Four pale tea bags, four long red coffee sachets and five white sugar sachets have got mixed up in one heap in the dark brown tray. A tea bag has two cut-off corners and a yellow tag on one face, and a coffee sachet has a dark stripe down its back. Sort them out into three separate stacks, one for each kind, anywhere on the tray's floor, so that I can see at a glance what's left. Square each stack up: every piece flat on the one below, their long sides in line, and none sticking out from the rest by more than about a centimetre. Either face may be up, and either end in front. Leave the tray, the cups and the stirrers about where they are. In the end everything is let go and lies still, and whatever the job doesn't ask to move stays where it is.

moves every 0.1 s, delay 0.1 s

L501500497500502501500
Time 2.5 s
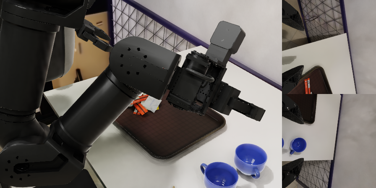C534 R558612403560558555568498427093e448604358 L472647553577560521525502403093e366599477

L502499495500503501500
L504497489499506503500
L504497484499509505500e484490529
L507495480500513506500e482487538
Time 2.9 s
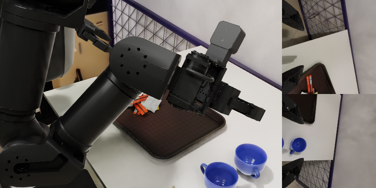C534 R558612403560558555568498427093e448604358 L474647549576563516519501402093e365598481

L506497475500516508500
L509495471500517508494
L511493471501517507494
L511492472501517507493
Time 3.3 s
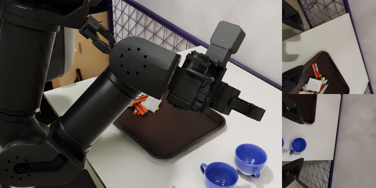C534 R558612403560558555568498427093e448604358 L476646539571571500498502400091e361594496

L510493472501517508495
L511494472502517508495
L511496471502517507500
L511500471503517507500
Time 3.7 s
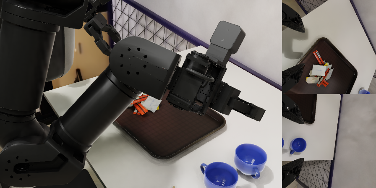C534 R558612403560558555568498427093e448604358 L479644528561578485475501403084e365590511

L510503472503517507500
L510506471503518507495
L509509473504517507495
L505507484503510505500
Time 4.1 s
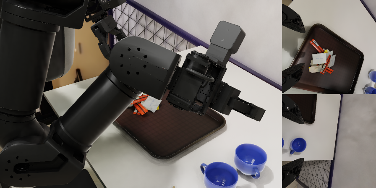C534 R558612403560558555568498427093e448604358 L484646515546585474450501414080e375587525

L504507486502508504500
L504508486502509504500
L505507485503509504500
L503505491502506503500
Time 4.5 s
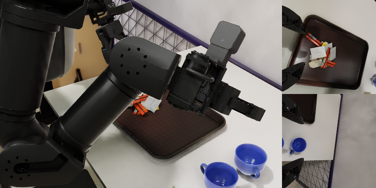C534 R558612403560558555568498427093e448604358 L486649509538588472440501420079e382586530

L503504492501505502500
L502504494502505502500
L503503493502505502500
L502504494501504502500
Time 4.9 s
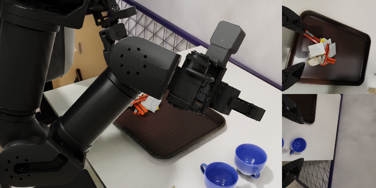C534 R558612403560558555568498427093e448604358 L486650506534589471435500424079e387585533

L502503495501503501500
L501503495501503501500
L502503494501504501500
L502502497
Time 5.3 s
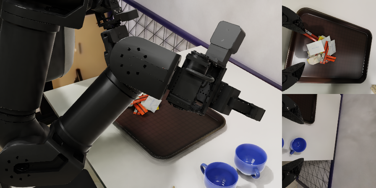C534 R558612403560558555568498427093e448604358 L487651504531590471432500427079e390585534

hold
hold
hold
Le504490510
Le507479520
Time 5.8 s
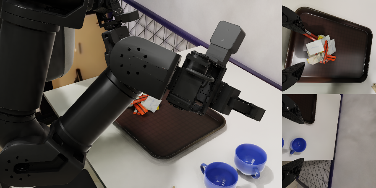C534 R558612403560558555568498427093e448604358 L487651503530591470431500428079e391584535

L500499504e509472524
L500500503e510470524
L499500506e511467524
L500499510503499500500e512463525
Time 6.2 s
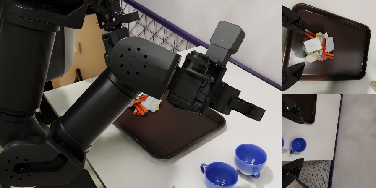C534 R558612403560558555568498427093e448604358 L487651501530590468430498429079e394576542

L501499511503498500500e514460524
L499500508502497500500e514457523
L498500508501497500500e516453523
L497500508501497501500e518449522
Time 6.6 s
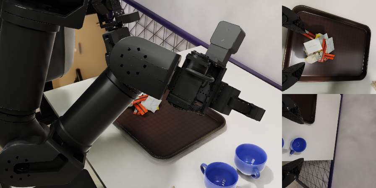C534 R558612403560558555568498427093e448604358 L488651501530590469428500430078e399567548

L496500511501496501500e519447520
L496500513501494501500e520444518
L496500516501493501500e515451514
L496500519501492501500e509460511
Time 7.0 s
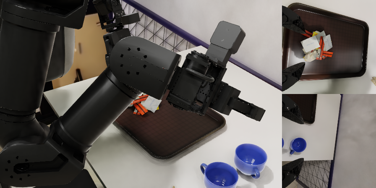C534 R558612403560558555568498427093e448604358 L488651498529590468425500434078e405558552

L496499522501491501500
L497499521501490501500
L497499517500490501500
L498498515500491500500
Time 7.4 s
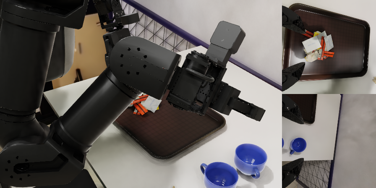C534 R558612403560558555568498427093e448604358 L488652500528591469425500434078e407552554

L498498516500491500500
L498498515500491501500e497485504
L498498514500491501500e498486503
L499498511500493500500
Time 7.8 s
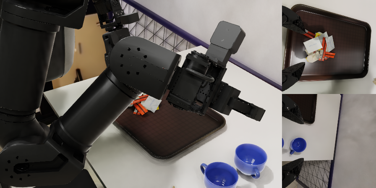C534 R558612403560558555568498427093e448604358 L488652502529591470427501432078e407551554

L498499504499495501500
L498500502499497501500
hold
hold
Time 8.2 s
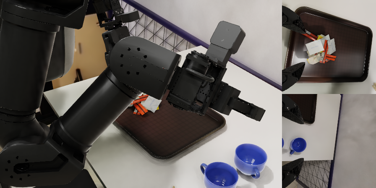C534 R558612403560558555568498427093e448604358 L487651503530591471430500429078e406549555

hold
hold
hold
L501501499499496499494
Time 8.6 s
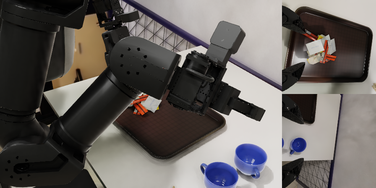C534 R558612403560558555568498427093e448604358 L487651503530591471430500428078e406549555

L501503498499494498494
L500508495498489497491
L500510493496486496494
L498508493497490497500
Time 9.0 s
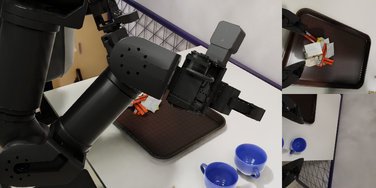C534 R558612403560558555568498427093e448604358 L489653503538589473440501420072e404550554

L498507496498491498494
L500505494498491497495
L499507494498490497500
L499506494498492497500
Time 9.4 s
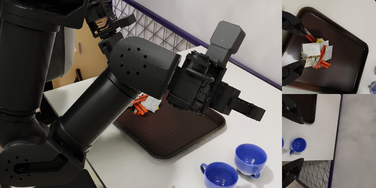C534 R558612403560558555568498427093e448604358 L489656502547586478454502411066e401553553

L498506495498493498500
L498506495498493498500
L498504496499497499500
L497502497
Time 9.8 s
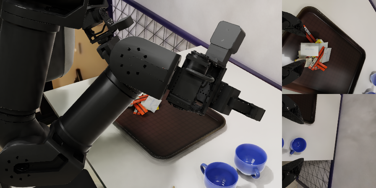C534 R558612403560558555568498427093e448604358 L490657501551584481462502408065e400555553

L499500498
L499500498
L499500498
L499500498
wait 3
L503507498497500495494
L507513497494500491494
L504523498493500490495
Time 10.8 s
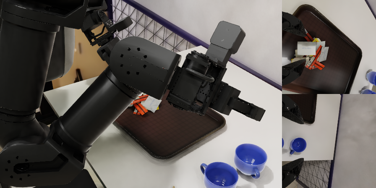C534 R558612403560558555568498427093e448604358 L492658499556580477461501408063e399556552

L506526497493500487500
L502524497496500493500
L497521498
L504509499
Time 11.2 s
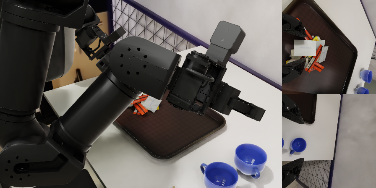C534 R558612403560558555568498427093e448604358 L494666498565570472461499408060e397562550

L503506500
L502504500499500499473
L501503500499500499473
L500502500500500500479
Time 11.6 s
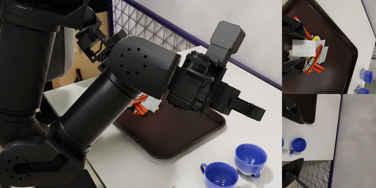C534 R558612403560558555568498427093e448604358 L495668498566570471461499408051e399564550

L500501500500500500486
L500496500500500500486
L500491500500500500486
L501480501
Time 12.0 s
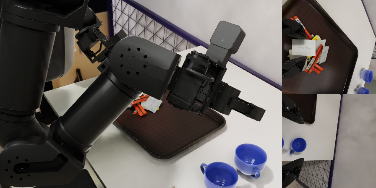C534 R558612403560558555568498427093e448604358 L494668497565570471460499408048e398563550

L502473502
L503475502
L502482502
L502491502
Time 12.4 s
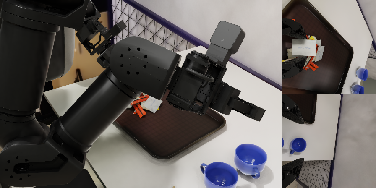C534 R558612403560558555568498427093e448604358 L494660497565570471460499408048e396559551

L502497502
hold
hold
L503500493501502502490
L505500485502505504490
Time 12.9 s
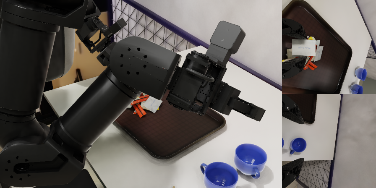C534 R558612403560558555568498427093e448604358 L495659497565571471460499408048e396559551

L511496471502509504490
L513496466502511505490
L513496466502510505490
L513498467503510505490
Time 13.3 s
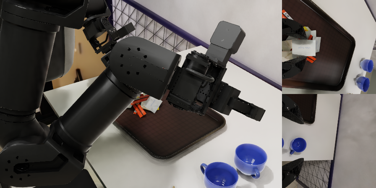C534 R558612403560558555568498427093e448604358 L497659487555576466450498414048e406561551

L513500465503511505490
L513500468503510504490
L512504470504510504490
L512510468504511505490
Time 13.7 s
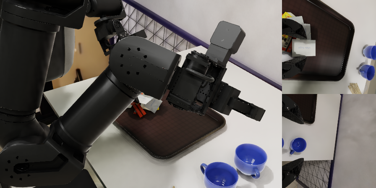C534 R558612403560558555568498427093e448604358 L501660474544582463438497422048e421563547

L512510470504510505490
L511511471504509505490
L509512472504509504490
L508511474503508503490
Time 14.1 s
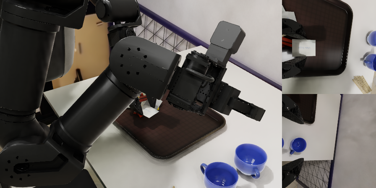C534 R558612403560558555568498427093e448604358 L505664462532587462428497431048e436566540

L506508483503505503490
L505508489502504502490
L505509490502503501490
L503509492502503501490
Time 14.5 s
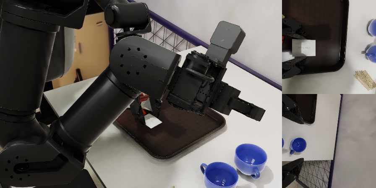C534 R558612403560558555568498427093e448604358 L507668454526589463423497437048e446568533

L502507493501503501490
L501507495
L502506496501501501490
L500507497
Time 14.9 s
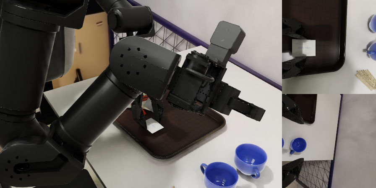C534 R558612403560558555568498427093e448604358 L508670452524590464421496439048e448569530

L500508499
L499508500
L499504499500500500516
L499501499500500500516
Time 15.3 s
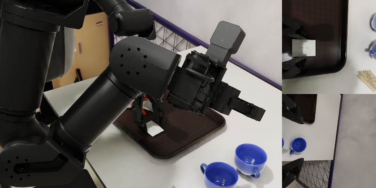C534 R558612403560558555568498427093e448604358 L508673452523590464421496439049e449570528

L500500499500500500513
L500500499500500500506
hold
hold
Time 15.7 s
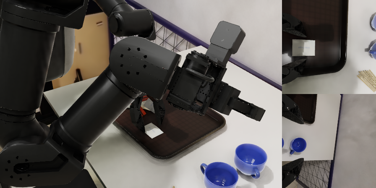C534 R558612403560558555568498427093e448604358 L508673452524590464421497439062e449570528

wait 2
L500495501500501500500
L500489502
L501481509501507501500
L503477515501512502500
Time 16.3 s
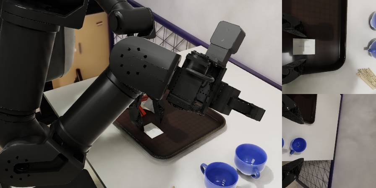C534 R558612403560558555568498427093e448604358 L506669451520591463418495443062e450566530

L507477523503515502500
L506481526504518502500
L506483527504519502500
L506485528504519502500
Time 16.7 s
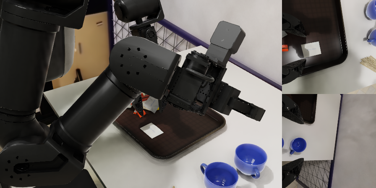C534 R558612403560558555568498427093e448604358 L507662459509592462408493462062e454557532

L505490528505519502500
L505494528505519502500
L504498527505520502500
L505500529505519501500
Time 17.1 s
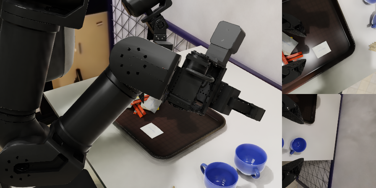C534 R558612403560558555568498427093e448604358 L509658468495594466401491489062e457548532

L504501528505519501500
L504500528505519501500
L505500527505518501500
L505500524504516501500
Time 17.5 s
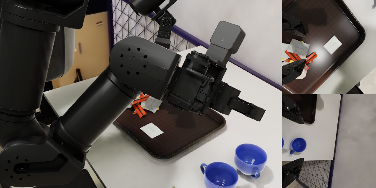C534 R558612403560558555568498427093e448604358 L510658478484595475402489517062e460544530

L504500518503511500500
L503500515503509500500
L502499513503509500500
L503499511503507500500
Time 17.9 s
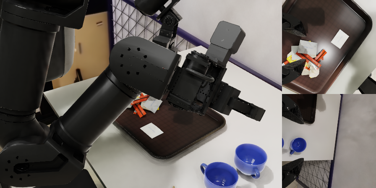C534 R558612403560558555568498427093e448604358 L510658485480596481407487533062e462544528

L503499510502506500500e498505501
L502499509502506500500e497506502
L501500507501505500500
L501500508501506500500
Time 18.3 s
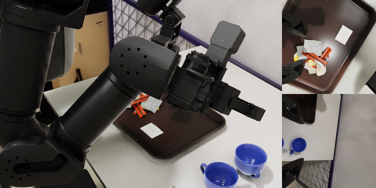C534 R558612403560558555568498427093e448604358 L511658489478597487411486542062e462545527

L502500507501504500500
L501500504
hold
hold
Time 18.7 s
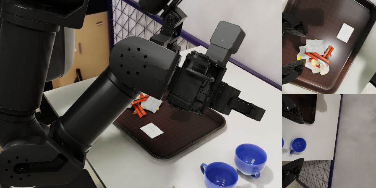C534 R558612403560558555568498427093e448604358 L512658490478597488412486545062e463545526

hold
L499505498504500503500
L498509494508500505500
L497515487512500508500
L497517485515499510500
L498519485515499510500e515531453
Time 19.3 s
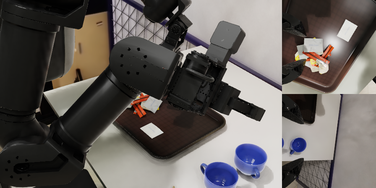C534 R558612403560558555568498427093e448604358 L511662488469595501414472542062e467549518

L497519487513499509500e499552461
L496516491506498505500
L494514490499496502500
L499507502
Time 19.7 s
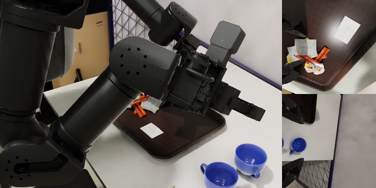C534 R558612403560558555568498427093e448604358 L509669484460590515417457536062e469563505

L498506502
L499504501499500500470
L500502501500500500470
L500501501500500500477e496507502
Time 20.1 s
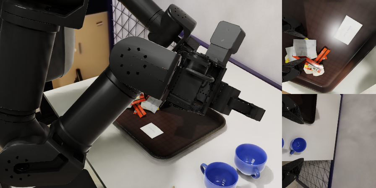C534 R558612403560558555568498427093e448604358 L509670485459590514417457535052e468565504

L500501501500500499486e495507503
L499496500499499500486
L499490500500499500486
L501480501
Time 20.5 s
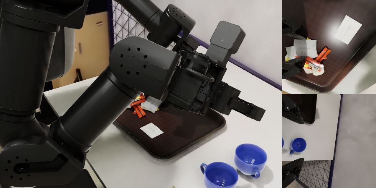C534 R558612403560558555568498427093e448604358 L508670485460590514417457536048e467565506

L502471501
L503474501
L503481501
L502491501
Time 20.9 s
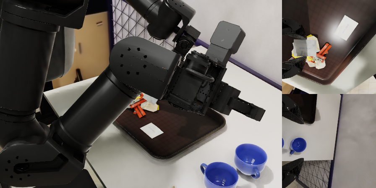C534 R558612403560558555568498427093e448604358 L508661485459590515417457535048e467561510

L502496501
L502498501
L502498501
L502498501
L502498501
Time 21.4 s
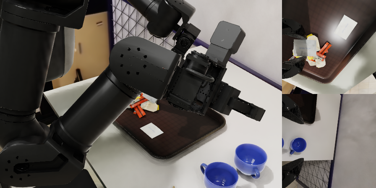C534 R558612403560558555568498427093e448604358 L508660485460590514417457535048e467560511

hold
hold
hold
hold
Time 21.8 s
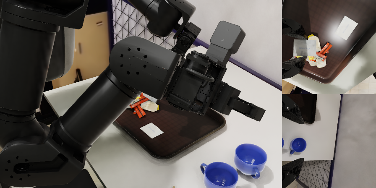C534 R558612403560558555568498427093e448604358 L509659485460590515417457535048e467560512

hold
L499500496498497499490
L499500493497494499490
L499500487496489497490
L499501482495486495490
L498500480494484494490
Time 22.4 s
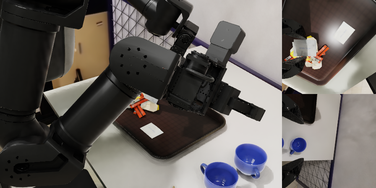C534 R558612403560558555568498427093e448604358 L509659482462592506411462526048e466561514

L498500480494483494490
L498500479494483494490
L498500479494484494490
L497500479495484493490
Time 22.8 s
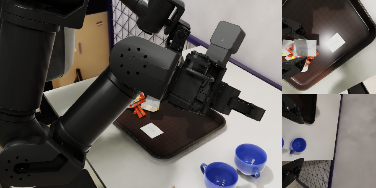C534 R558612403560558555568498427093e448604358 L508659474471595491404472506048e461564519

L498501479496483493490
L497504478495483494490
L497507479496483493490
L497509480497483493490
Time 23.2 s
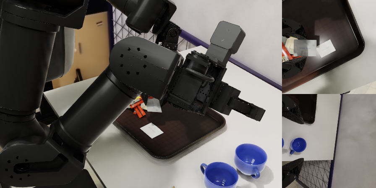C534 R558612403560558555568498427093e448604358 L508661467485597481403482482048e455570521

L496509477496484493490
L497509478497483493490
L496509479498483494490
L497508477498483493490
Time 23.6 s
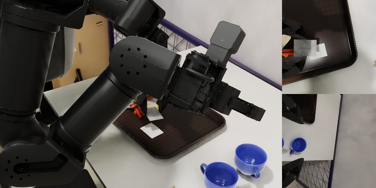C534 R558612403560558555568498427093e448604358 L508665461501597477409492459048e448581518

L498507478498485493490
L496506483498490496490
L498506488498494498490
L500507492499495498490
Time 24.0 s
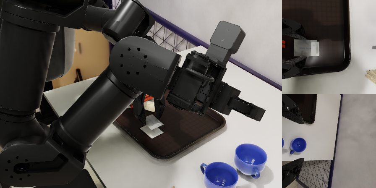C534 R558612403560558555568498427093e448604358 L507668454513596477418498443048e440592511

L499508494499496499490
L498508495500496499490e496505494
L500504497
L500504497
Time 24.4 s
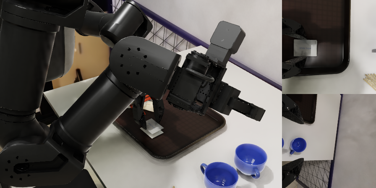C534 R558612403560558555568498427093e448604358 L507671452517596478421500438048e437595508

L501506499
L500507499
L501503499500500500516
L500501499500500500516
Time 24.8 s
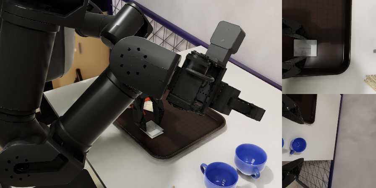C534 R558612403560558555568498427093e448604358 L507672453517596478421500438048e437595507

L501500498500500500513
L501500499500500500506
hold
hold
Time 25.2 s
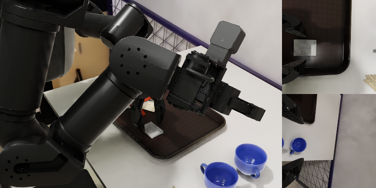C534 R558612403560558555568498427093e448604358 L507672452517596478421499438062e437595507

hold
L500495500
L499489501500499500500
L499482504500494499495
L498479508500489499495
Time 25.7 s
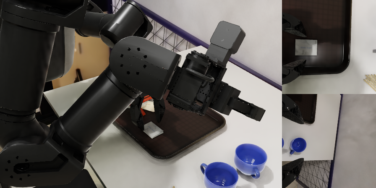C534 R558612403560558555568498427093e448604358 L507669453518596478423500436062e438595508

L496482514501483499489
L497480521502477499491e504487520
L496477526502473499487e493497513
L495475528501470499491e483507504
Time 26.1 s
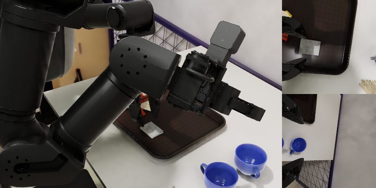C534 R558612403560558555568498427093e448604358 L505667455521596481432501427052e438593512

L493476529501468499489e476513500
L490480529501467500493e472512502
L489486529501468501495e472509507
L488493528501471502500e473505511
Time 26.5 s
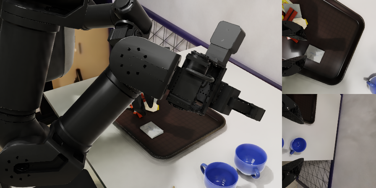C534 R558612403560558555568498427093e448604358 L504660462528595491460503408041e432595513

L489499522501477501500
L491498515501480500500
L490499513500481500500e482500510
L491498514500481500500e485497513
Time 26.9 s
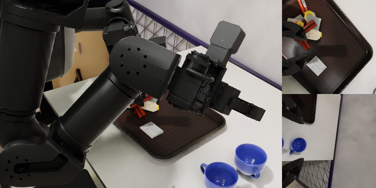C534 R558612403560558555568498427093e448604358 L500658470529596502494504400040e423597515

L492498517502481500500
L492498514501481500500
L491499512500481500500e498483526
L493498514502484500500e506477531
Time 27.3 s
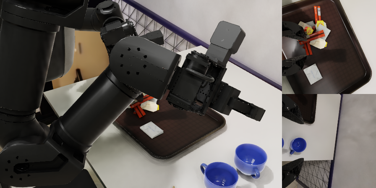C534 R558612403560558555568498427093e448604358 L497658476526596511523505403040e418596520

L495498512502490500500
L495499508501492500500
L495499507501492500500e508484515
L496498507501492501500e511483516
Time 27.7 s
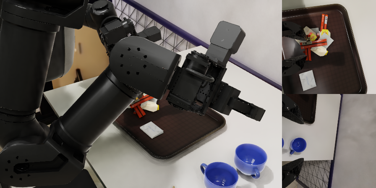C534 R558612403560558555568498427093e448604358 L495657481523596517541506409040e420589529

L497498508501492500500
L498499507501493500500
L496499506501494500500
L499499504501497500500
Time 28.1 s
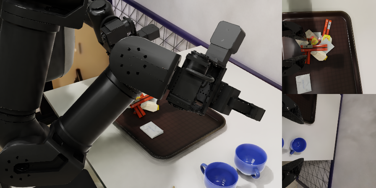C534 R558612403560558555568498427093e448604358 L494657483521596520550507414040e423584533

hold
hold
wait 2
L506503503503500498500
L513507506506500496500
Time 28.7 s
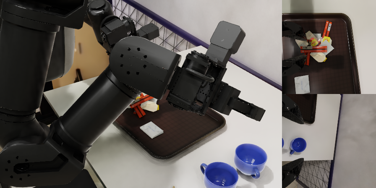C534 R558612403560558555568498427093e448604358 L494657484521595522551508415040e425583533

L519512509509500494500
L523515511511500492500
L521517510510499493500e517502489
L517518508509499494500e516502490
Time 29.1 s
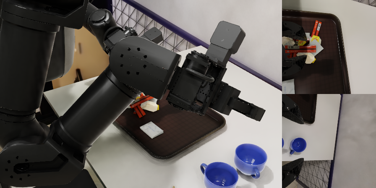C534 R558612403560558555568498427093e448604358 L502661488530589534553514416040e428585530

L511513507506500496500
L502512503
L500509502
L499507501
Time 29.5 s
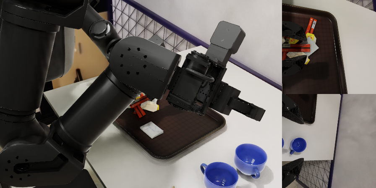C534 R558612403560558555568498427093e448604358 L506666491534585540554517418040e431586527

L499505500500500500469
L500503500500500500469
L500502499500500500476e505495502
L500501499500500500486e506495502
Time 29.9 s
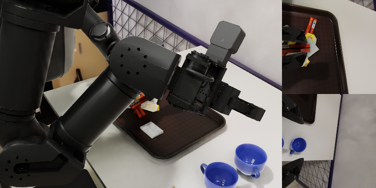C534 R558612403560558555568498427093e448604358 L506668491534585541555517418024e431586527

L500497499500501500486
L499494499500501500486
L500486500
L500481500
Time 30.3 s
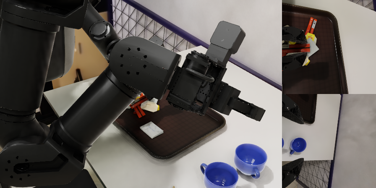C534 R558612403560558555568498427093e448604358 L506666491534585540554518418024e433584528

L502482500
L502487500e507489506
L500493500e506491505
L501496501
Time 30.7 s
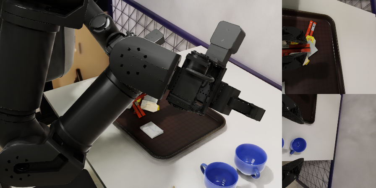C534 R558612403560558555568498427093e448604358 L506660491534585540554517418024e434581530

hold
hold
hold
L503500498499503500490
L506500497499506500490
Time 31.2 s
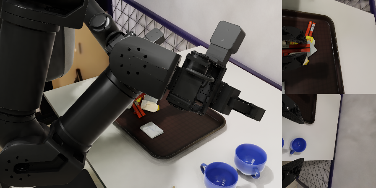C534 R558612403560558555568498427093e448604358 L506660491535585539553517417024e435580531

L511500494498512500490
L515500491497517500490
L517499493497519500490e510478512
L517498493497519500490e511477511
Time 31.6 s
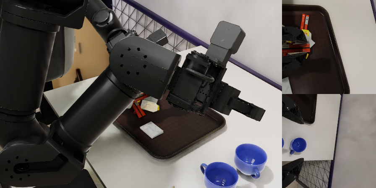C534 R558612403560558555568498427093e448604358 L511660487541587528536513408024e436576533

L518498495498519500490
L517499494498519501490
L517500494498519501490
L518499494498519501490
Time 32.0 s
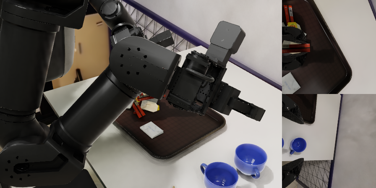C534 R558612403560558555568498427093e448604358 L517660483546588512508509401024e441568537

L518499493498519501490
L519499493498519501490
L519502493498519501490
L519504493499519501490
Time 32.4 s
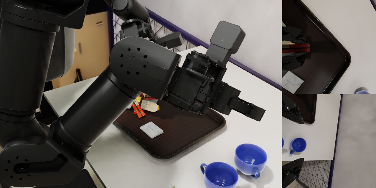C534 R558612403560558555568498427093e448604358 L524661478545589494480504402024e446562536

L518506493499519502490
L517507492499519502490
L518507493499518502490
L517508492499518503490
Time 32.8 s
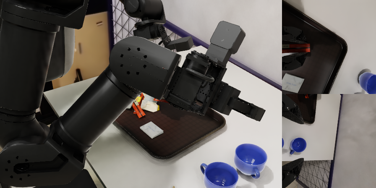C534 R558612403560558555568498427093e448604358 L530663474539590479453500412024e454557532

L518508493499519503490
L517508493499519503490
L517508494500518503490
L516507494500516502490
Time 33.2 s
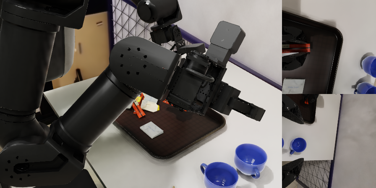C534 R558612403560558555568498427093e448604358 L536666470527590467431494428024e462555523

L512505496500511501490
L508507498501507501490
L505508498501505501490e502512488
L504508497500505501490e500514490
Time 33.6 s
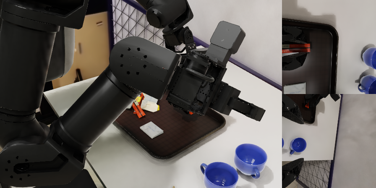C534 R558612403560558555568498427093e448604358 L541668469520591464420493440024e467555515

L502508495498503501490
L503505496
L500506498
L500507499
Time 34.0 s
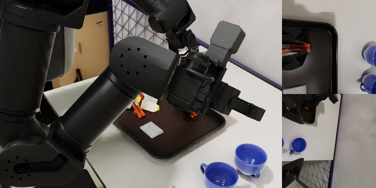C534 R558612403560558555568498427093e448604358 L542671468518591462418492443024e467559512

L499507499
L499504499500501501515
L499502499500501501515
L500501499500500500513e497506501
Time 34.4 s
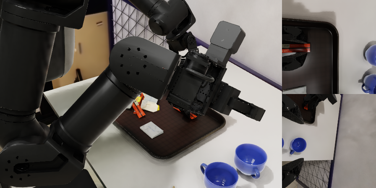C534 R558612403560558555568498427093e448604358 L542672468517591462418492443029e467561511

L499501499500500500506e496506502
L498501497
hold
hold
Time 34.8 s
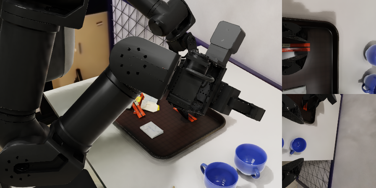C534 R558612403560558555568498427093e448604358 L542672467517591462418491443038e467562511

hold
hold
L498495501
L497489502501499500500
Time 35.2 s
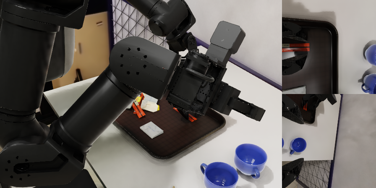C534 R558612403560558555568498427093e448604358 L542672467517591462418492444038e466561512

L491481505502494499506
L485475507502490498506
L476477509502487498512
L472479510503485498509
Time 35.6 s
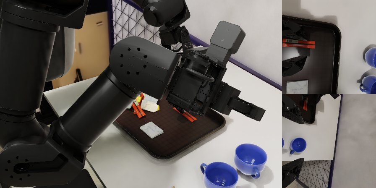C534 R558612403560558555568498427093e448604358 L537666470522592467425495434043e463558521

L479487506502491499506
L478491505501490499506e478510519
L472492510503485498505e471515521
L477495505501490500500
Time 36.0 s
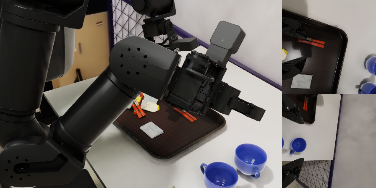C534 R558612403560558555568498427093e448604358 L527661475530593477438500421052e454559531

L478497504501490500500
L474498511504485499500
L476502506502491500500
L479500504501491500500
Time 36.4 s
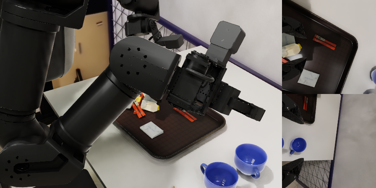C534 R558612403560558555568498427093e448604358 L517660478533593486453503412054e445563536

L480497509503487499500
L477501507502489500500
L481501504501492500500
L485499505502493500500
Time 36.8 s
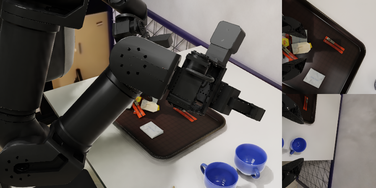C534 R558612403560558555568498427093e448604358 L508660481535594495468507406054e437567539

L487499504502493500500
L490499503501494500500
L491500502500496500500
L494500502500497500500
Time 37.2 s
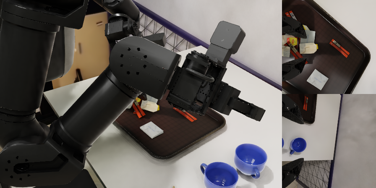C534 R558612403560558555568498427093e448604358 L504660483535594500475509404054e434568540

L494500502501497500500
L494499503501496500500
L493499502501496500500
L495499502
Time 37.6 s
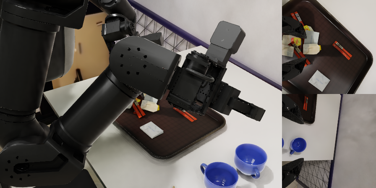C534 R558612403560558555568498427093e448604358 L502660484535594503480510403054e432569541

L497500500
hold
hold
hold
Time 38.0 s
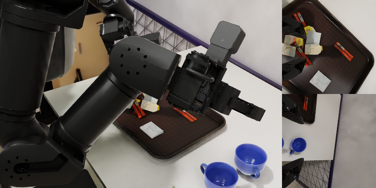C534 R558612403560558555568498427093e448604358 L500660484534594503481510402054e432570540

L506506498504500501500
L512513496508500502500
L515521492510502503500
L517525493512503503500
L510521497508502502500
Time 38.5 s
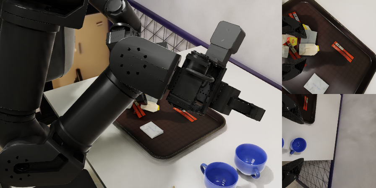C534 R558612403560558555568498427093e448604358 L505666483532594514480521404054e439573534

L503515500
L499510504
L499507502
L500504501500500500470
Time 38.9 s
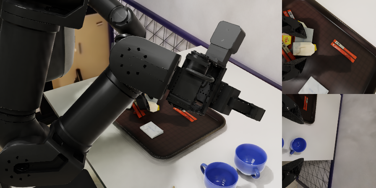C534 R558612403560558555568498427093e448604358 L507672483531593518479526406054e443575529

L500503501500500500470
L500502500500500500476
L499502499500500500486
L499497499500500500486
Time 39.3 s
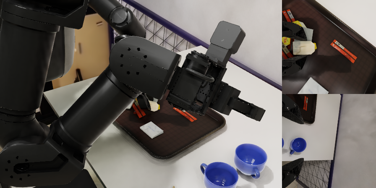C534 R558612403560558555568498427093e448604358 L507672484532593518479526406039e443575530

L499491499500500501486
L500480500
L503470502
L504474501
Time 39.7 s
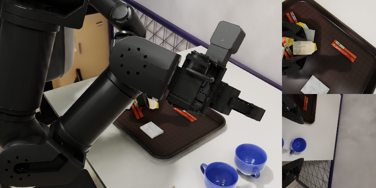C534 R558612403560558555568498427093e448604358 L506666483530594518479525406039e444573531

L503481500
L501491501
L502496501
hold
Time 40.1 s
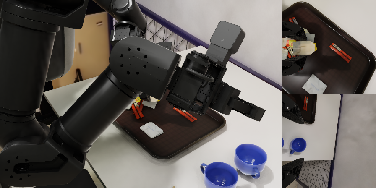C534 R558612403560558555568498427093e448604358 L507661483531593518479525406039e444571532

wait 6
L502500497498503499490
L505500495496505499490
L509500491494510499490
L513499488491514498490
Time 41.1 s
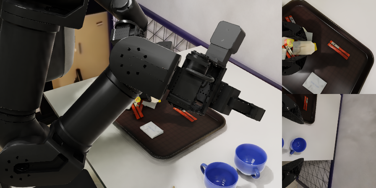C534 R558612403560558555568498427093e448604358 L509661480533594509470520407039e444569533

L514499488491516499490
L514499489491516499490
L515502487491516500490
L513505488491516500490
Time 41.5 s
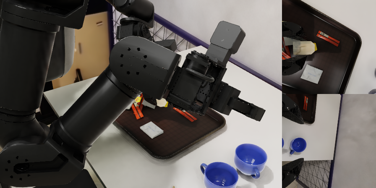C534 R558612403560558555568498427093e448604358 L514661474534593490452508413039e445566535

L513508488491516501490
L513511487491516501490
L514512488492516501490
L510512489493514502490
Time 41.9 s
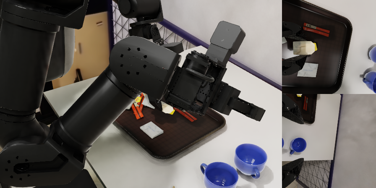C534 R558612403560558555568498427093e448604358 L519664468528591469432496427039e449563534

L508509494495510502490
L506509496497506501490
L504510497498505500490
L502509496498504501490
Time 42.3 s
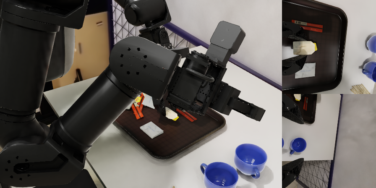C534 R558612403560558555568498427093e448604358 L523667465522589459423490437039e452562530

L501509497499503501490
L501507498499503500490
L499508498
L499509500
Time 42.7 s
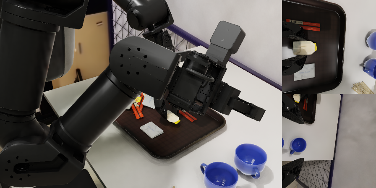C534 R558612403560558555568498427093e448604358 L524670465519588457420489441039e454563528

L498508499
L498505499500500501516
L498502499500500501516
L499501499500500500514
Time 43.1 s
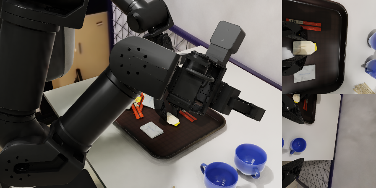C534 R558612403560558555568498427093e448604358 L524672464519588457420488441044e454564528

L499501499500500500506
hold
hold
hold
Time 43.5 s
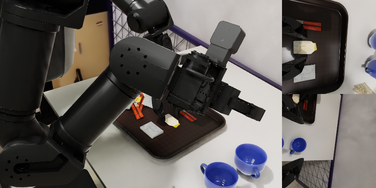C534 R558612403560558555568498427093e448604358 L523672464519588457420488441053e454564528

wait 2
L498495501
L497489501
L489481509501496498500
L481476514502492497500
L472480517502491497500
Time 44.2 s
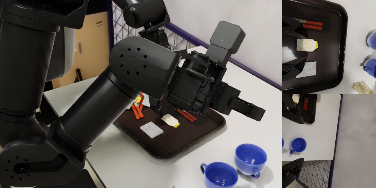C534 R558612403560558555568498427093e448604358 L520667466522588458422490438053e450562532

L471484516502492496500
L471488516502492497500
L468493515502492498500
L468495516503491498500
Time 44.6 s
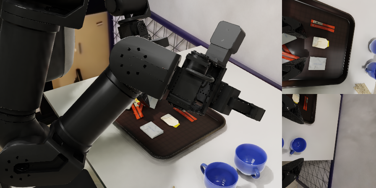C534 R558612403560558555568498427093e448604358 L509662473531588465430496428053e437560542

L467497516503491498500
L468498516502491498500
L467499516502491498500
L467501516503491498500
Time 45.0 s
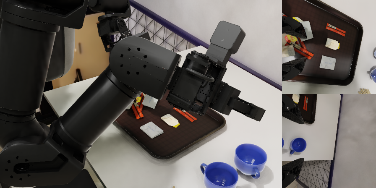C534 R558612403560558555568498427093e448604358 L497660480539588474441502420053e424560548

L470501513502492498500
L475501510501493499500
L480501509502494499500
L484500507502496499500
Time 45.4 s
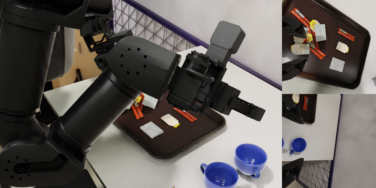C534 R558612403560558555568498427093e448604358 L486660485544588482450507414053e413560551

L486500505501497500500
L491500505
L493500504500498500500
L493500504501497499500
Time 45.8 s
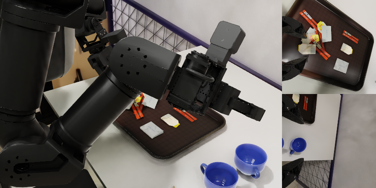C534 R558612403560558555568498427093e448604358 L482660487545588485453509412053e408559551

L492501504
L492501503500498500500
L493500504
L496500502
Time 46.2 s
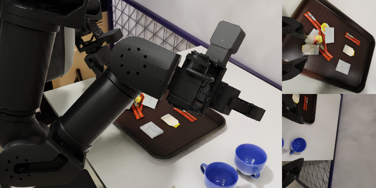C534 R558612403560558555568498427093e448604358 L479660489546588487456510411053e405559552

hold
hold
hold
L504507497503501496500
L507514494506502493500
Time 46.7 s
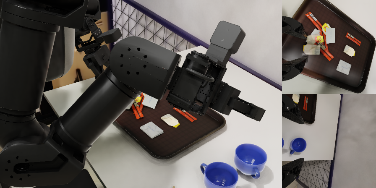C534 R558612403560558555568498427093e448604358 L479661490548587488457512411053e405559551

L506523489507503493500
L508526489507503492500
L505521493504502495500
L500516498
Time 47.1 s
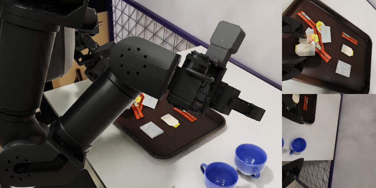C534 R558612403560558555568498427093e448604358 L483669486557582494455525414053e408567548

L502510503
L502507502
L501505501500500500470
L501503501500500500470
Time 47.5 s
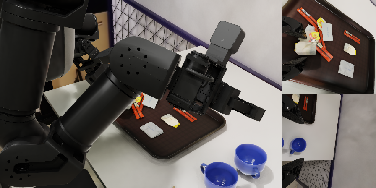C534 R558612403560558555568498427093e448604358 L484672487558582494456526414050e409569547

L501502500500500500477
L501501500501500500486
L500496500501500500486
L500491501500500500486
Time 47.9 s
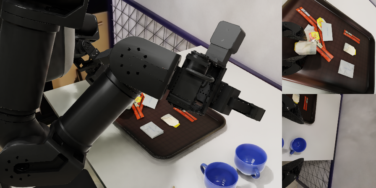C534 R558612403560558555568498427093e448604358 L484672486558582495455526414039e409568547

L501480501
L502472502
L503475501
L503482502
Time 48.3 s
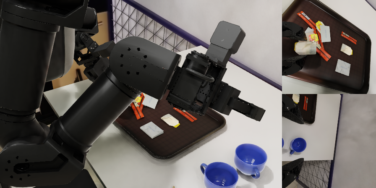C534 R558612403560558555568498427093e448604358 L483665486557582494455525414039e408566549

L502491502
L502496502
L501499502
L501499502
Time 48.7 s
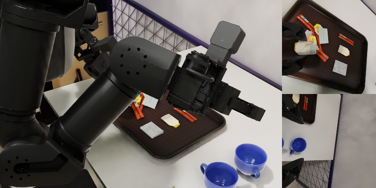C534 R558612403560558555568498427093e448604358 L483662486558582494455526414039e408564549

L501499502
L501499502
L501500501
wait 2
L509500495499503502490
L518500490498505504490
L531498487497507505490
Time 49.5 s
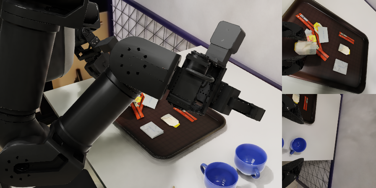C534 R558612403560558555568498427093e448604358 L485662485555583492453523415039e410564549

L534499484496509506490
L538497485497509506490
L526498491498506504490
L527499490498506503490
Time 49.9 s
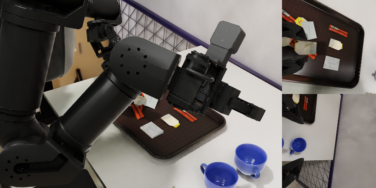C534 R558612403560558555568498427093e448604358 L496662479545587481441514420039e424563547

L528504486497507506490
L536502483497508507490
L525501491499505504490
L525503491499505504490
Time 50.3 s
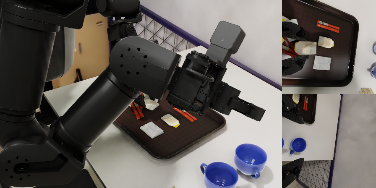C534 R558612403560558555568498427093e448604358 L508662473536590473432505427039e438562541

L524508487497507507490
L530505487498507505490
L523505492499505504490
L517507493499504503490
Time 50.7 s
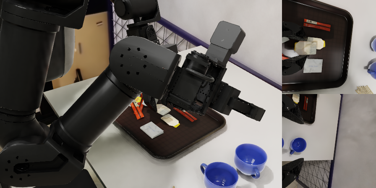C534 R558612403560558555568498427093e448604358 L516665468525591467426496433039e448561535

L514508495499503503490
L511508495499503502490
L510506496500502501490
L507506497500501502490
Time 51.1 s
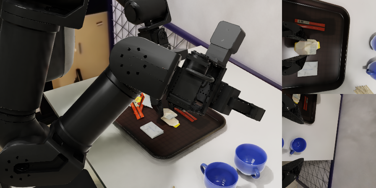C534 R558612403560558555568498427093e448604358 L521667466520591465423492436039e454561530

L506505496500502502490
L504503499
L503504499
L502507500
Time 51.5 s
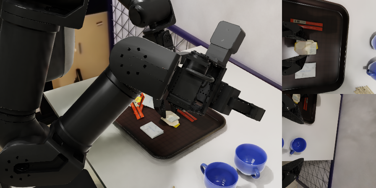C534 R558612403560558555568498427093e448604358 L523669465518592465422491438039e456562527

L501508499
L498505499500500500517
L499502499500500500517
L499501499499500500514
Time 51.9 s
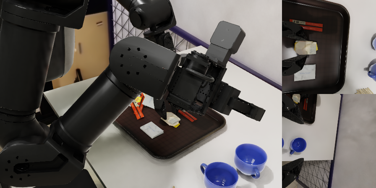C534 R558612403560558555568498427093e448604358 L523670465518592465422491437044e457562526

L499501499499500500506
hold
hold
hold
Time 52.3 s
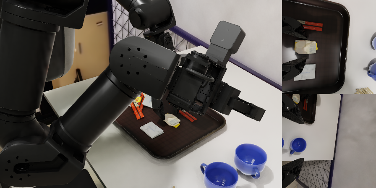C534 R558612403560558555568498427093e448604358 L523670465518592464422491438054e456562526

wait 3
L498494501
L496489503501501500500
L485481511503505498490
L475475518504509496490
L468482523504510496487
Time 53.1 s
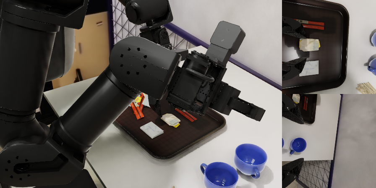C534 R558612403560558555568498427093e448604358 L518666467518592465419493441050e454559531

L468490522503509496491
L467494520503509496495
L476496515502507497500
L479497513502506497500
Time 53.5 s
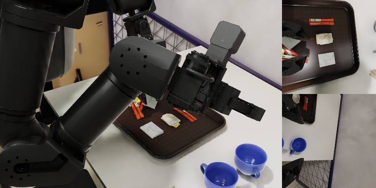C534 R558612403560558555568498427093e448604358 L505662476519592467412501453040e443553542

L480498514502506497500
L479499513502506498500
L483498511502505498500
L486498508501504498500
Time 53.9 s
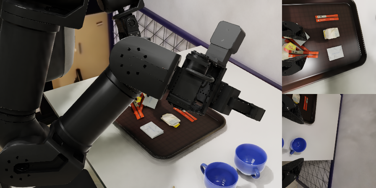C534 R558612403560558555568498427093e448604358 L498661481520593468408506460040e437550546

L490499506
L492499505500502499500
L494498504
L494499505501502499500
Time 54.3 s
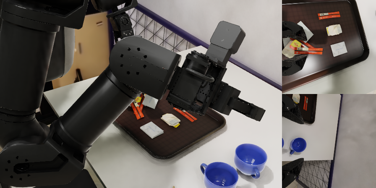C534 R558612403560558555568498427093e448604358 L495661483521592468407508463040e434549548

L494499504
L494499504501502499500
L495499504
L498499502
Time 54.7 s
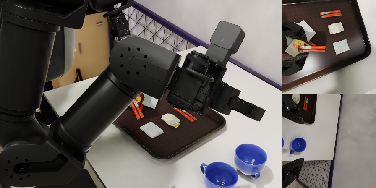C534 R558612403560558555568498427093e448604358 L492661485521593469407509465040e431548549

hold
L501498500
L501498500
hold
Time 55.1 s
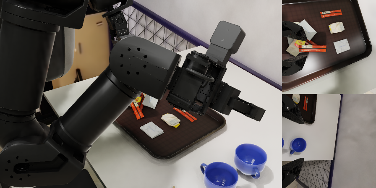C534 R558612403560558555568498427093e448604358 L492661485521593469407510466040e431547550

hold
hold
L502506494503501496500
L503512489507501491500
L499519481509502489500
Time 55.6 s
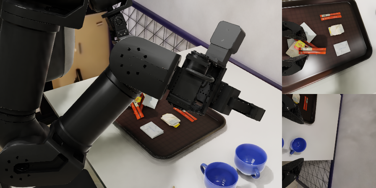C534 R558612403560558555568498427093e448604358 L494662485526592472407516466040e432549549

L499523478509503488500
L498520485505502494500
L496516493
L502510503
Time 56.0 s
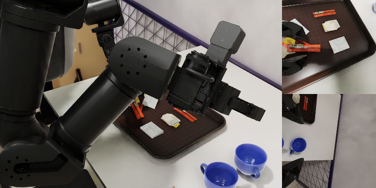C534 R558612403560558555568498427093e448604358 L494669479537591480409530470040e436556545

L502508501
L500506500500500499469
L499504500500500500469
L499502500500500500476
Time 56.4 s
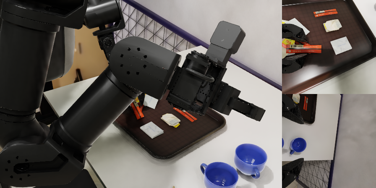C534 R558612403560558555568498427093e448604358 L495671479538591480410531470028e437558544

L500502500500500500486
L500497500500500500486
L499493501501500500486
L500483500
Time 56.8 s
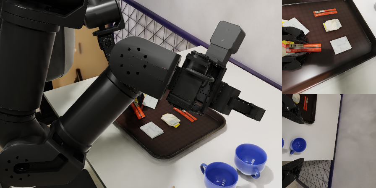C534 R558612403560558555568498427093e448604358 L494671479537591480410531470024e437557544

L502476500
L503478500
L502484500
L501492500
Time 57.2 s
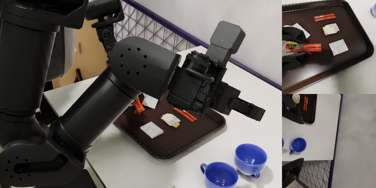C534 R558612403560558555568498427093e448604358 L494664479538591481410531471024e436554546

L501497500
hold
hold
L509499500498498502490
L519499499497496503490
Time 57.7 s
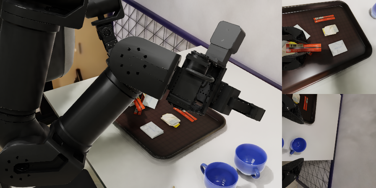C534 R558612403560558555568498427093e448604358 L494663479537591481410530470024e437553546

L534499498496494502490
L538499495495494503490
L539500495495493504490
L525499497497495502490
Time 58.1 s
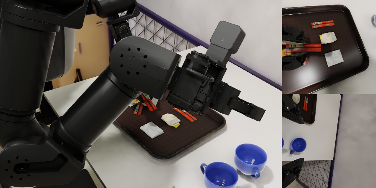C534 R558612403560558555568498427093e448604358 L508663478533592478411522460024e442554542

L525501497497496502490
L529504495495495504490
L540503496495493503490
L539505496495493503490
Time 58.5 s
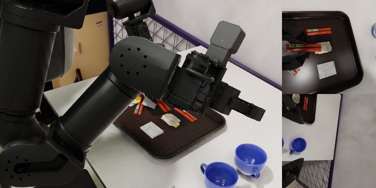C534 R558612403560558555568498427093e448604358 L519663477530592475413516453024e448556537

L535507495495494502490
L529507496496494502490
L521505497497496502490
L517506497497497501490
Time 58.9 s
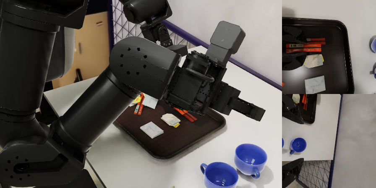C534 R558612403560558555568498427093e448604358 L530666475529591472416510446024e454559531

L514507498498497501490
L510508498498498501490
L509506497
L507505499499499500490
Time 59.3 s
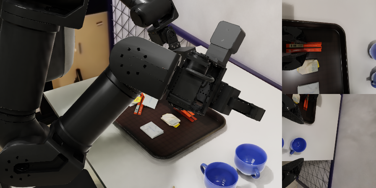C534 R558612403560558555568498427093e448604358 L535668475529591470418508443024e456561527

L506504498499498500490
L504506498
L502507498
L500507499
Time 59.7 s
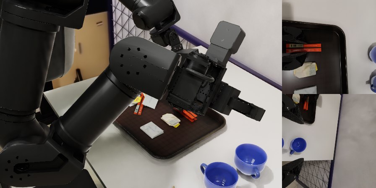C534 R558612403560558555568498427093e448604358 L537670475530591470419507442024e457562525

L500504499500500501516
L500502498500501501516
L500500499500501500513
L500500500500500500505e497504501
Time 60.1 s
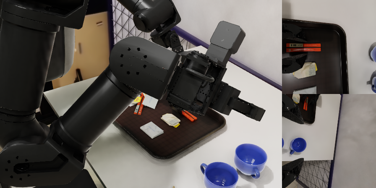C534 R558612403560558555568498427093e448604358 L537671474529591469419506442035e457563524

hold
hold
hold
hold
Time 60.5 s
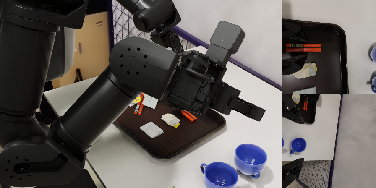C534 R558612403560558555568498427093e448604358 L537671474529591469419506442037e457564525

hold
hold
hold
L498495501
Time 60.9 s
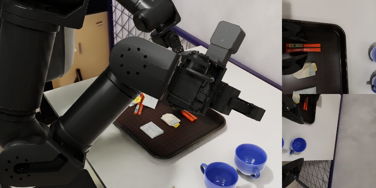C534 R558612403560558555568498427093e448604358 L537671474529591469419506442037e457564525

L496490502500499500500
L487484507499494500508
L478480511499490500508
L482486509500493500506
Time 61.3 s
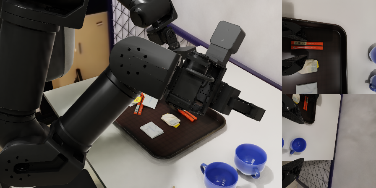C534 R558612403560558555568498427093e448604358 L532667476530591471422505437041e454563529

L480490507499493500510
L472492509499489500508
L465494513499487501506
L479496506498493501500
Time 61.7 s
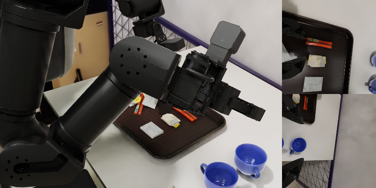C534 R558612403560558555568498427093e448604358 L523663480534591475432505427050e445562537

L480496507499493501500
L473496511499489500500
L465498512498488501500
L464499513498488501500
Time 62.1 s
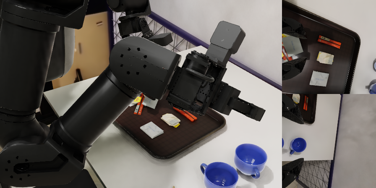C534 R558612403560558555568498427093e448604358 L510662485536591479444503417051e433564543

L467497512498487500500
L466498512499487501500
L479499507499493501500
L483498505499494500500
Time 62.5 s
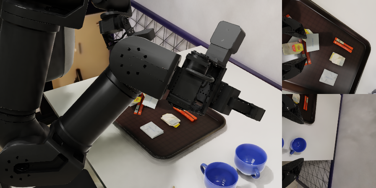C534 R558612403560558555568498427093e448604358 L499661489538591483457501410051e421564547

L483497507499492499500
L479500507499493501500
L483500506499494501500
L488499505499495500500
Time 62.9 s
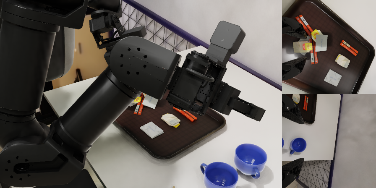C534 R558612403560558555568498427093e448604358 L492661492539591486466500406051e414563549

L490499503499496500500
L492499503
L494499502500497500500
L494500503500497500500
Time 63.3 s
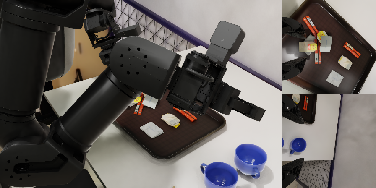C534 R558612403560558555568498427093e448604358 L488660493540591487470500405051e409562550

L493500502499497500500
L493500503
L495500502
hold
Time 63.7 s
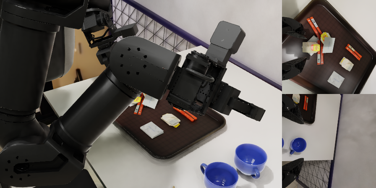C534 R558612403560558555568498427093e448604358 L485660494540591488473499404051e406562550

hold
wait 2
L505507498502500496500
L509514497504501492500
L508523493504502491500
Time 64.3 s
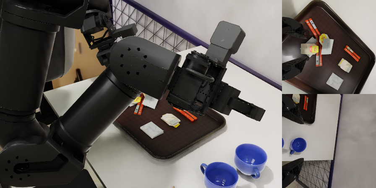C534 R558612403560558555568498427093e448604358 L488661495545589490473503404051e406563550

L509526494504502491500
L504522495502501495500
L500516497
L501510500
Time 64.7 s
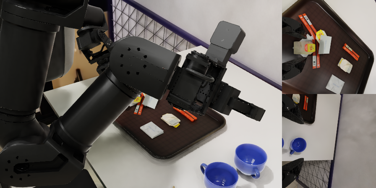C534 R558612403560558555568498427093e448604358 L491670493554584493472510405051e406569547

L502507501
L501505501500500500472
L501503500500500500472
L500502500500500500478
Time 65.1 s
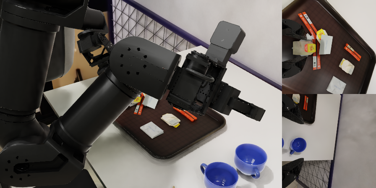C534 R558612403560558555568498427093e448604358 L491672493554584493472510405042e406570547

L500501500500500500486
L500497500500500501486
L500492500500500501486
L502483500
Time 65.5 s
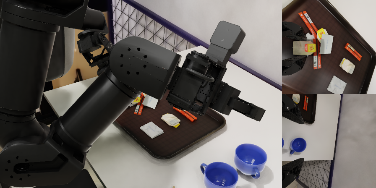C534 R558612403560558555568498427093e448604358 L491672493553585492472509405039e406569547

L503476502
L503478502
L503484502
L502492502
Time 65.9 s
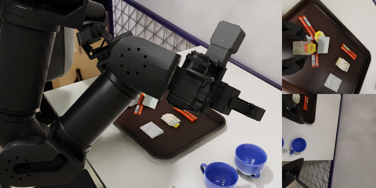C534 R558612403560558555568498427093e448604358 L491665492553585492472509405039e406567548

L502497502
L501499502
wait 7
L506500495499503500490
L511500490499506501490
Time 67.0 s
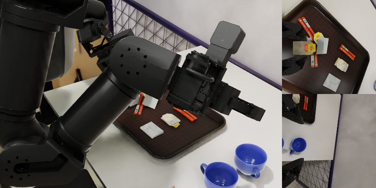C534 R558612403560558555568498427093e448604358 L491663493553585492471509405039e407566549

L521499483499511502490
L527499478498514503490
L524498484499510502490
L524499484500510502490
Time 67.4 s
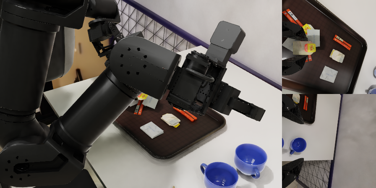C534 R558612403560558555568498427093e448604358 L500663485547586482456505411039e417567547

L525501478499513503490
L524499482499511502490
L523501484500511502490
L525503480500514504490
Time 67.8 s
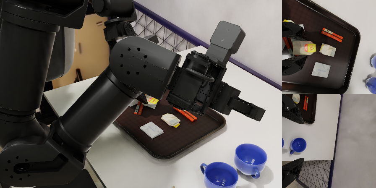C534 R558612403560558555568498427093e448604358 L507663478541588474443502418039e428567544

L523501481500511503490
L523501484500510502490
L519504484500510503490
L519502485500509502490
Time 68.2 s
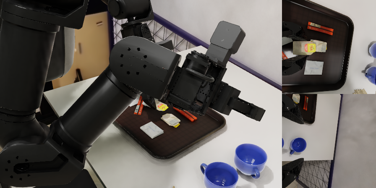C534 R558612403560558555568498427093e448604358 L515664470531589467430498429039e441565538

L514502490500507502490
L511505493501505501490
L509506493501504501490
L506506493500504501490
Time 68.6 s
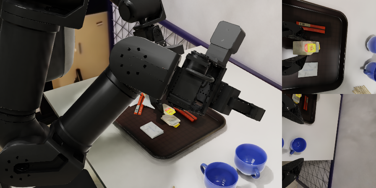C534 R558612403560558555568498427093e448604358 L521665467526590465424497436039e449564533

L507505495500503501490
L506505496500503501490
L504503496
L502505499
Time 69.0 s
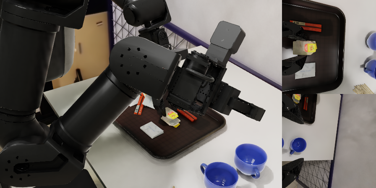C534 R558612403560558555568498427093e448604358 L523667464523590463421495439039e452564530

L501507499
L500507499
L498505498500500500516
L499502499500500500516
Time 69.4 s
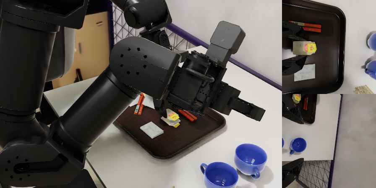C534 R558612403560558555568498427093e448604358 L523668465523590464421496439039e452565529

L499501498499500500514
L499501498499500500506
L498501499
hold
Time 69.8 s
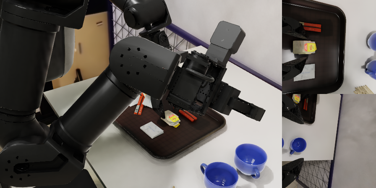C534 R558612403560558555568498427093e448604358 L523669464523590463421496439053e452565529

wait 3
L500495501500501500500
L499490501500502500500
L498486508501507501500
L496485514502511501500
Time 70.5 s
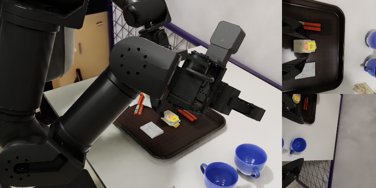C534 R558612403560558555568498427093e448604358 L522667464521590462419495442053e452564530

L496490521503515500507
L492495523502518501507
L491499526503519502508
L492499529504518501500
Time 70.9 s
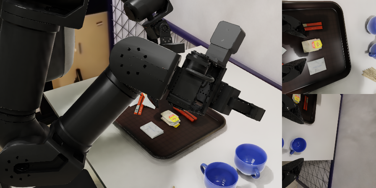C534 R558612403560558555568498427093e448604358 L519663471511591460408494462059e453557533

L492498527503518501500
L492498527503519501500
L493498528504519501500
L493498527504518501500
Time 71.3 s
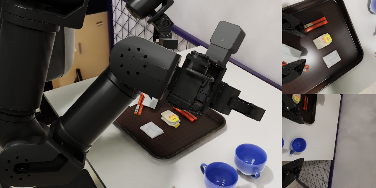C534 R558612403560558555568498427093e448604358 L514662482496593462400493493062e453552535

L493498525503517500500
L494498522502516500500
L496498518502511500500
L498498515502508500500
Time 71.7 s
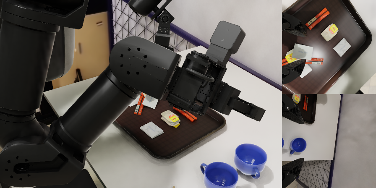C534 R558612403560558555568498427093e448604358 L512661489488593466401493514062e454550535

L498498512502508500500
L499499511502507500500
L499498509501506500500
L499498508501506500500
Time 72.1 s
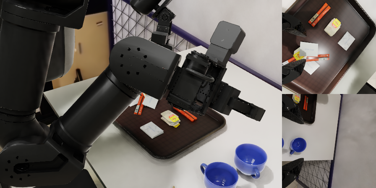C534 R558612403560558555568498427093e448604358 L510661493484594470403492525062e454549535

L500498509501506500500
L500499508501506500500
L500499507501503499500
L501499503
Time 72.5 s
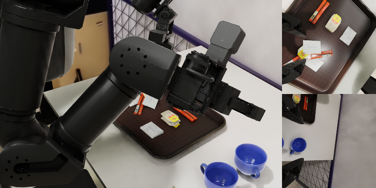C534 R558612403560558555568498427093e448604358 L509661496482594472406492533062e454549534

L501499501
L502499501
L502499501
L502499502
hold
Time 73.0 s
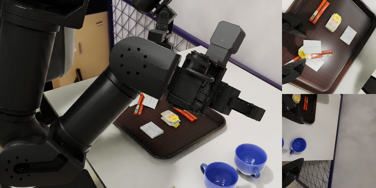C534 R558612403560558555568498427093e448604358 L509660496482594472406492533062e454549534

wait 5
L499507494505500502500
L498513489510499504500
L495518480513500506500
L494522480514499507500
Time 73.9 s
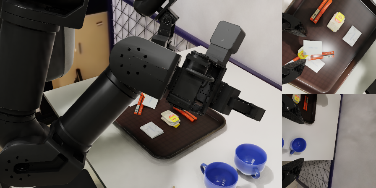C534 R558612403560558555568498427093e448604358 L510665494479597484405484528062e459549530

L494515484508500505500
L495510494502501502500
L497509503
L496510502e496513500
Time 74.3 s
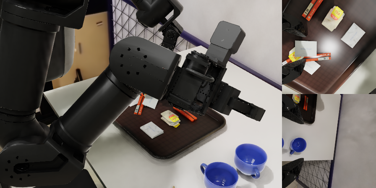C534 R558612403560558555568498427093e448604358 L509669491475597491406478527062e463552523

L496508500e495513500
L497505498499499501471
L499503499500499501471
L499502499500500501477
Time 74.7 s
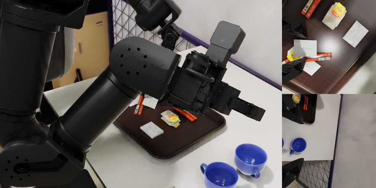C534 R558612403560558555568498427093e448604358 L508672492475596491406478527052e462555524

L499501498500500500486
L499497498500500500486
L499494498500500500486e495502506
L499486499e494498509
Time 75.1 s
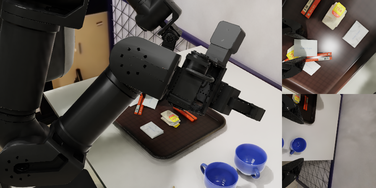C534 R558612403560558555568498427093e448604358 L508670492475596493406478527048e462554524

L498482497
L499483497
L501487499
L500494499
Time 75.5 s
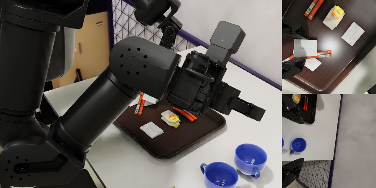C534 R558612403560558555568498427093e448604358 L508665492475596492406478527048e460552527

L500498499
hold
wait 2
L499500495498497500490
L499500490497494499490
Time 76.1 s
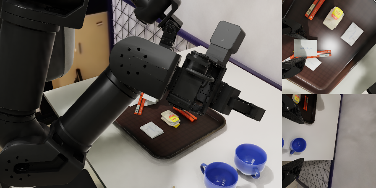C534 R558612403560558555568498427093e448604358 L508664491475596491406478526048e460552528

L499500482496489498490
L498500475495485497490
L497501473495484496490
L497501472494484496490
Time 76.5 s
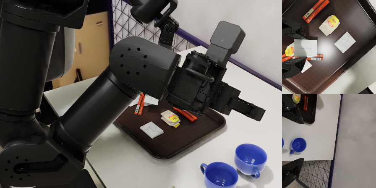C534 R558612403560558555568498427093e448604358 L508664484481597482402483510048e458553529

L497500471494483496490
L497500472495482496490
L497500471495483495490
L497500471495483495490
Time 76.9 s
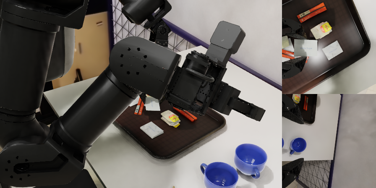C534 R558612403560558555568498427093e448604358 L508664473496596472402490482048e453559532

L497500471495483495490
L498501471496483495490
L497501471496483495490
L497501471496483495490
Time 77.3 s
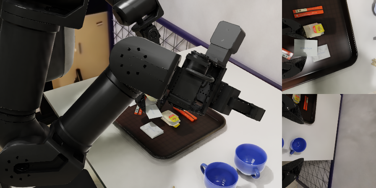C534 R558612403560558555568498427093e448604358 L508665464509594468408496461048e448567531

L497502474496484495490
L497502476497487496490
L497502482498491497490
L499505487498495498490
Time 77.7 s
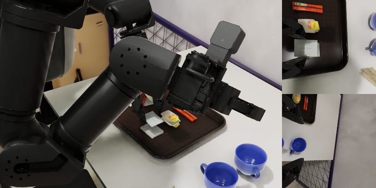C534 R558612403560558555568498427093e448604358 L507666455523592469418501443048e442578528

L499508493499497499490
L499509495
L500507496499498500490
L500505497
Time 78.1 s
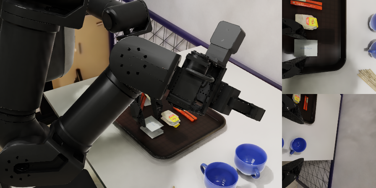C534 R558612403560558555568498427093e448604358 L507668453525592469420501439048e440582525

L500506498
L500507498
L499507499
L498504498500500500516
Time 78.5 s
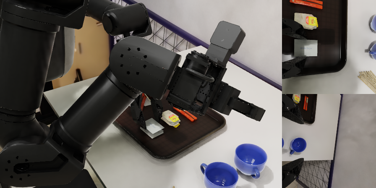C534 R558612403560558555568498427093e448604358 L507670453526591469421501438048e439583525

L500501498500500500516
L500500498500500500513
L500500499500500500506
hold
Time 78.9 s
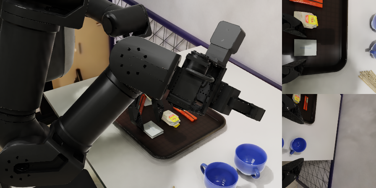C534 R558612403560558555568498427093e448604358 L507671452526591469421501438062e439583524

hold
hold
L500495501
L500489502
L500483512499502499500
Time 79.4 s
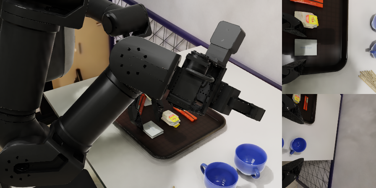C534 R558612403560558555568498427093e448604358 L506670452525592469421500438062e439583525

L501481525498504498500
L501487536498504498493
L499494539498505499493
L498498538498505499495
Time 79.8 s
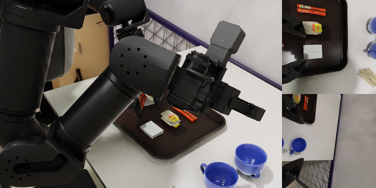C534 R558612403560558555568498427093e448604358 L506664461524590464418499443060e435576534

L498498539498504499500
L497498539498504499500
L498498540499504499500
L498498539499505500500
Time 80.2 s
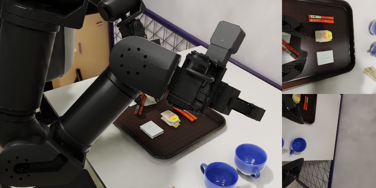C534 R558612403560558555568498427093e448604358 L505663475523588458414498449057e429569542

L498498540498505500500
L499498540498504499500
L498499537498503499500
L498499529499503500500
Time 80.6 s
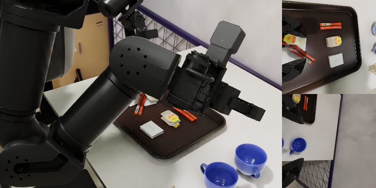C534 R558612403560558555568498427093e448604358 L504662489520586453410497456057e423564547

L499499525499502500500
L500498519
L499499517500501500500
L499499511
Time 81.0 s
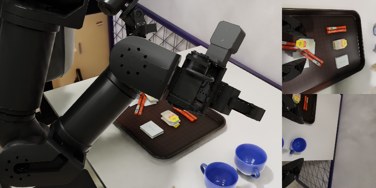C534 R558612403560558555568498427093e448604358 L504662498519585451409496458057e421562548

L501499510500502500500
L500499509
L501499510499501499500
L500498508
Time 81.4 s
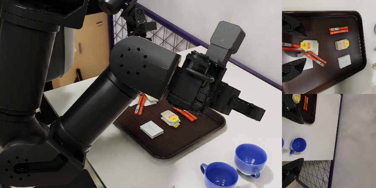C534 R558612403560558555568498427093e448604358 L504661501518585450408496461057e420561549

L499500510
L499500505
L499500503
hold
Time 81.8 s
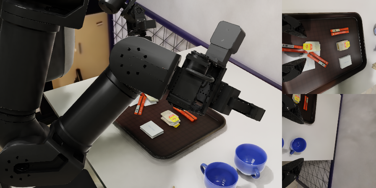C534 R558612403560558555568498427093e448604358 L504661503518585450408497461057e420561549

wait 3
L503503497501500504500
L506508492503499509500
L512510485504498513500
L513512482504497515500
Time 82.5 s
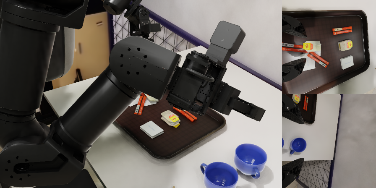C534 R558612403560558555568498427093e448604358 L504664502511587453409489459057e426562547

L513513483503497514500
L510514486502497513500
L505512493501498508500
L501510496
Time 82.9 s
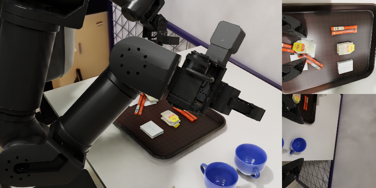C534 R558612403560558555568498427093e448604358 L508669496496590456415474455057e440565538

L498508499
L497507498
L499504499500500500467
L499503499500500500467
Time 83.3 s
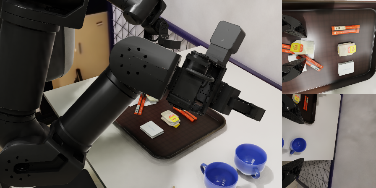C534 R558612403560558555568498427093e448604358 L508672496495590456415473455053e442566537

L500502498500500499474
L500502498500500500486
L499498498500500500486
L499494499500500500486
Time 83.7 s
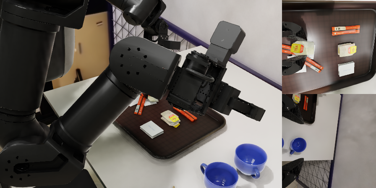C534 R558612403560558555568498427093e448604358 L508672496495590456415473454038e442566537

L499486499
L501480500
L502482500
L502487500
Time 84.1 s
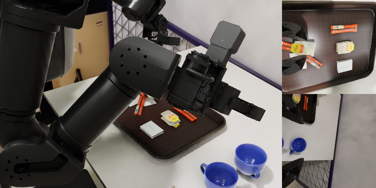C534 R558612403560558555568498427093e448604358 L507666495495590456415473454038e441564539

L501494500
L501497500
hold
hold
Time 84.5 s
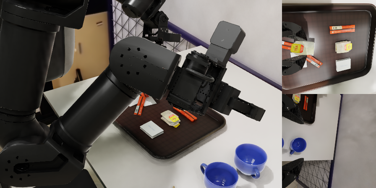C534 R558612403560558555568498427093e448604358 L507665495495590456415473454038e441563539

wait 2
L505498490502499498490
L510498481505497495490
L514497469506497493490
L514497464506497492490
L515497461506497492490
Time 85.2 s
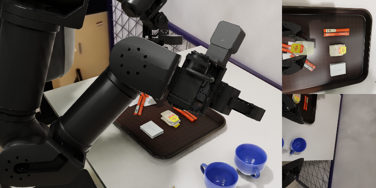C534 R558612403560558555568498427093e448604358 L513664487506594465416486447038e443565537

L510497471504498494490
L511497470504498494490
L514499471506497493490
L513497464505498493490
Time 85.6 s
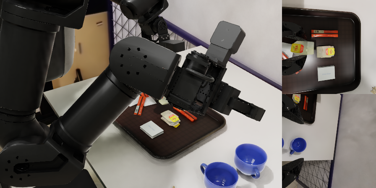C534 R558612403560558555568498427093e448604358 L518663479516595473418497443038e446569532

L509498471504498494490
L507501477503498496490
L506504481502499497490
L505504484502499497490
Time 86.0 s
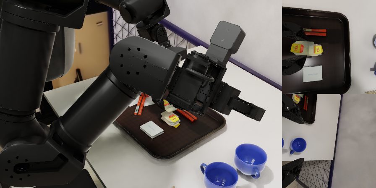C534 R558612403560558555568498427093e448604358 L522663469524595480420508441038e449574525

L504504489502499498490
L503503490501499498490e505501493
L504503493
L502502497501500499490
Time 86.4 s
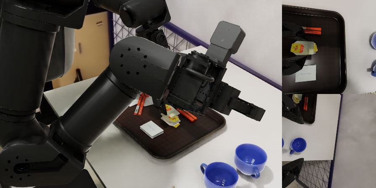C534 R558612403560558555568498427093e448604358 L523665464527595482421511440038e451576521

L502503498
L501506498
L500508498
L499505498500499500517
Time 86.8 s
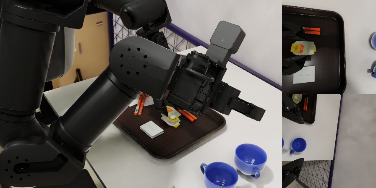C534 R558612403560558555568498427093e448604358 L524665464528594483421513440038e451576520

L499502499500500500517
L500501498500500500514e503496500
L500501499500500500506e504496500
L502500501
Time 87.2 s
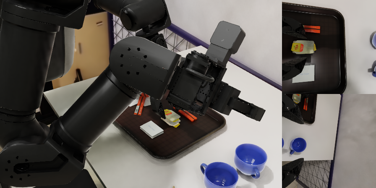C534 R558612403560558555568498427093e448604358 L524667463528594483421512439053e451576520

hold
hold
hold
hold
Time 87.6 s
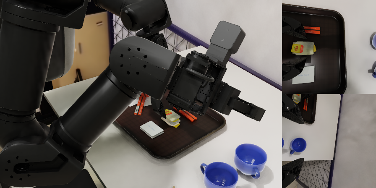C534 R558612403560558555568498427093e448604358 L524666463528594483421512439054e452576520

L499495501
L498490502500502500500
L494487509499507500495
L490486515499512501495
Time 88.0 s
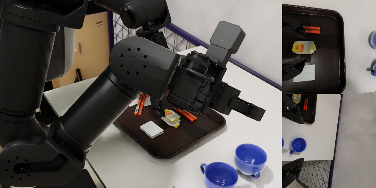C534 R558612403560558555568498427093e448604358 L523664463527594481420511442053e451574522

L485492523499516501489
L482497525499519501491
L477502530499519502491
L477502529499519502494
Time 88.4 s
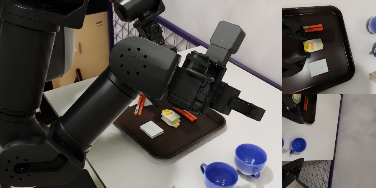C534 R558612403560558555568498427093e448604358 L517661470520594472408508462044e448564533

L478502529499520502500
L478502528499520503500
L480502529500518503500
L483502526500515502500
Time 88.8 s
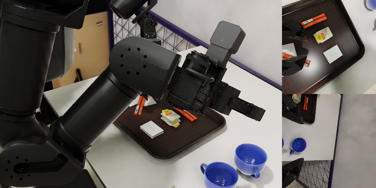C534 R558612403560558555568498427093e448604358 L508661479508593465401505491039e443556541

L488501519500511502500
L490501516500509502500
L492500513499508501500
L493501513500507501500
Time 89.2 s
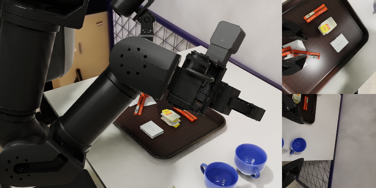C534 R558612403560558555568498427093e448604358 L503662486498593463400502510039e440553543

L494501511500506501500
L495500508500505501500
L497500507
L497500506500503500500
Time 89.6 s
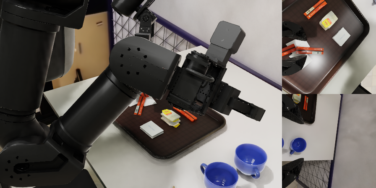C534 R558612403560558555568498427093e448604358 L501662489495593463401501516039e440553544

L496500507500504500500
L495500508500504501500
L498500506
L500500503
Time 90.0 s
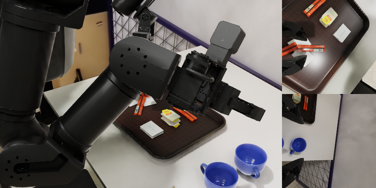C534 R558612403560558555568498427093e448604358 L499662491492593463402500521039e439552544

hold
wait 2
L498504495501500500500
L497508489502500500500
L495512481503501499500
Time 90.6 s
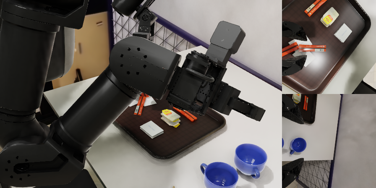C534 R558612403560558555568498427093e448604358 L499663491492593464402500521039e440553544

L493516477503501499500
L492517478
L493516482502500500500
L496514491
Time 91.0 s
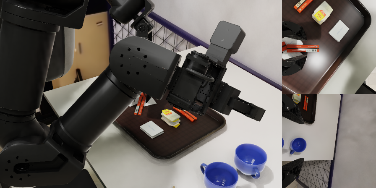C534 R558612403560558555568498427093e448604358 L498669483494595469402501521039e443556541

L497510494
L499509500
L500508501
L499505500500500501470
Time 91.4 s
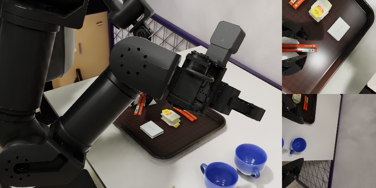C534 R558612403560558555568498427093e448604358 L497673482494595469402501521039e444558540

L499503499500500501470
L500502499499500500477
L499501499499500500486
L499496499500500500486
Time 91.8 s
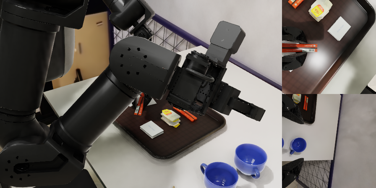C534 R558612403560558555568498427093e448604358 L497673482493595469402500522024e444558539

L499492499500500500486
L500481500
L501474501
L503476500
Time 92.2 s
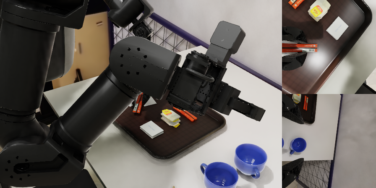C534 R558612403560558555568498427093e448604358 L496669481493595469402500522024e443556541

L502483500
L501492501
L501496501
hold
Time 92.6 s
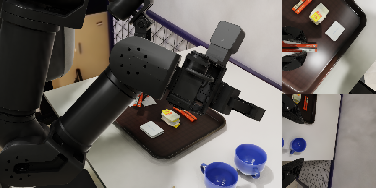C534 R558612403560558555568498427093e448604358 L497663481493595469402500522024e443553542

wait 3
L506500499500496500490
L511500497499493500490
L522500493498488500490
L529501492498484500490
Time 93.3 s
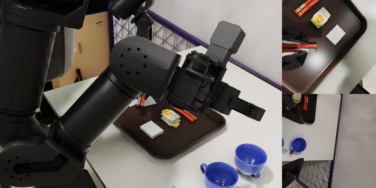C534 R558612403560558555568498427093e448604358 L500663481495594468401500514024e443554542

L533500491497482499490
L533500491497481499490
L533501491497481500490
L533501490497482500490
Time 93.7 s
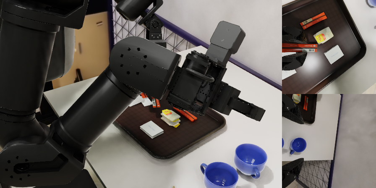C534 R558612403560558555568498427093e448604358 L513663478505593464401500488024e447558538

L534501491498481499490
L534501491498481498490
L533501489497481498490
L531501490497482499490
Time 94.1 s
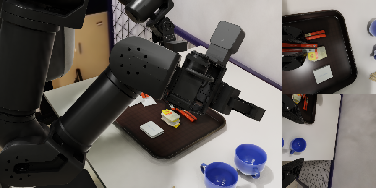C534 R558612403560558555568498427093e448604358 L528663475518592465409501458024e451563531

L519501493498489500490
L516502494498491499490
L517505496499490499490
L515505495499491500490
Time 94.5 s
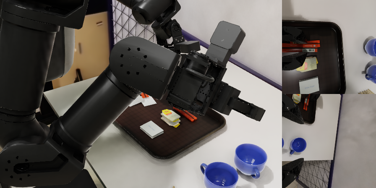C534 R558612403560558555568498427093e448604358 L535663473524591466416501445024e453566527

L509507495499495500490
L504510498
L501512499500499500490
L501510499
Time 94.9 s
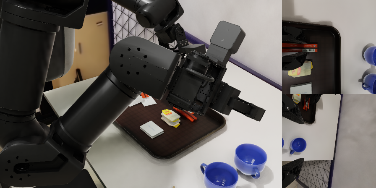C534 R558612403560558555568498427093e448604358 L538666472526591466420501440024e455569523

L500508498500499500490
L500507499
L500508499
L500507499
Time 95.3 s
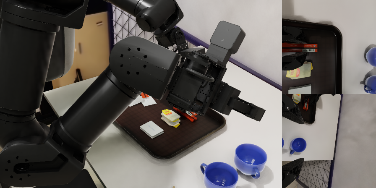C534 R558612403560558555568498427093e448604358 L539669472526591467421501439024e455570522

L499505498500500500516
L499503498500500500516
L500501499500500500513
L500501500500500500505
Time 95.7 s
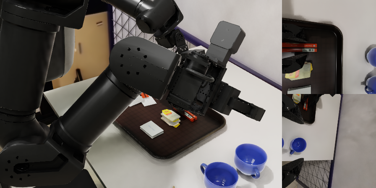C534 R558612403560558555568498427093e448604358 L539670472526591467421501439035e455571521

hold
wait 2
L499494500
L499488501
L492481511499503499500
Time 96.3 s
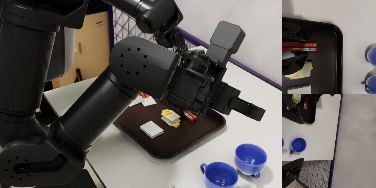C534 R558612403560558555568498427093e448604358 L538669471526591467421500439038e453570524

L485477520499506499500
L478485529499506500500
L477492528499507499500
L474497530499507500500
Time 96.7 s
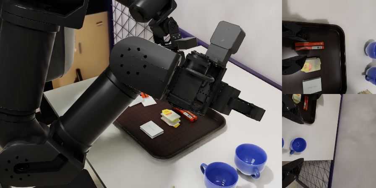C534 R558612403560558555568498427093e448604358 L532663479524590463416500446038e449566531

L482498521499505500500
L484498522499505500500
L479498523499507500500
L475500531499506500500
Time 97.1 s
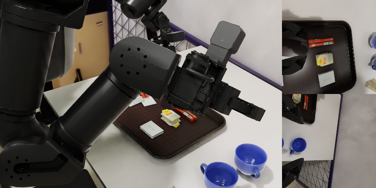C534 R558612403560558555568498427093e448604358 L523662487520589459411499454038e441563539

L481499522499504500500
L481500522499504500500
L479498523499507500500
L474500531499507500500
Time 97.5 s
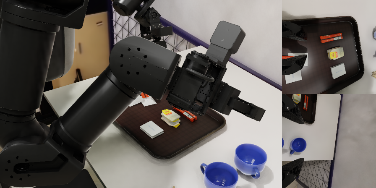C534 R558612403560558555568498427093e448604358 L515662496517588455408498462038e433561544

L483500523499504500500
L484501522500503500500
L484499519499505500500
L484500521500504501500
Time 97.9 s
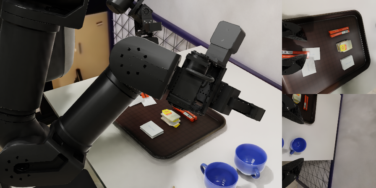C534 R558612403560558555568498427093e448604358 L507662504513587453405498469038e427559548

L488500518500503500500
L490499513
L492500511500501500500
L494500508500502500500
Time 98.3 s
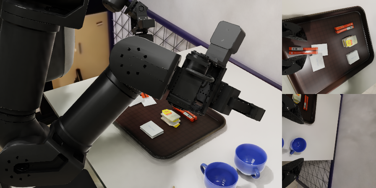C534 R558612403560558555568498427093e448604358 L502662510511587452404498473038e423558549

L495499507
L494500508500501501500
L494500508
L495500508500501500500
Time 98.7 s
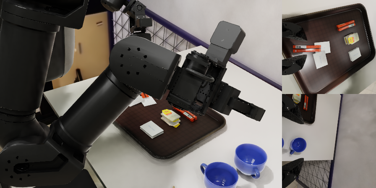C534 R558612403560558555568498427093e448604358 L500662512510587451403497476038e422558550

L496499506
L498500504
L499500502
hold
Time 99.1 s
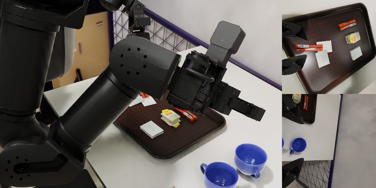C534 R558612403560558555568498427093e448604358 L499662514509587451403497476038e421558550

hold
L500506497501499499500
L501513492501498498500
L499520487501498498500
L499524485502498498500
L499519489
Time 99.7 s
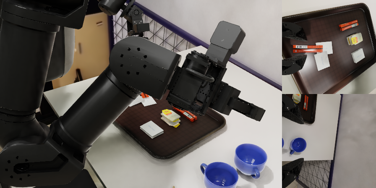C534 R558612403560558555568498427093e448604358 L500667512514587453404501473038e421559549

L498513493
L501509499
L501507499
L501504499500500500471
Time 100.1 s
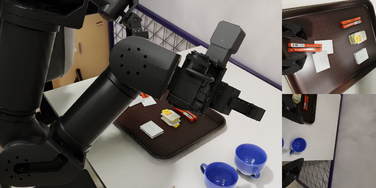C534 R558612403560558555568498427093e448604358 L500672510514588454404501473038e422562548

L500503499500500500471
L500502499500500500478
L500501499500500500486
L500496499500500500486
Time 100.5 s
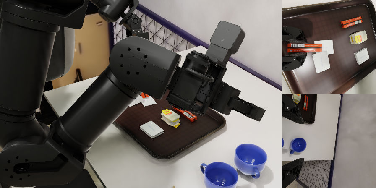C534 R558612403560558555568498427093e448604358 L500673510514588454404501473024e423562548

L500491499500500500486
L501481499
L502473501
L503475500
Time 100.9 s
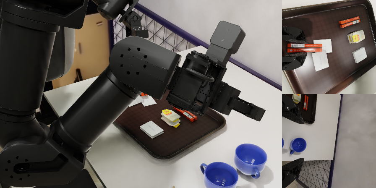C534 R558612403560558555568498427093e448604358 L499669509513588454404501473024e422561549

L502481501
L501490500
L501496501
L501498500
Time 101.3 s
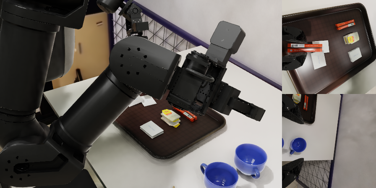C534 R558612403560558555568498427093e448604358 L499663509514588454404501473024e420557550

L501498500
L501498500
L501498501
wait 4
L507500493501498500490
L514500487501496500490
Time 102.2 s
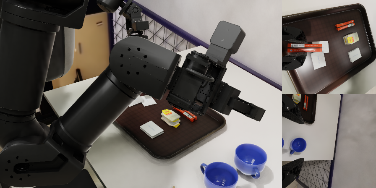C534 R558612403560558555568498427093e448604358 L500663510514588454404501472024e420557550

L522499476501495500490
L526500474502493500490
L528499470502494500490
L528499471502494501490
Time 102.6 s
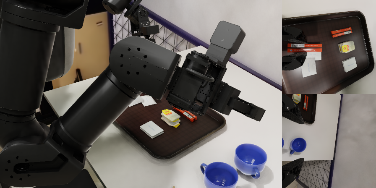C534 R558612403560558555568498427093e448604358 L508663502518589459407502463024e427559548

L527500470502493501490
L527500471502493501490
L516500482501497501490
L518500482501496500490
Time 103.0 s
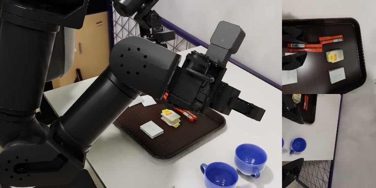C534 R558612403560558555568498427093e448604358 L519663491520591463411501455024e438562542

L522503481503493501490
L526501471502494501490
L525501473501494501490
L522502478501494501490
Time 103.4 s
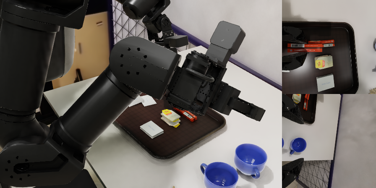C534 R558612403560558555568498427093e448604358 L528663483522592468416502446024e447565533

L518503482501495501490
L514503485501496501490
L507502491
L505505493
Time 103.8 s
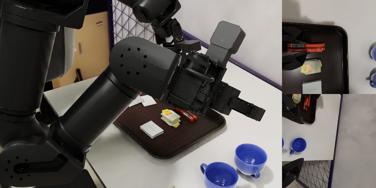C534 R558612403560558555568498427093e448604358 L534664477523593471419501442024e453567527

L504509496501498500490
L504510495
L503509494
L503507496
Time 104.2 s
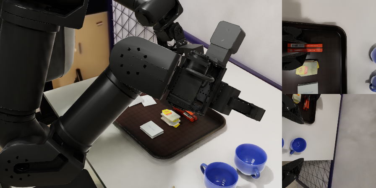C534 R558612403560558555568498427093e448604358 L536666476523593472420502440024e455568524

L501507497
L499509499
L499509499
L499506499500499501516
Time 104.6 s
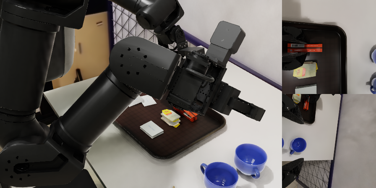C534 R558612403560558555568498427093e448604358 L536668475523593472420502440024e455569522

L499502498500500501516
L499501499500500500513
L500501500500500500506
hold
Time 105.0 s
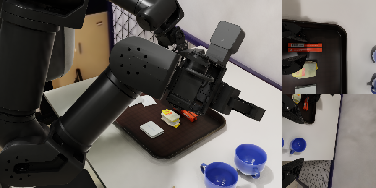C534 R558612403560558555568498427093e448604358 L536669475523593472420501440037e456570522

hold
hold
hold
L499495499
L498489500500499500500
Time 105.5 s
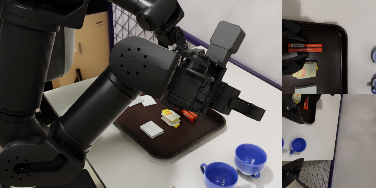C534 R558612403560558555568498427093e448604358 L536669475523593472420501440038e455570522

L494483502500494499505
L491480506500490499505
L482488505498485499511
L478494506498481499509
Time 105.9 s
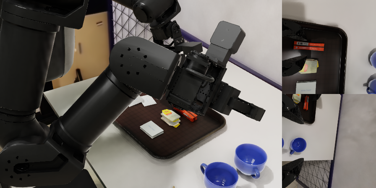C534 R558612403560558555568498427093e448604358 L533663476527593475427502432043e451571525

L473499506498480500513
L476497506497480499509
L476497506497480499511
L475499508498480499508
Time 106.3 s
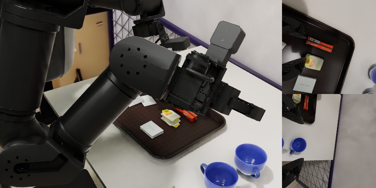C534 R558612403560558555568498427093e448604358 L523662479534592482449502414055e439581527

L475499506498480499506e465521498
L474500507498479499500e465516500
L475500510499479499500
L473501509499480499500
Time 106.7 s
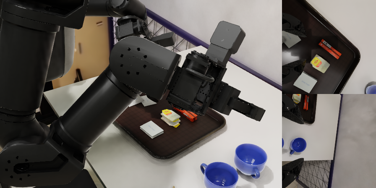C534 R558612403560558555568498427093e448604358 L514662483540591492477502403062e425589526

L474501507499480499500
L473501507499480499500
L473501506498480499500
L473501507499480499500
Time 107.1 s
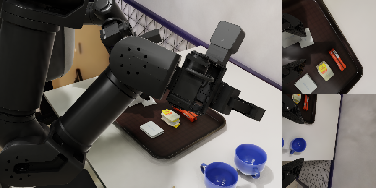C534 R558612403560558555568498427093e448604358 L504662486542591504506501400062e410595523

L474500507499481499500
L477500505499484499500
L483501505500488500500
L486500503500490500500
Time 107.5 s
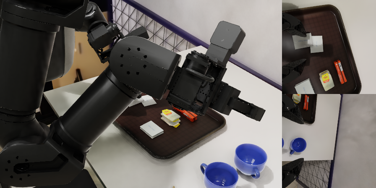C534 R558612403560558555568498427093e448604358 L494662489541590514533500406062e397598519

L489499503500491499500
L490500502500493499500
L491500503500494500500
L492500503500494500500
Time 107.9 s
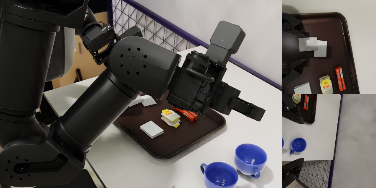C534 R558612403560558555568498427093e448604358 L491662490540590518542500409062e392599516

L495499502500496500500
L495499501500496500500
L495499502500495499500
L495500501500496499500
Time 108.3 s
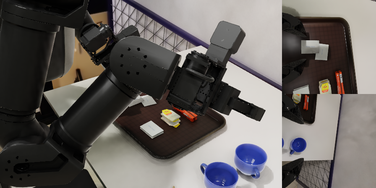C534 R558612403560558555568498427093e448604358 L488662491539590521548500412062e390599515

L497500500
hold
hold
hold
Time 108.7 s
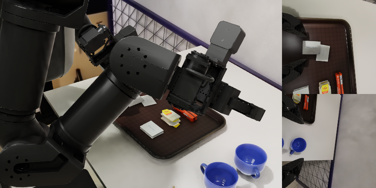C534 R558612403560558555568498427093e448604358 L487662491539589522550500414062e388599514

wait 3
L504507503501500499500
L508514505501501498500
L509522505501501498500
L511524507502501497500
L507520504
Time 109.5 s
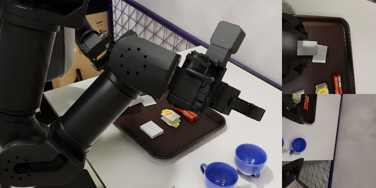C534 R558612403560558555568498427093e448604358 L491668494542587524550499413062e389599514

L502515501
L502509500
L501507500
L502504500500500500471
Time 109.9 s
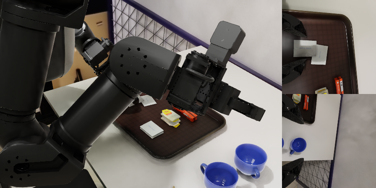C534 R558612403560558555568498427093e448604358 L492673494543587524549500413062e389600513

L501503500500500500471
L501501500500500500477
L501501500500501500486
L501496500500501500486
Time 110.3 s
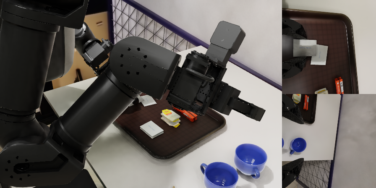C534 R558612403560558555568498427093e448604358 L492674494543587524549500413048e390600513

L500490500500500500486
L501479500
L501472500
L502476501
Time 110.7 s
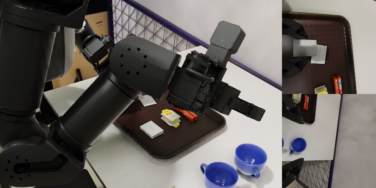C534 R558612403560558555568498427093e448604358 L492667494543587524550500413048e390600514

L502482501
L501491501
L501496501
L500500501
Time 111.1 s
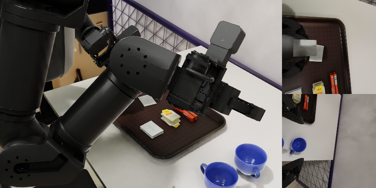C534 R558612403560558555568498427093e448604358 L492663494543587524550499413048e390599515

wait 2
L501500496500504501490
L503500493500507501490
L506499488500512500490
L507500484500517501490
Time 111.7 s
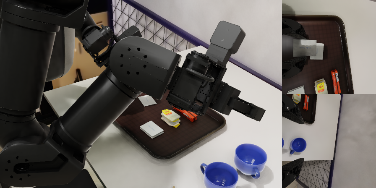C534 R558612403560558555568498427093e448604358 L493663492544587521543500410048e391599516

L507500482500519501490
L509500482501519501490
L507501481501519501490
L508500481501519501490
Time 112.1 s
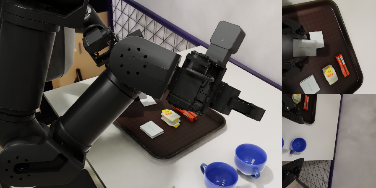C534 R558612403560558555568498427093e448604358 L495663484547588508517500402048e397597521

L508500482501519501490
L509499482501519501490
L509499481501519501490
L510499481501519501490
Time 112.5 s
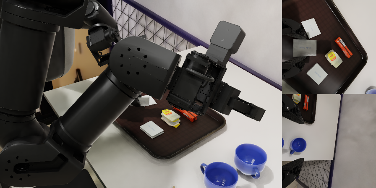C534 R558612403560558555568498427093e448604358 L498663476546589496490501401048e406595524

L509500481501519501490
L509500481501519501490
L508500480501519501490
L509500480501519500490
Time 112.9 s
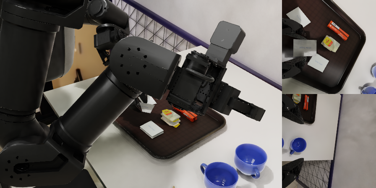C534 R558612403560558555568498427093e448604358 L501663468541590484463501407048e417592526

L508500480502519500490
L507500481502519501490e534482507
L508500480502519501490e535479506
L510500484502519500490
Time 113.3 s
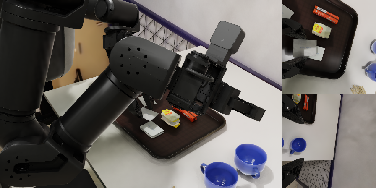C534 R558612403560558555568498427093e448604358 L504663459534590474437502423048e430586527

L507502482502518500490
L506504486502516500490
L503504490501510500490
L502507498501504500490
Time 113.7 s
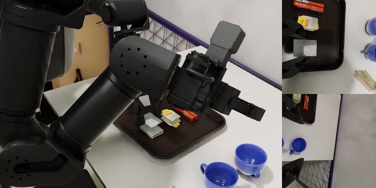C534 R558612403560558555568498427093e448604358 L506664453528591469423502437048e439581527

L501509498
L501509498
L501508498500501500490
L500506498
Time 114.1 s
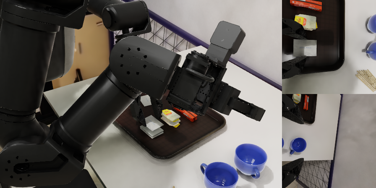C534 R558612403560558555568498427093e448604358 L507667452527591469421503439048e441580527

L499506499
L500506499
L499507500
L499504499500501500516
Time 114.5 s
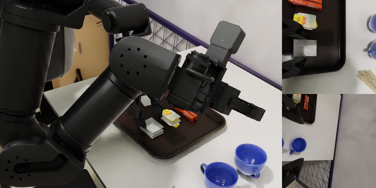C534 R558612403560558555568498427093e448604358 L507669452527591469421503439048e441581526

L499502498500501500516
L500500498500500500513
L501500499500500500505
hold
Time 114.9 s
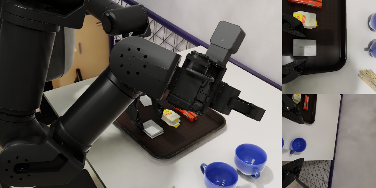C534 R558612403560558555568498427093e448604358 L507670452527591469420503440062e441581526

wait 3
L500494501
L500488501
L500482510499501499500
L500479520499503499500
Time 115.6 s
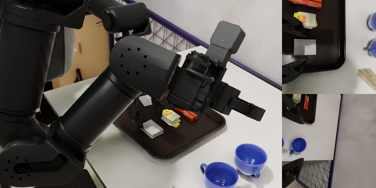C534 R558612403560558555568498427093e448604358 L506667452526591468420502440062e441579527

L499486532500504500500
L499492536500505500500
L496497535501504500500
L496498535501504500500
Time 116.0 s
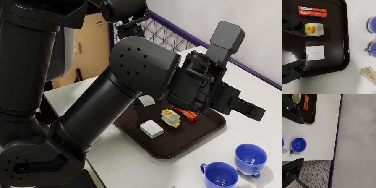C534 R558612403560558555568498427093e448604358 L506663464524591466416502445062e437572536

L496499535500505500500
L497500537500505500500
L496501537500505501500
L496501539501504501500
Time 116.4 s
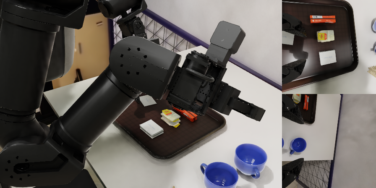C534 R558612403560558555568498427093e448604358 L504662478521590463412501453062e431564544

L496501538501504500500
L497500532500504500500
L497501527
L498501523501502500500
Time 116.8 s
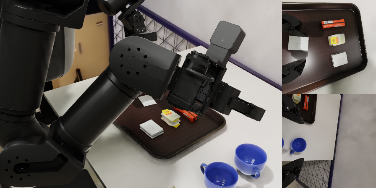C534 R558612403560558555568498427093e448604358 L503662489518591462409501458062e427560547

L498500518
L499500514500501501500
L499500511
L500500510500501500500
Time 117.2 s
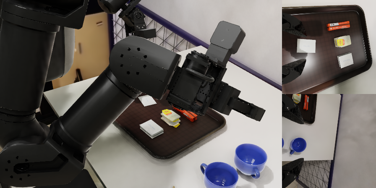C534 R558612403560558555568498427093e448604358 L502662496517591462408500460062e425558549

L499500509
L499500509500501500500
L499500509
L500500509
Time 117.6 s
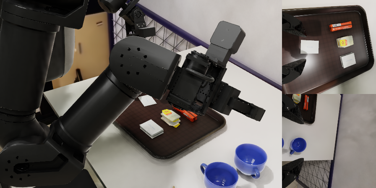C534 R558612403560558555568498427093e448604358 L502662499516591461408500462062e424558549

L500500506
L500500502
hold
hold
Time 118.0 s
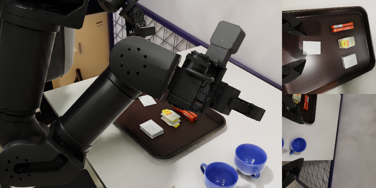C534 R558612403560558555568498427093e448604358 L502662500516591461408500461062e425558549

L502506496500501500500
L504513491
L504521486
L503526484499500500500
L501522489
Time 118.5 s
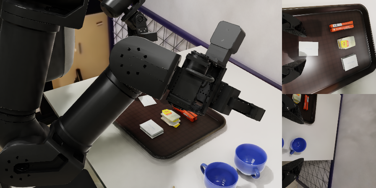C534 R558612403560558555568498427093e448604358 L504668497516591461407500462062e427560547

L499516495
L500510500
L499508499
L499505499500500500471
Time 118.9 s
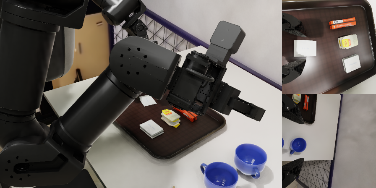C534 R558612403560558555568498427093e448604358 L504673495516591461408500462062e429564545

L499503499499501500471
L500502499499500500477
L499502499500500500486
L499496498500500500486
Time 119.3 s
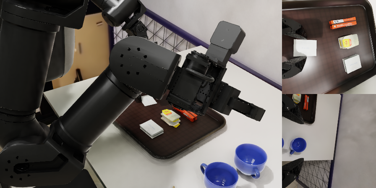C534 R558612403560558555568498427093e448604358 L505674495516590460407500462048e429564545

L499491499500500500486
L499480500
L501471501
L503474500
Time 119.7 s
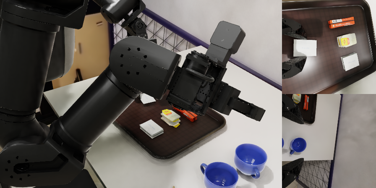C534 R558612403560558555568498427093e448604358 L503668495516591460407500462048e428562546

L503481500
L500491500
L501496500
hold
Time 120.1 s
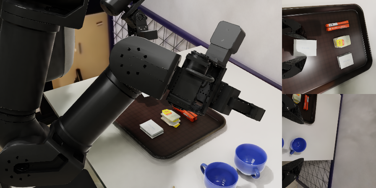C534 R558612403560558555568498427093e448604358 L504664495516590460407500463048e427559548

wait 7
L500500491500498500490
L501500481500496500490
L501499466500496500490
L501500460500495501490
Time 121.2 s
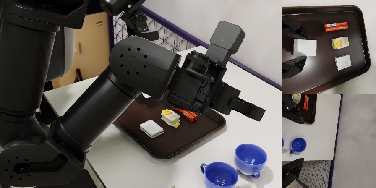C534 R558612403560558555568498427093e448604358 L505663491518591462409501458048e428560547

L501499457499495501490
L501499471
L501500471499497500490
L502501468500495500490
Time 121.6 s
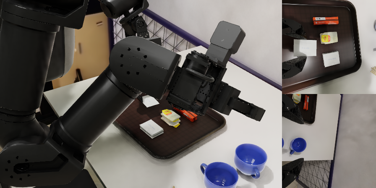C534 R558612403560558555568498427093e448604358 L505663479520591463412500452048e433565542

L501500456499495500490
L501500471499497500490
L500500472499497500490
L502502473500495500490
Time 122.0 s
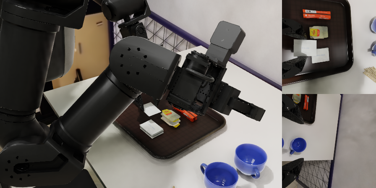C534 R558612403560558555568498427093e448604358 L506663467522591465416500446048e437570537

L500501467499496501490
L501501474499497501490
L501500485
L501504490500499500490
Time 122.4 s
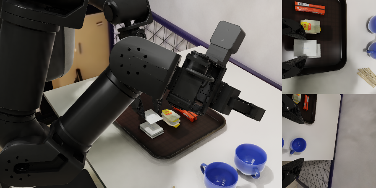C534 R558612403560558555568498427093e448604358 L507663457523591466419499442048e440576531

L501508491500498500490
L499508488
L499507491500499500490
L500505492
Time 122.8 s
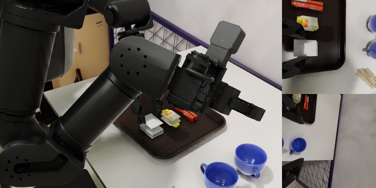C534 R558612403560558555568498427093e448604358 L507666454524591467420499440048e441578528

L499503494
L499505497
L499507499
L499508498
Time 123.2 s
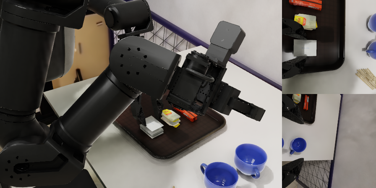C534 R558612403560558555568498427093e448604358 L507667453525591467420499440048e442579527

L499505498499499501516
L499502498499499500516
L499501498500500500513
L499501498500500500505
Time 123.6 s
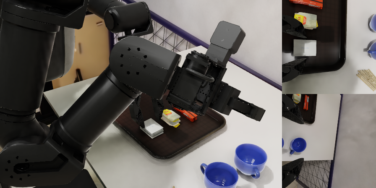C534 R558612403560558555568498427093e448604358 L507669453524591467421499439061e441580527

hold
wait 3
L500494500
L500488501
L502477507
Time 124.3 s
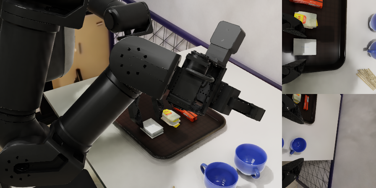C534 R558612403560558555568498427093e448604358 L506667452524591466421498439062e441579528

L505468516
L508464526
L507464532
L507466534
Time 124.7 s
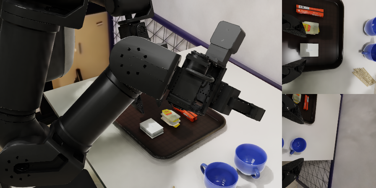C534 R558612403560558555568498427093e448604358 L507656458524591466421498439062e440574532

L507467533
L505475525
L504483518e498481512
L501492508e500487507
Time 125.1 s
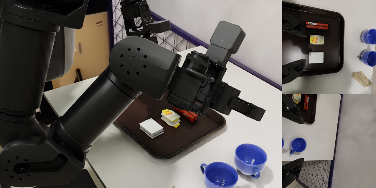C534 R558612403560558555568498427093e448604358 L509645469524591466421498439062e438566539

L501497505
hold
hold
hold
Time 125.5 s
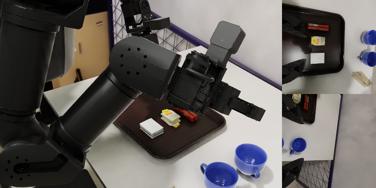C534 R558612403560558555568498427093e448604358 L509644471524591467421499439062e438563541

hold
hold
hold
hold
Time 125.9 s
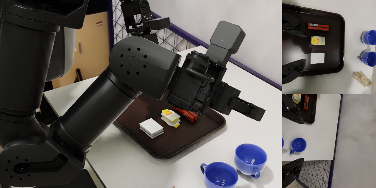C534 R558612403560558555568498427093e448604358 L509644471524591467421499439062e438563541

hold
hold
hold
hold
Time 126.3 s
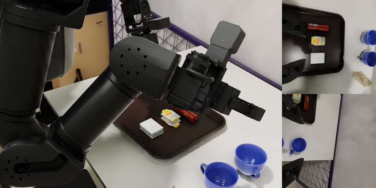C534 R558612403560558555568498427093e448604358 L509644471524591467421499439062e438563541

hold
hold
hold
hold
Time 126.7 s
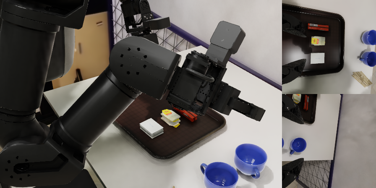C534 R558612403560558555568498427093e448604358 L509644471524591467421499439062e438563541

done
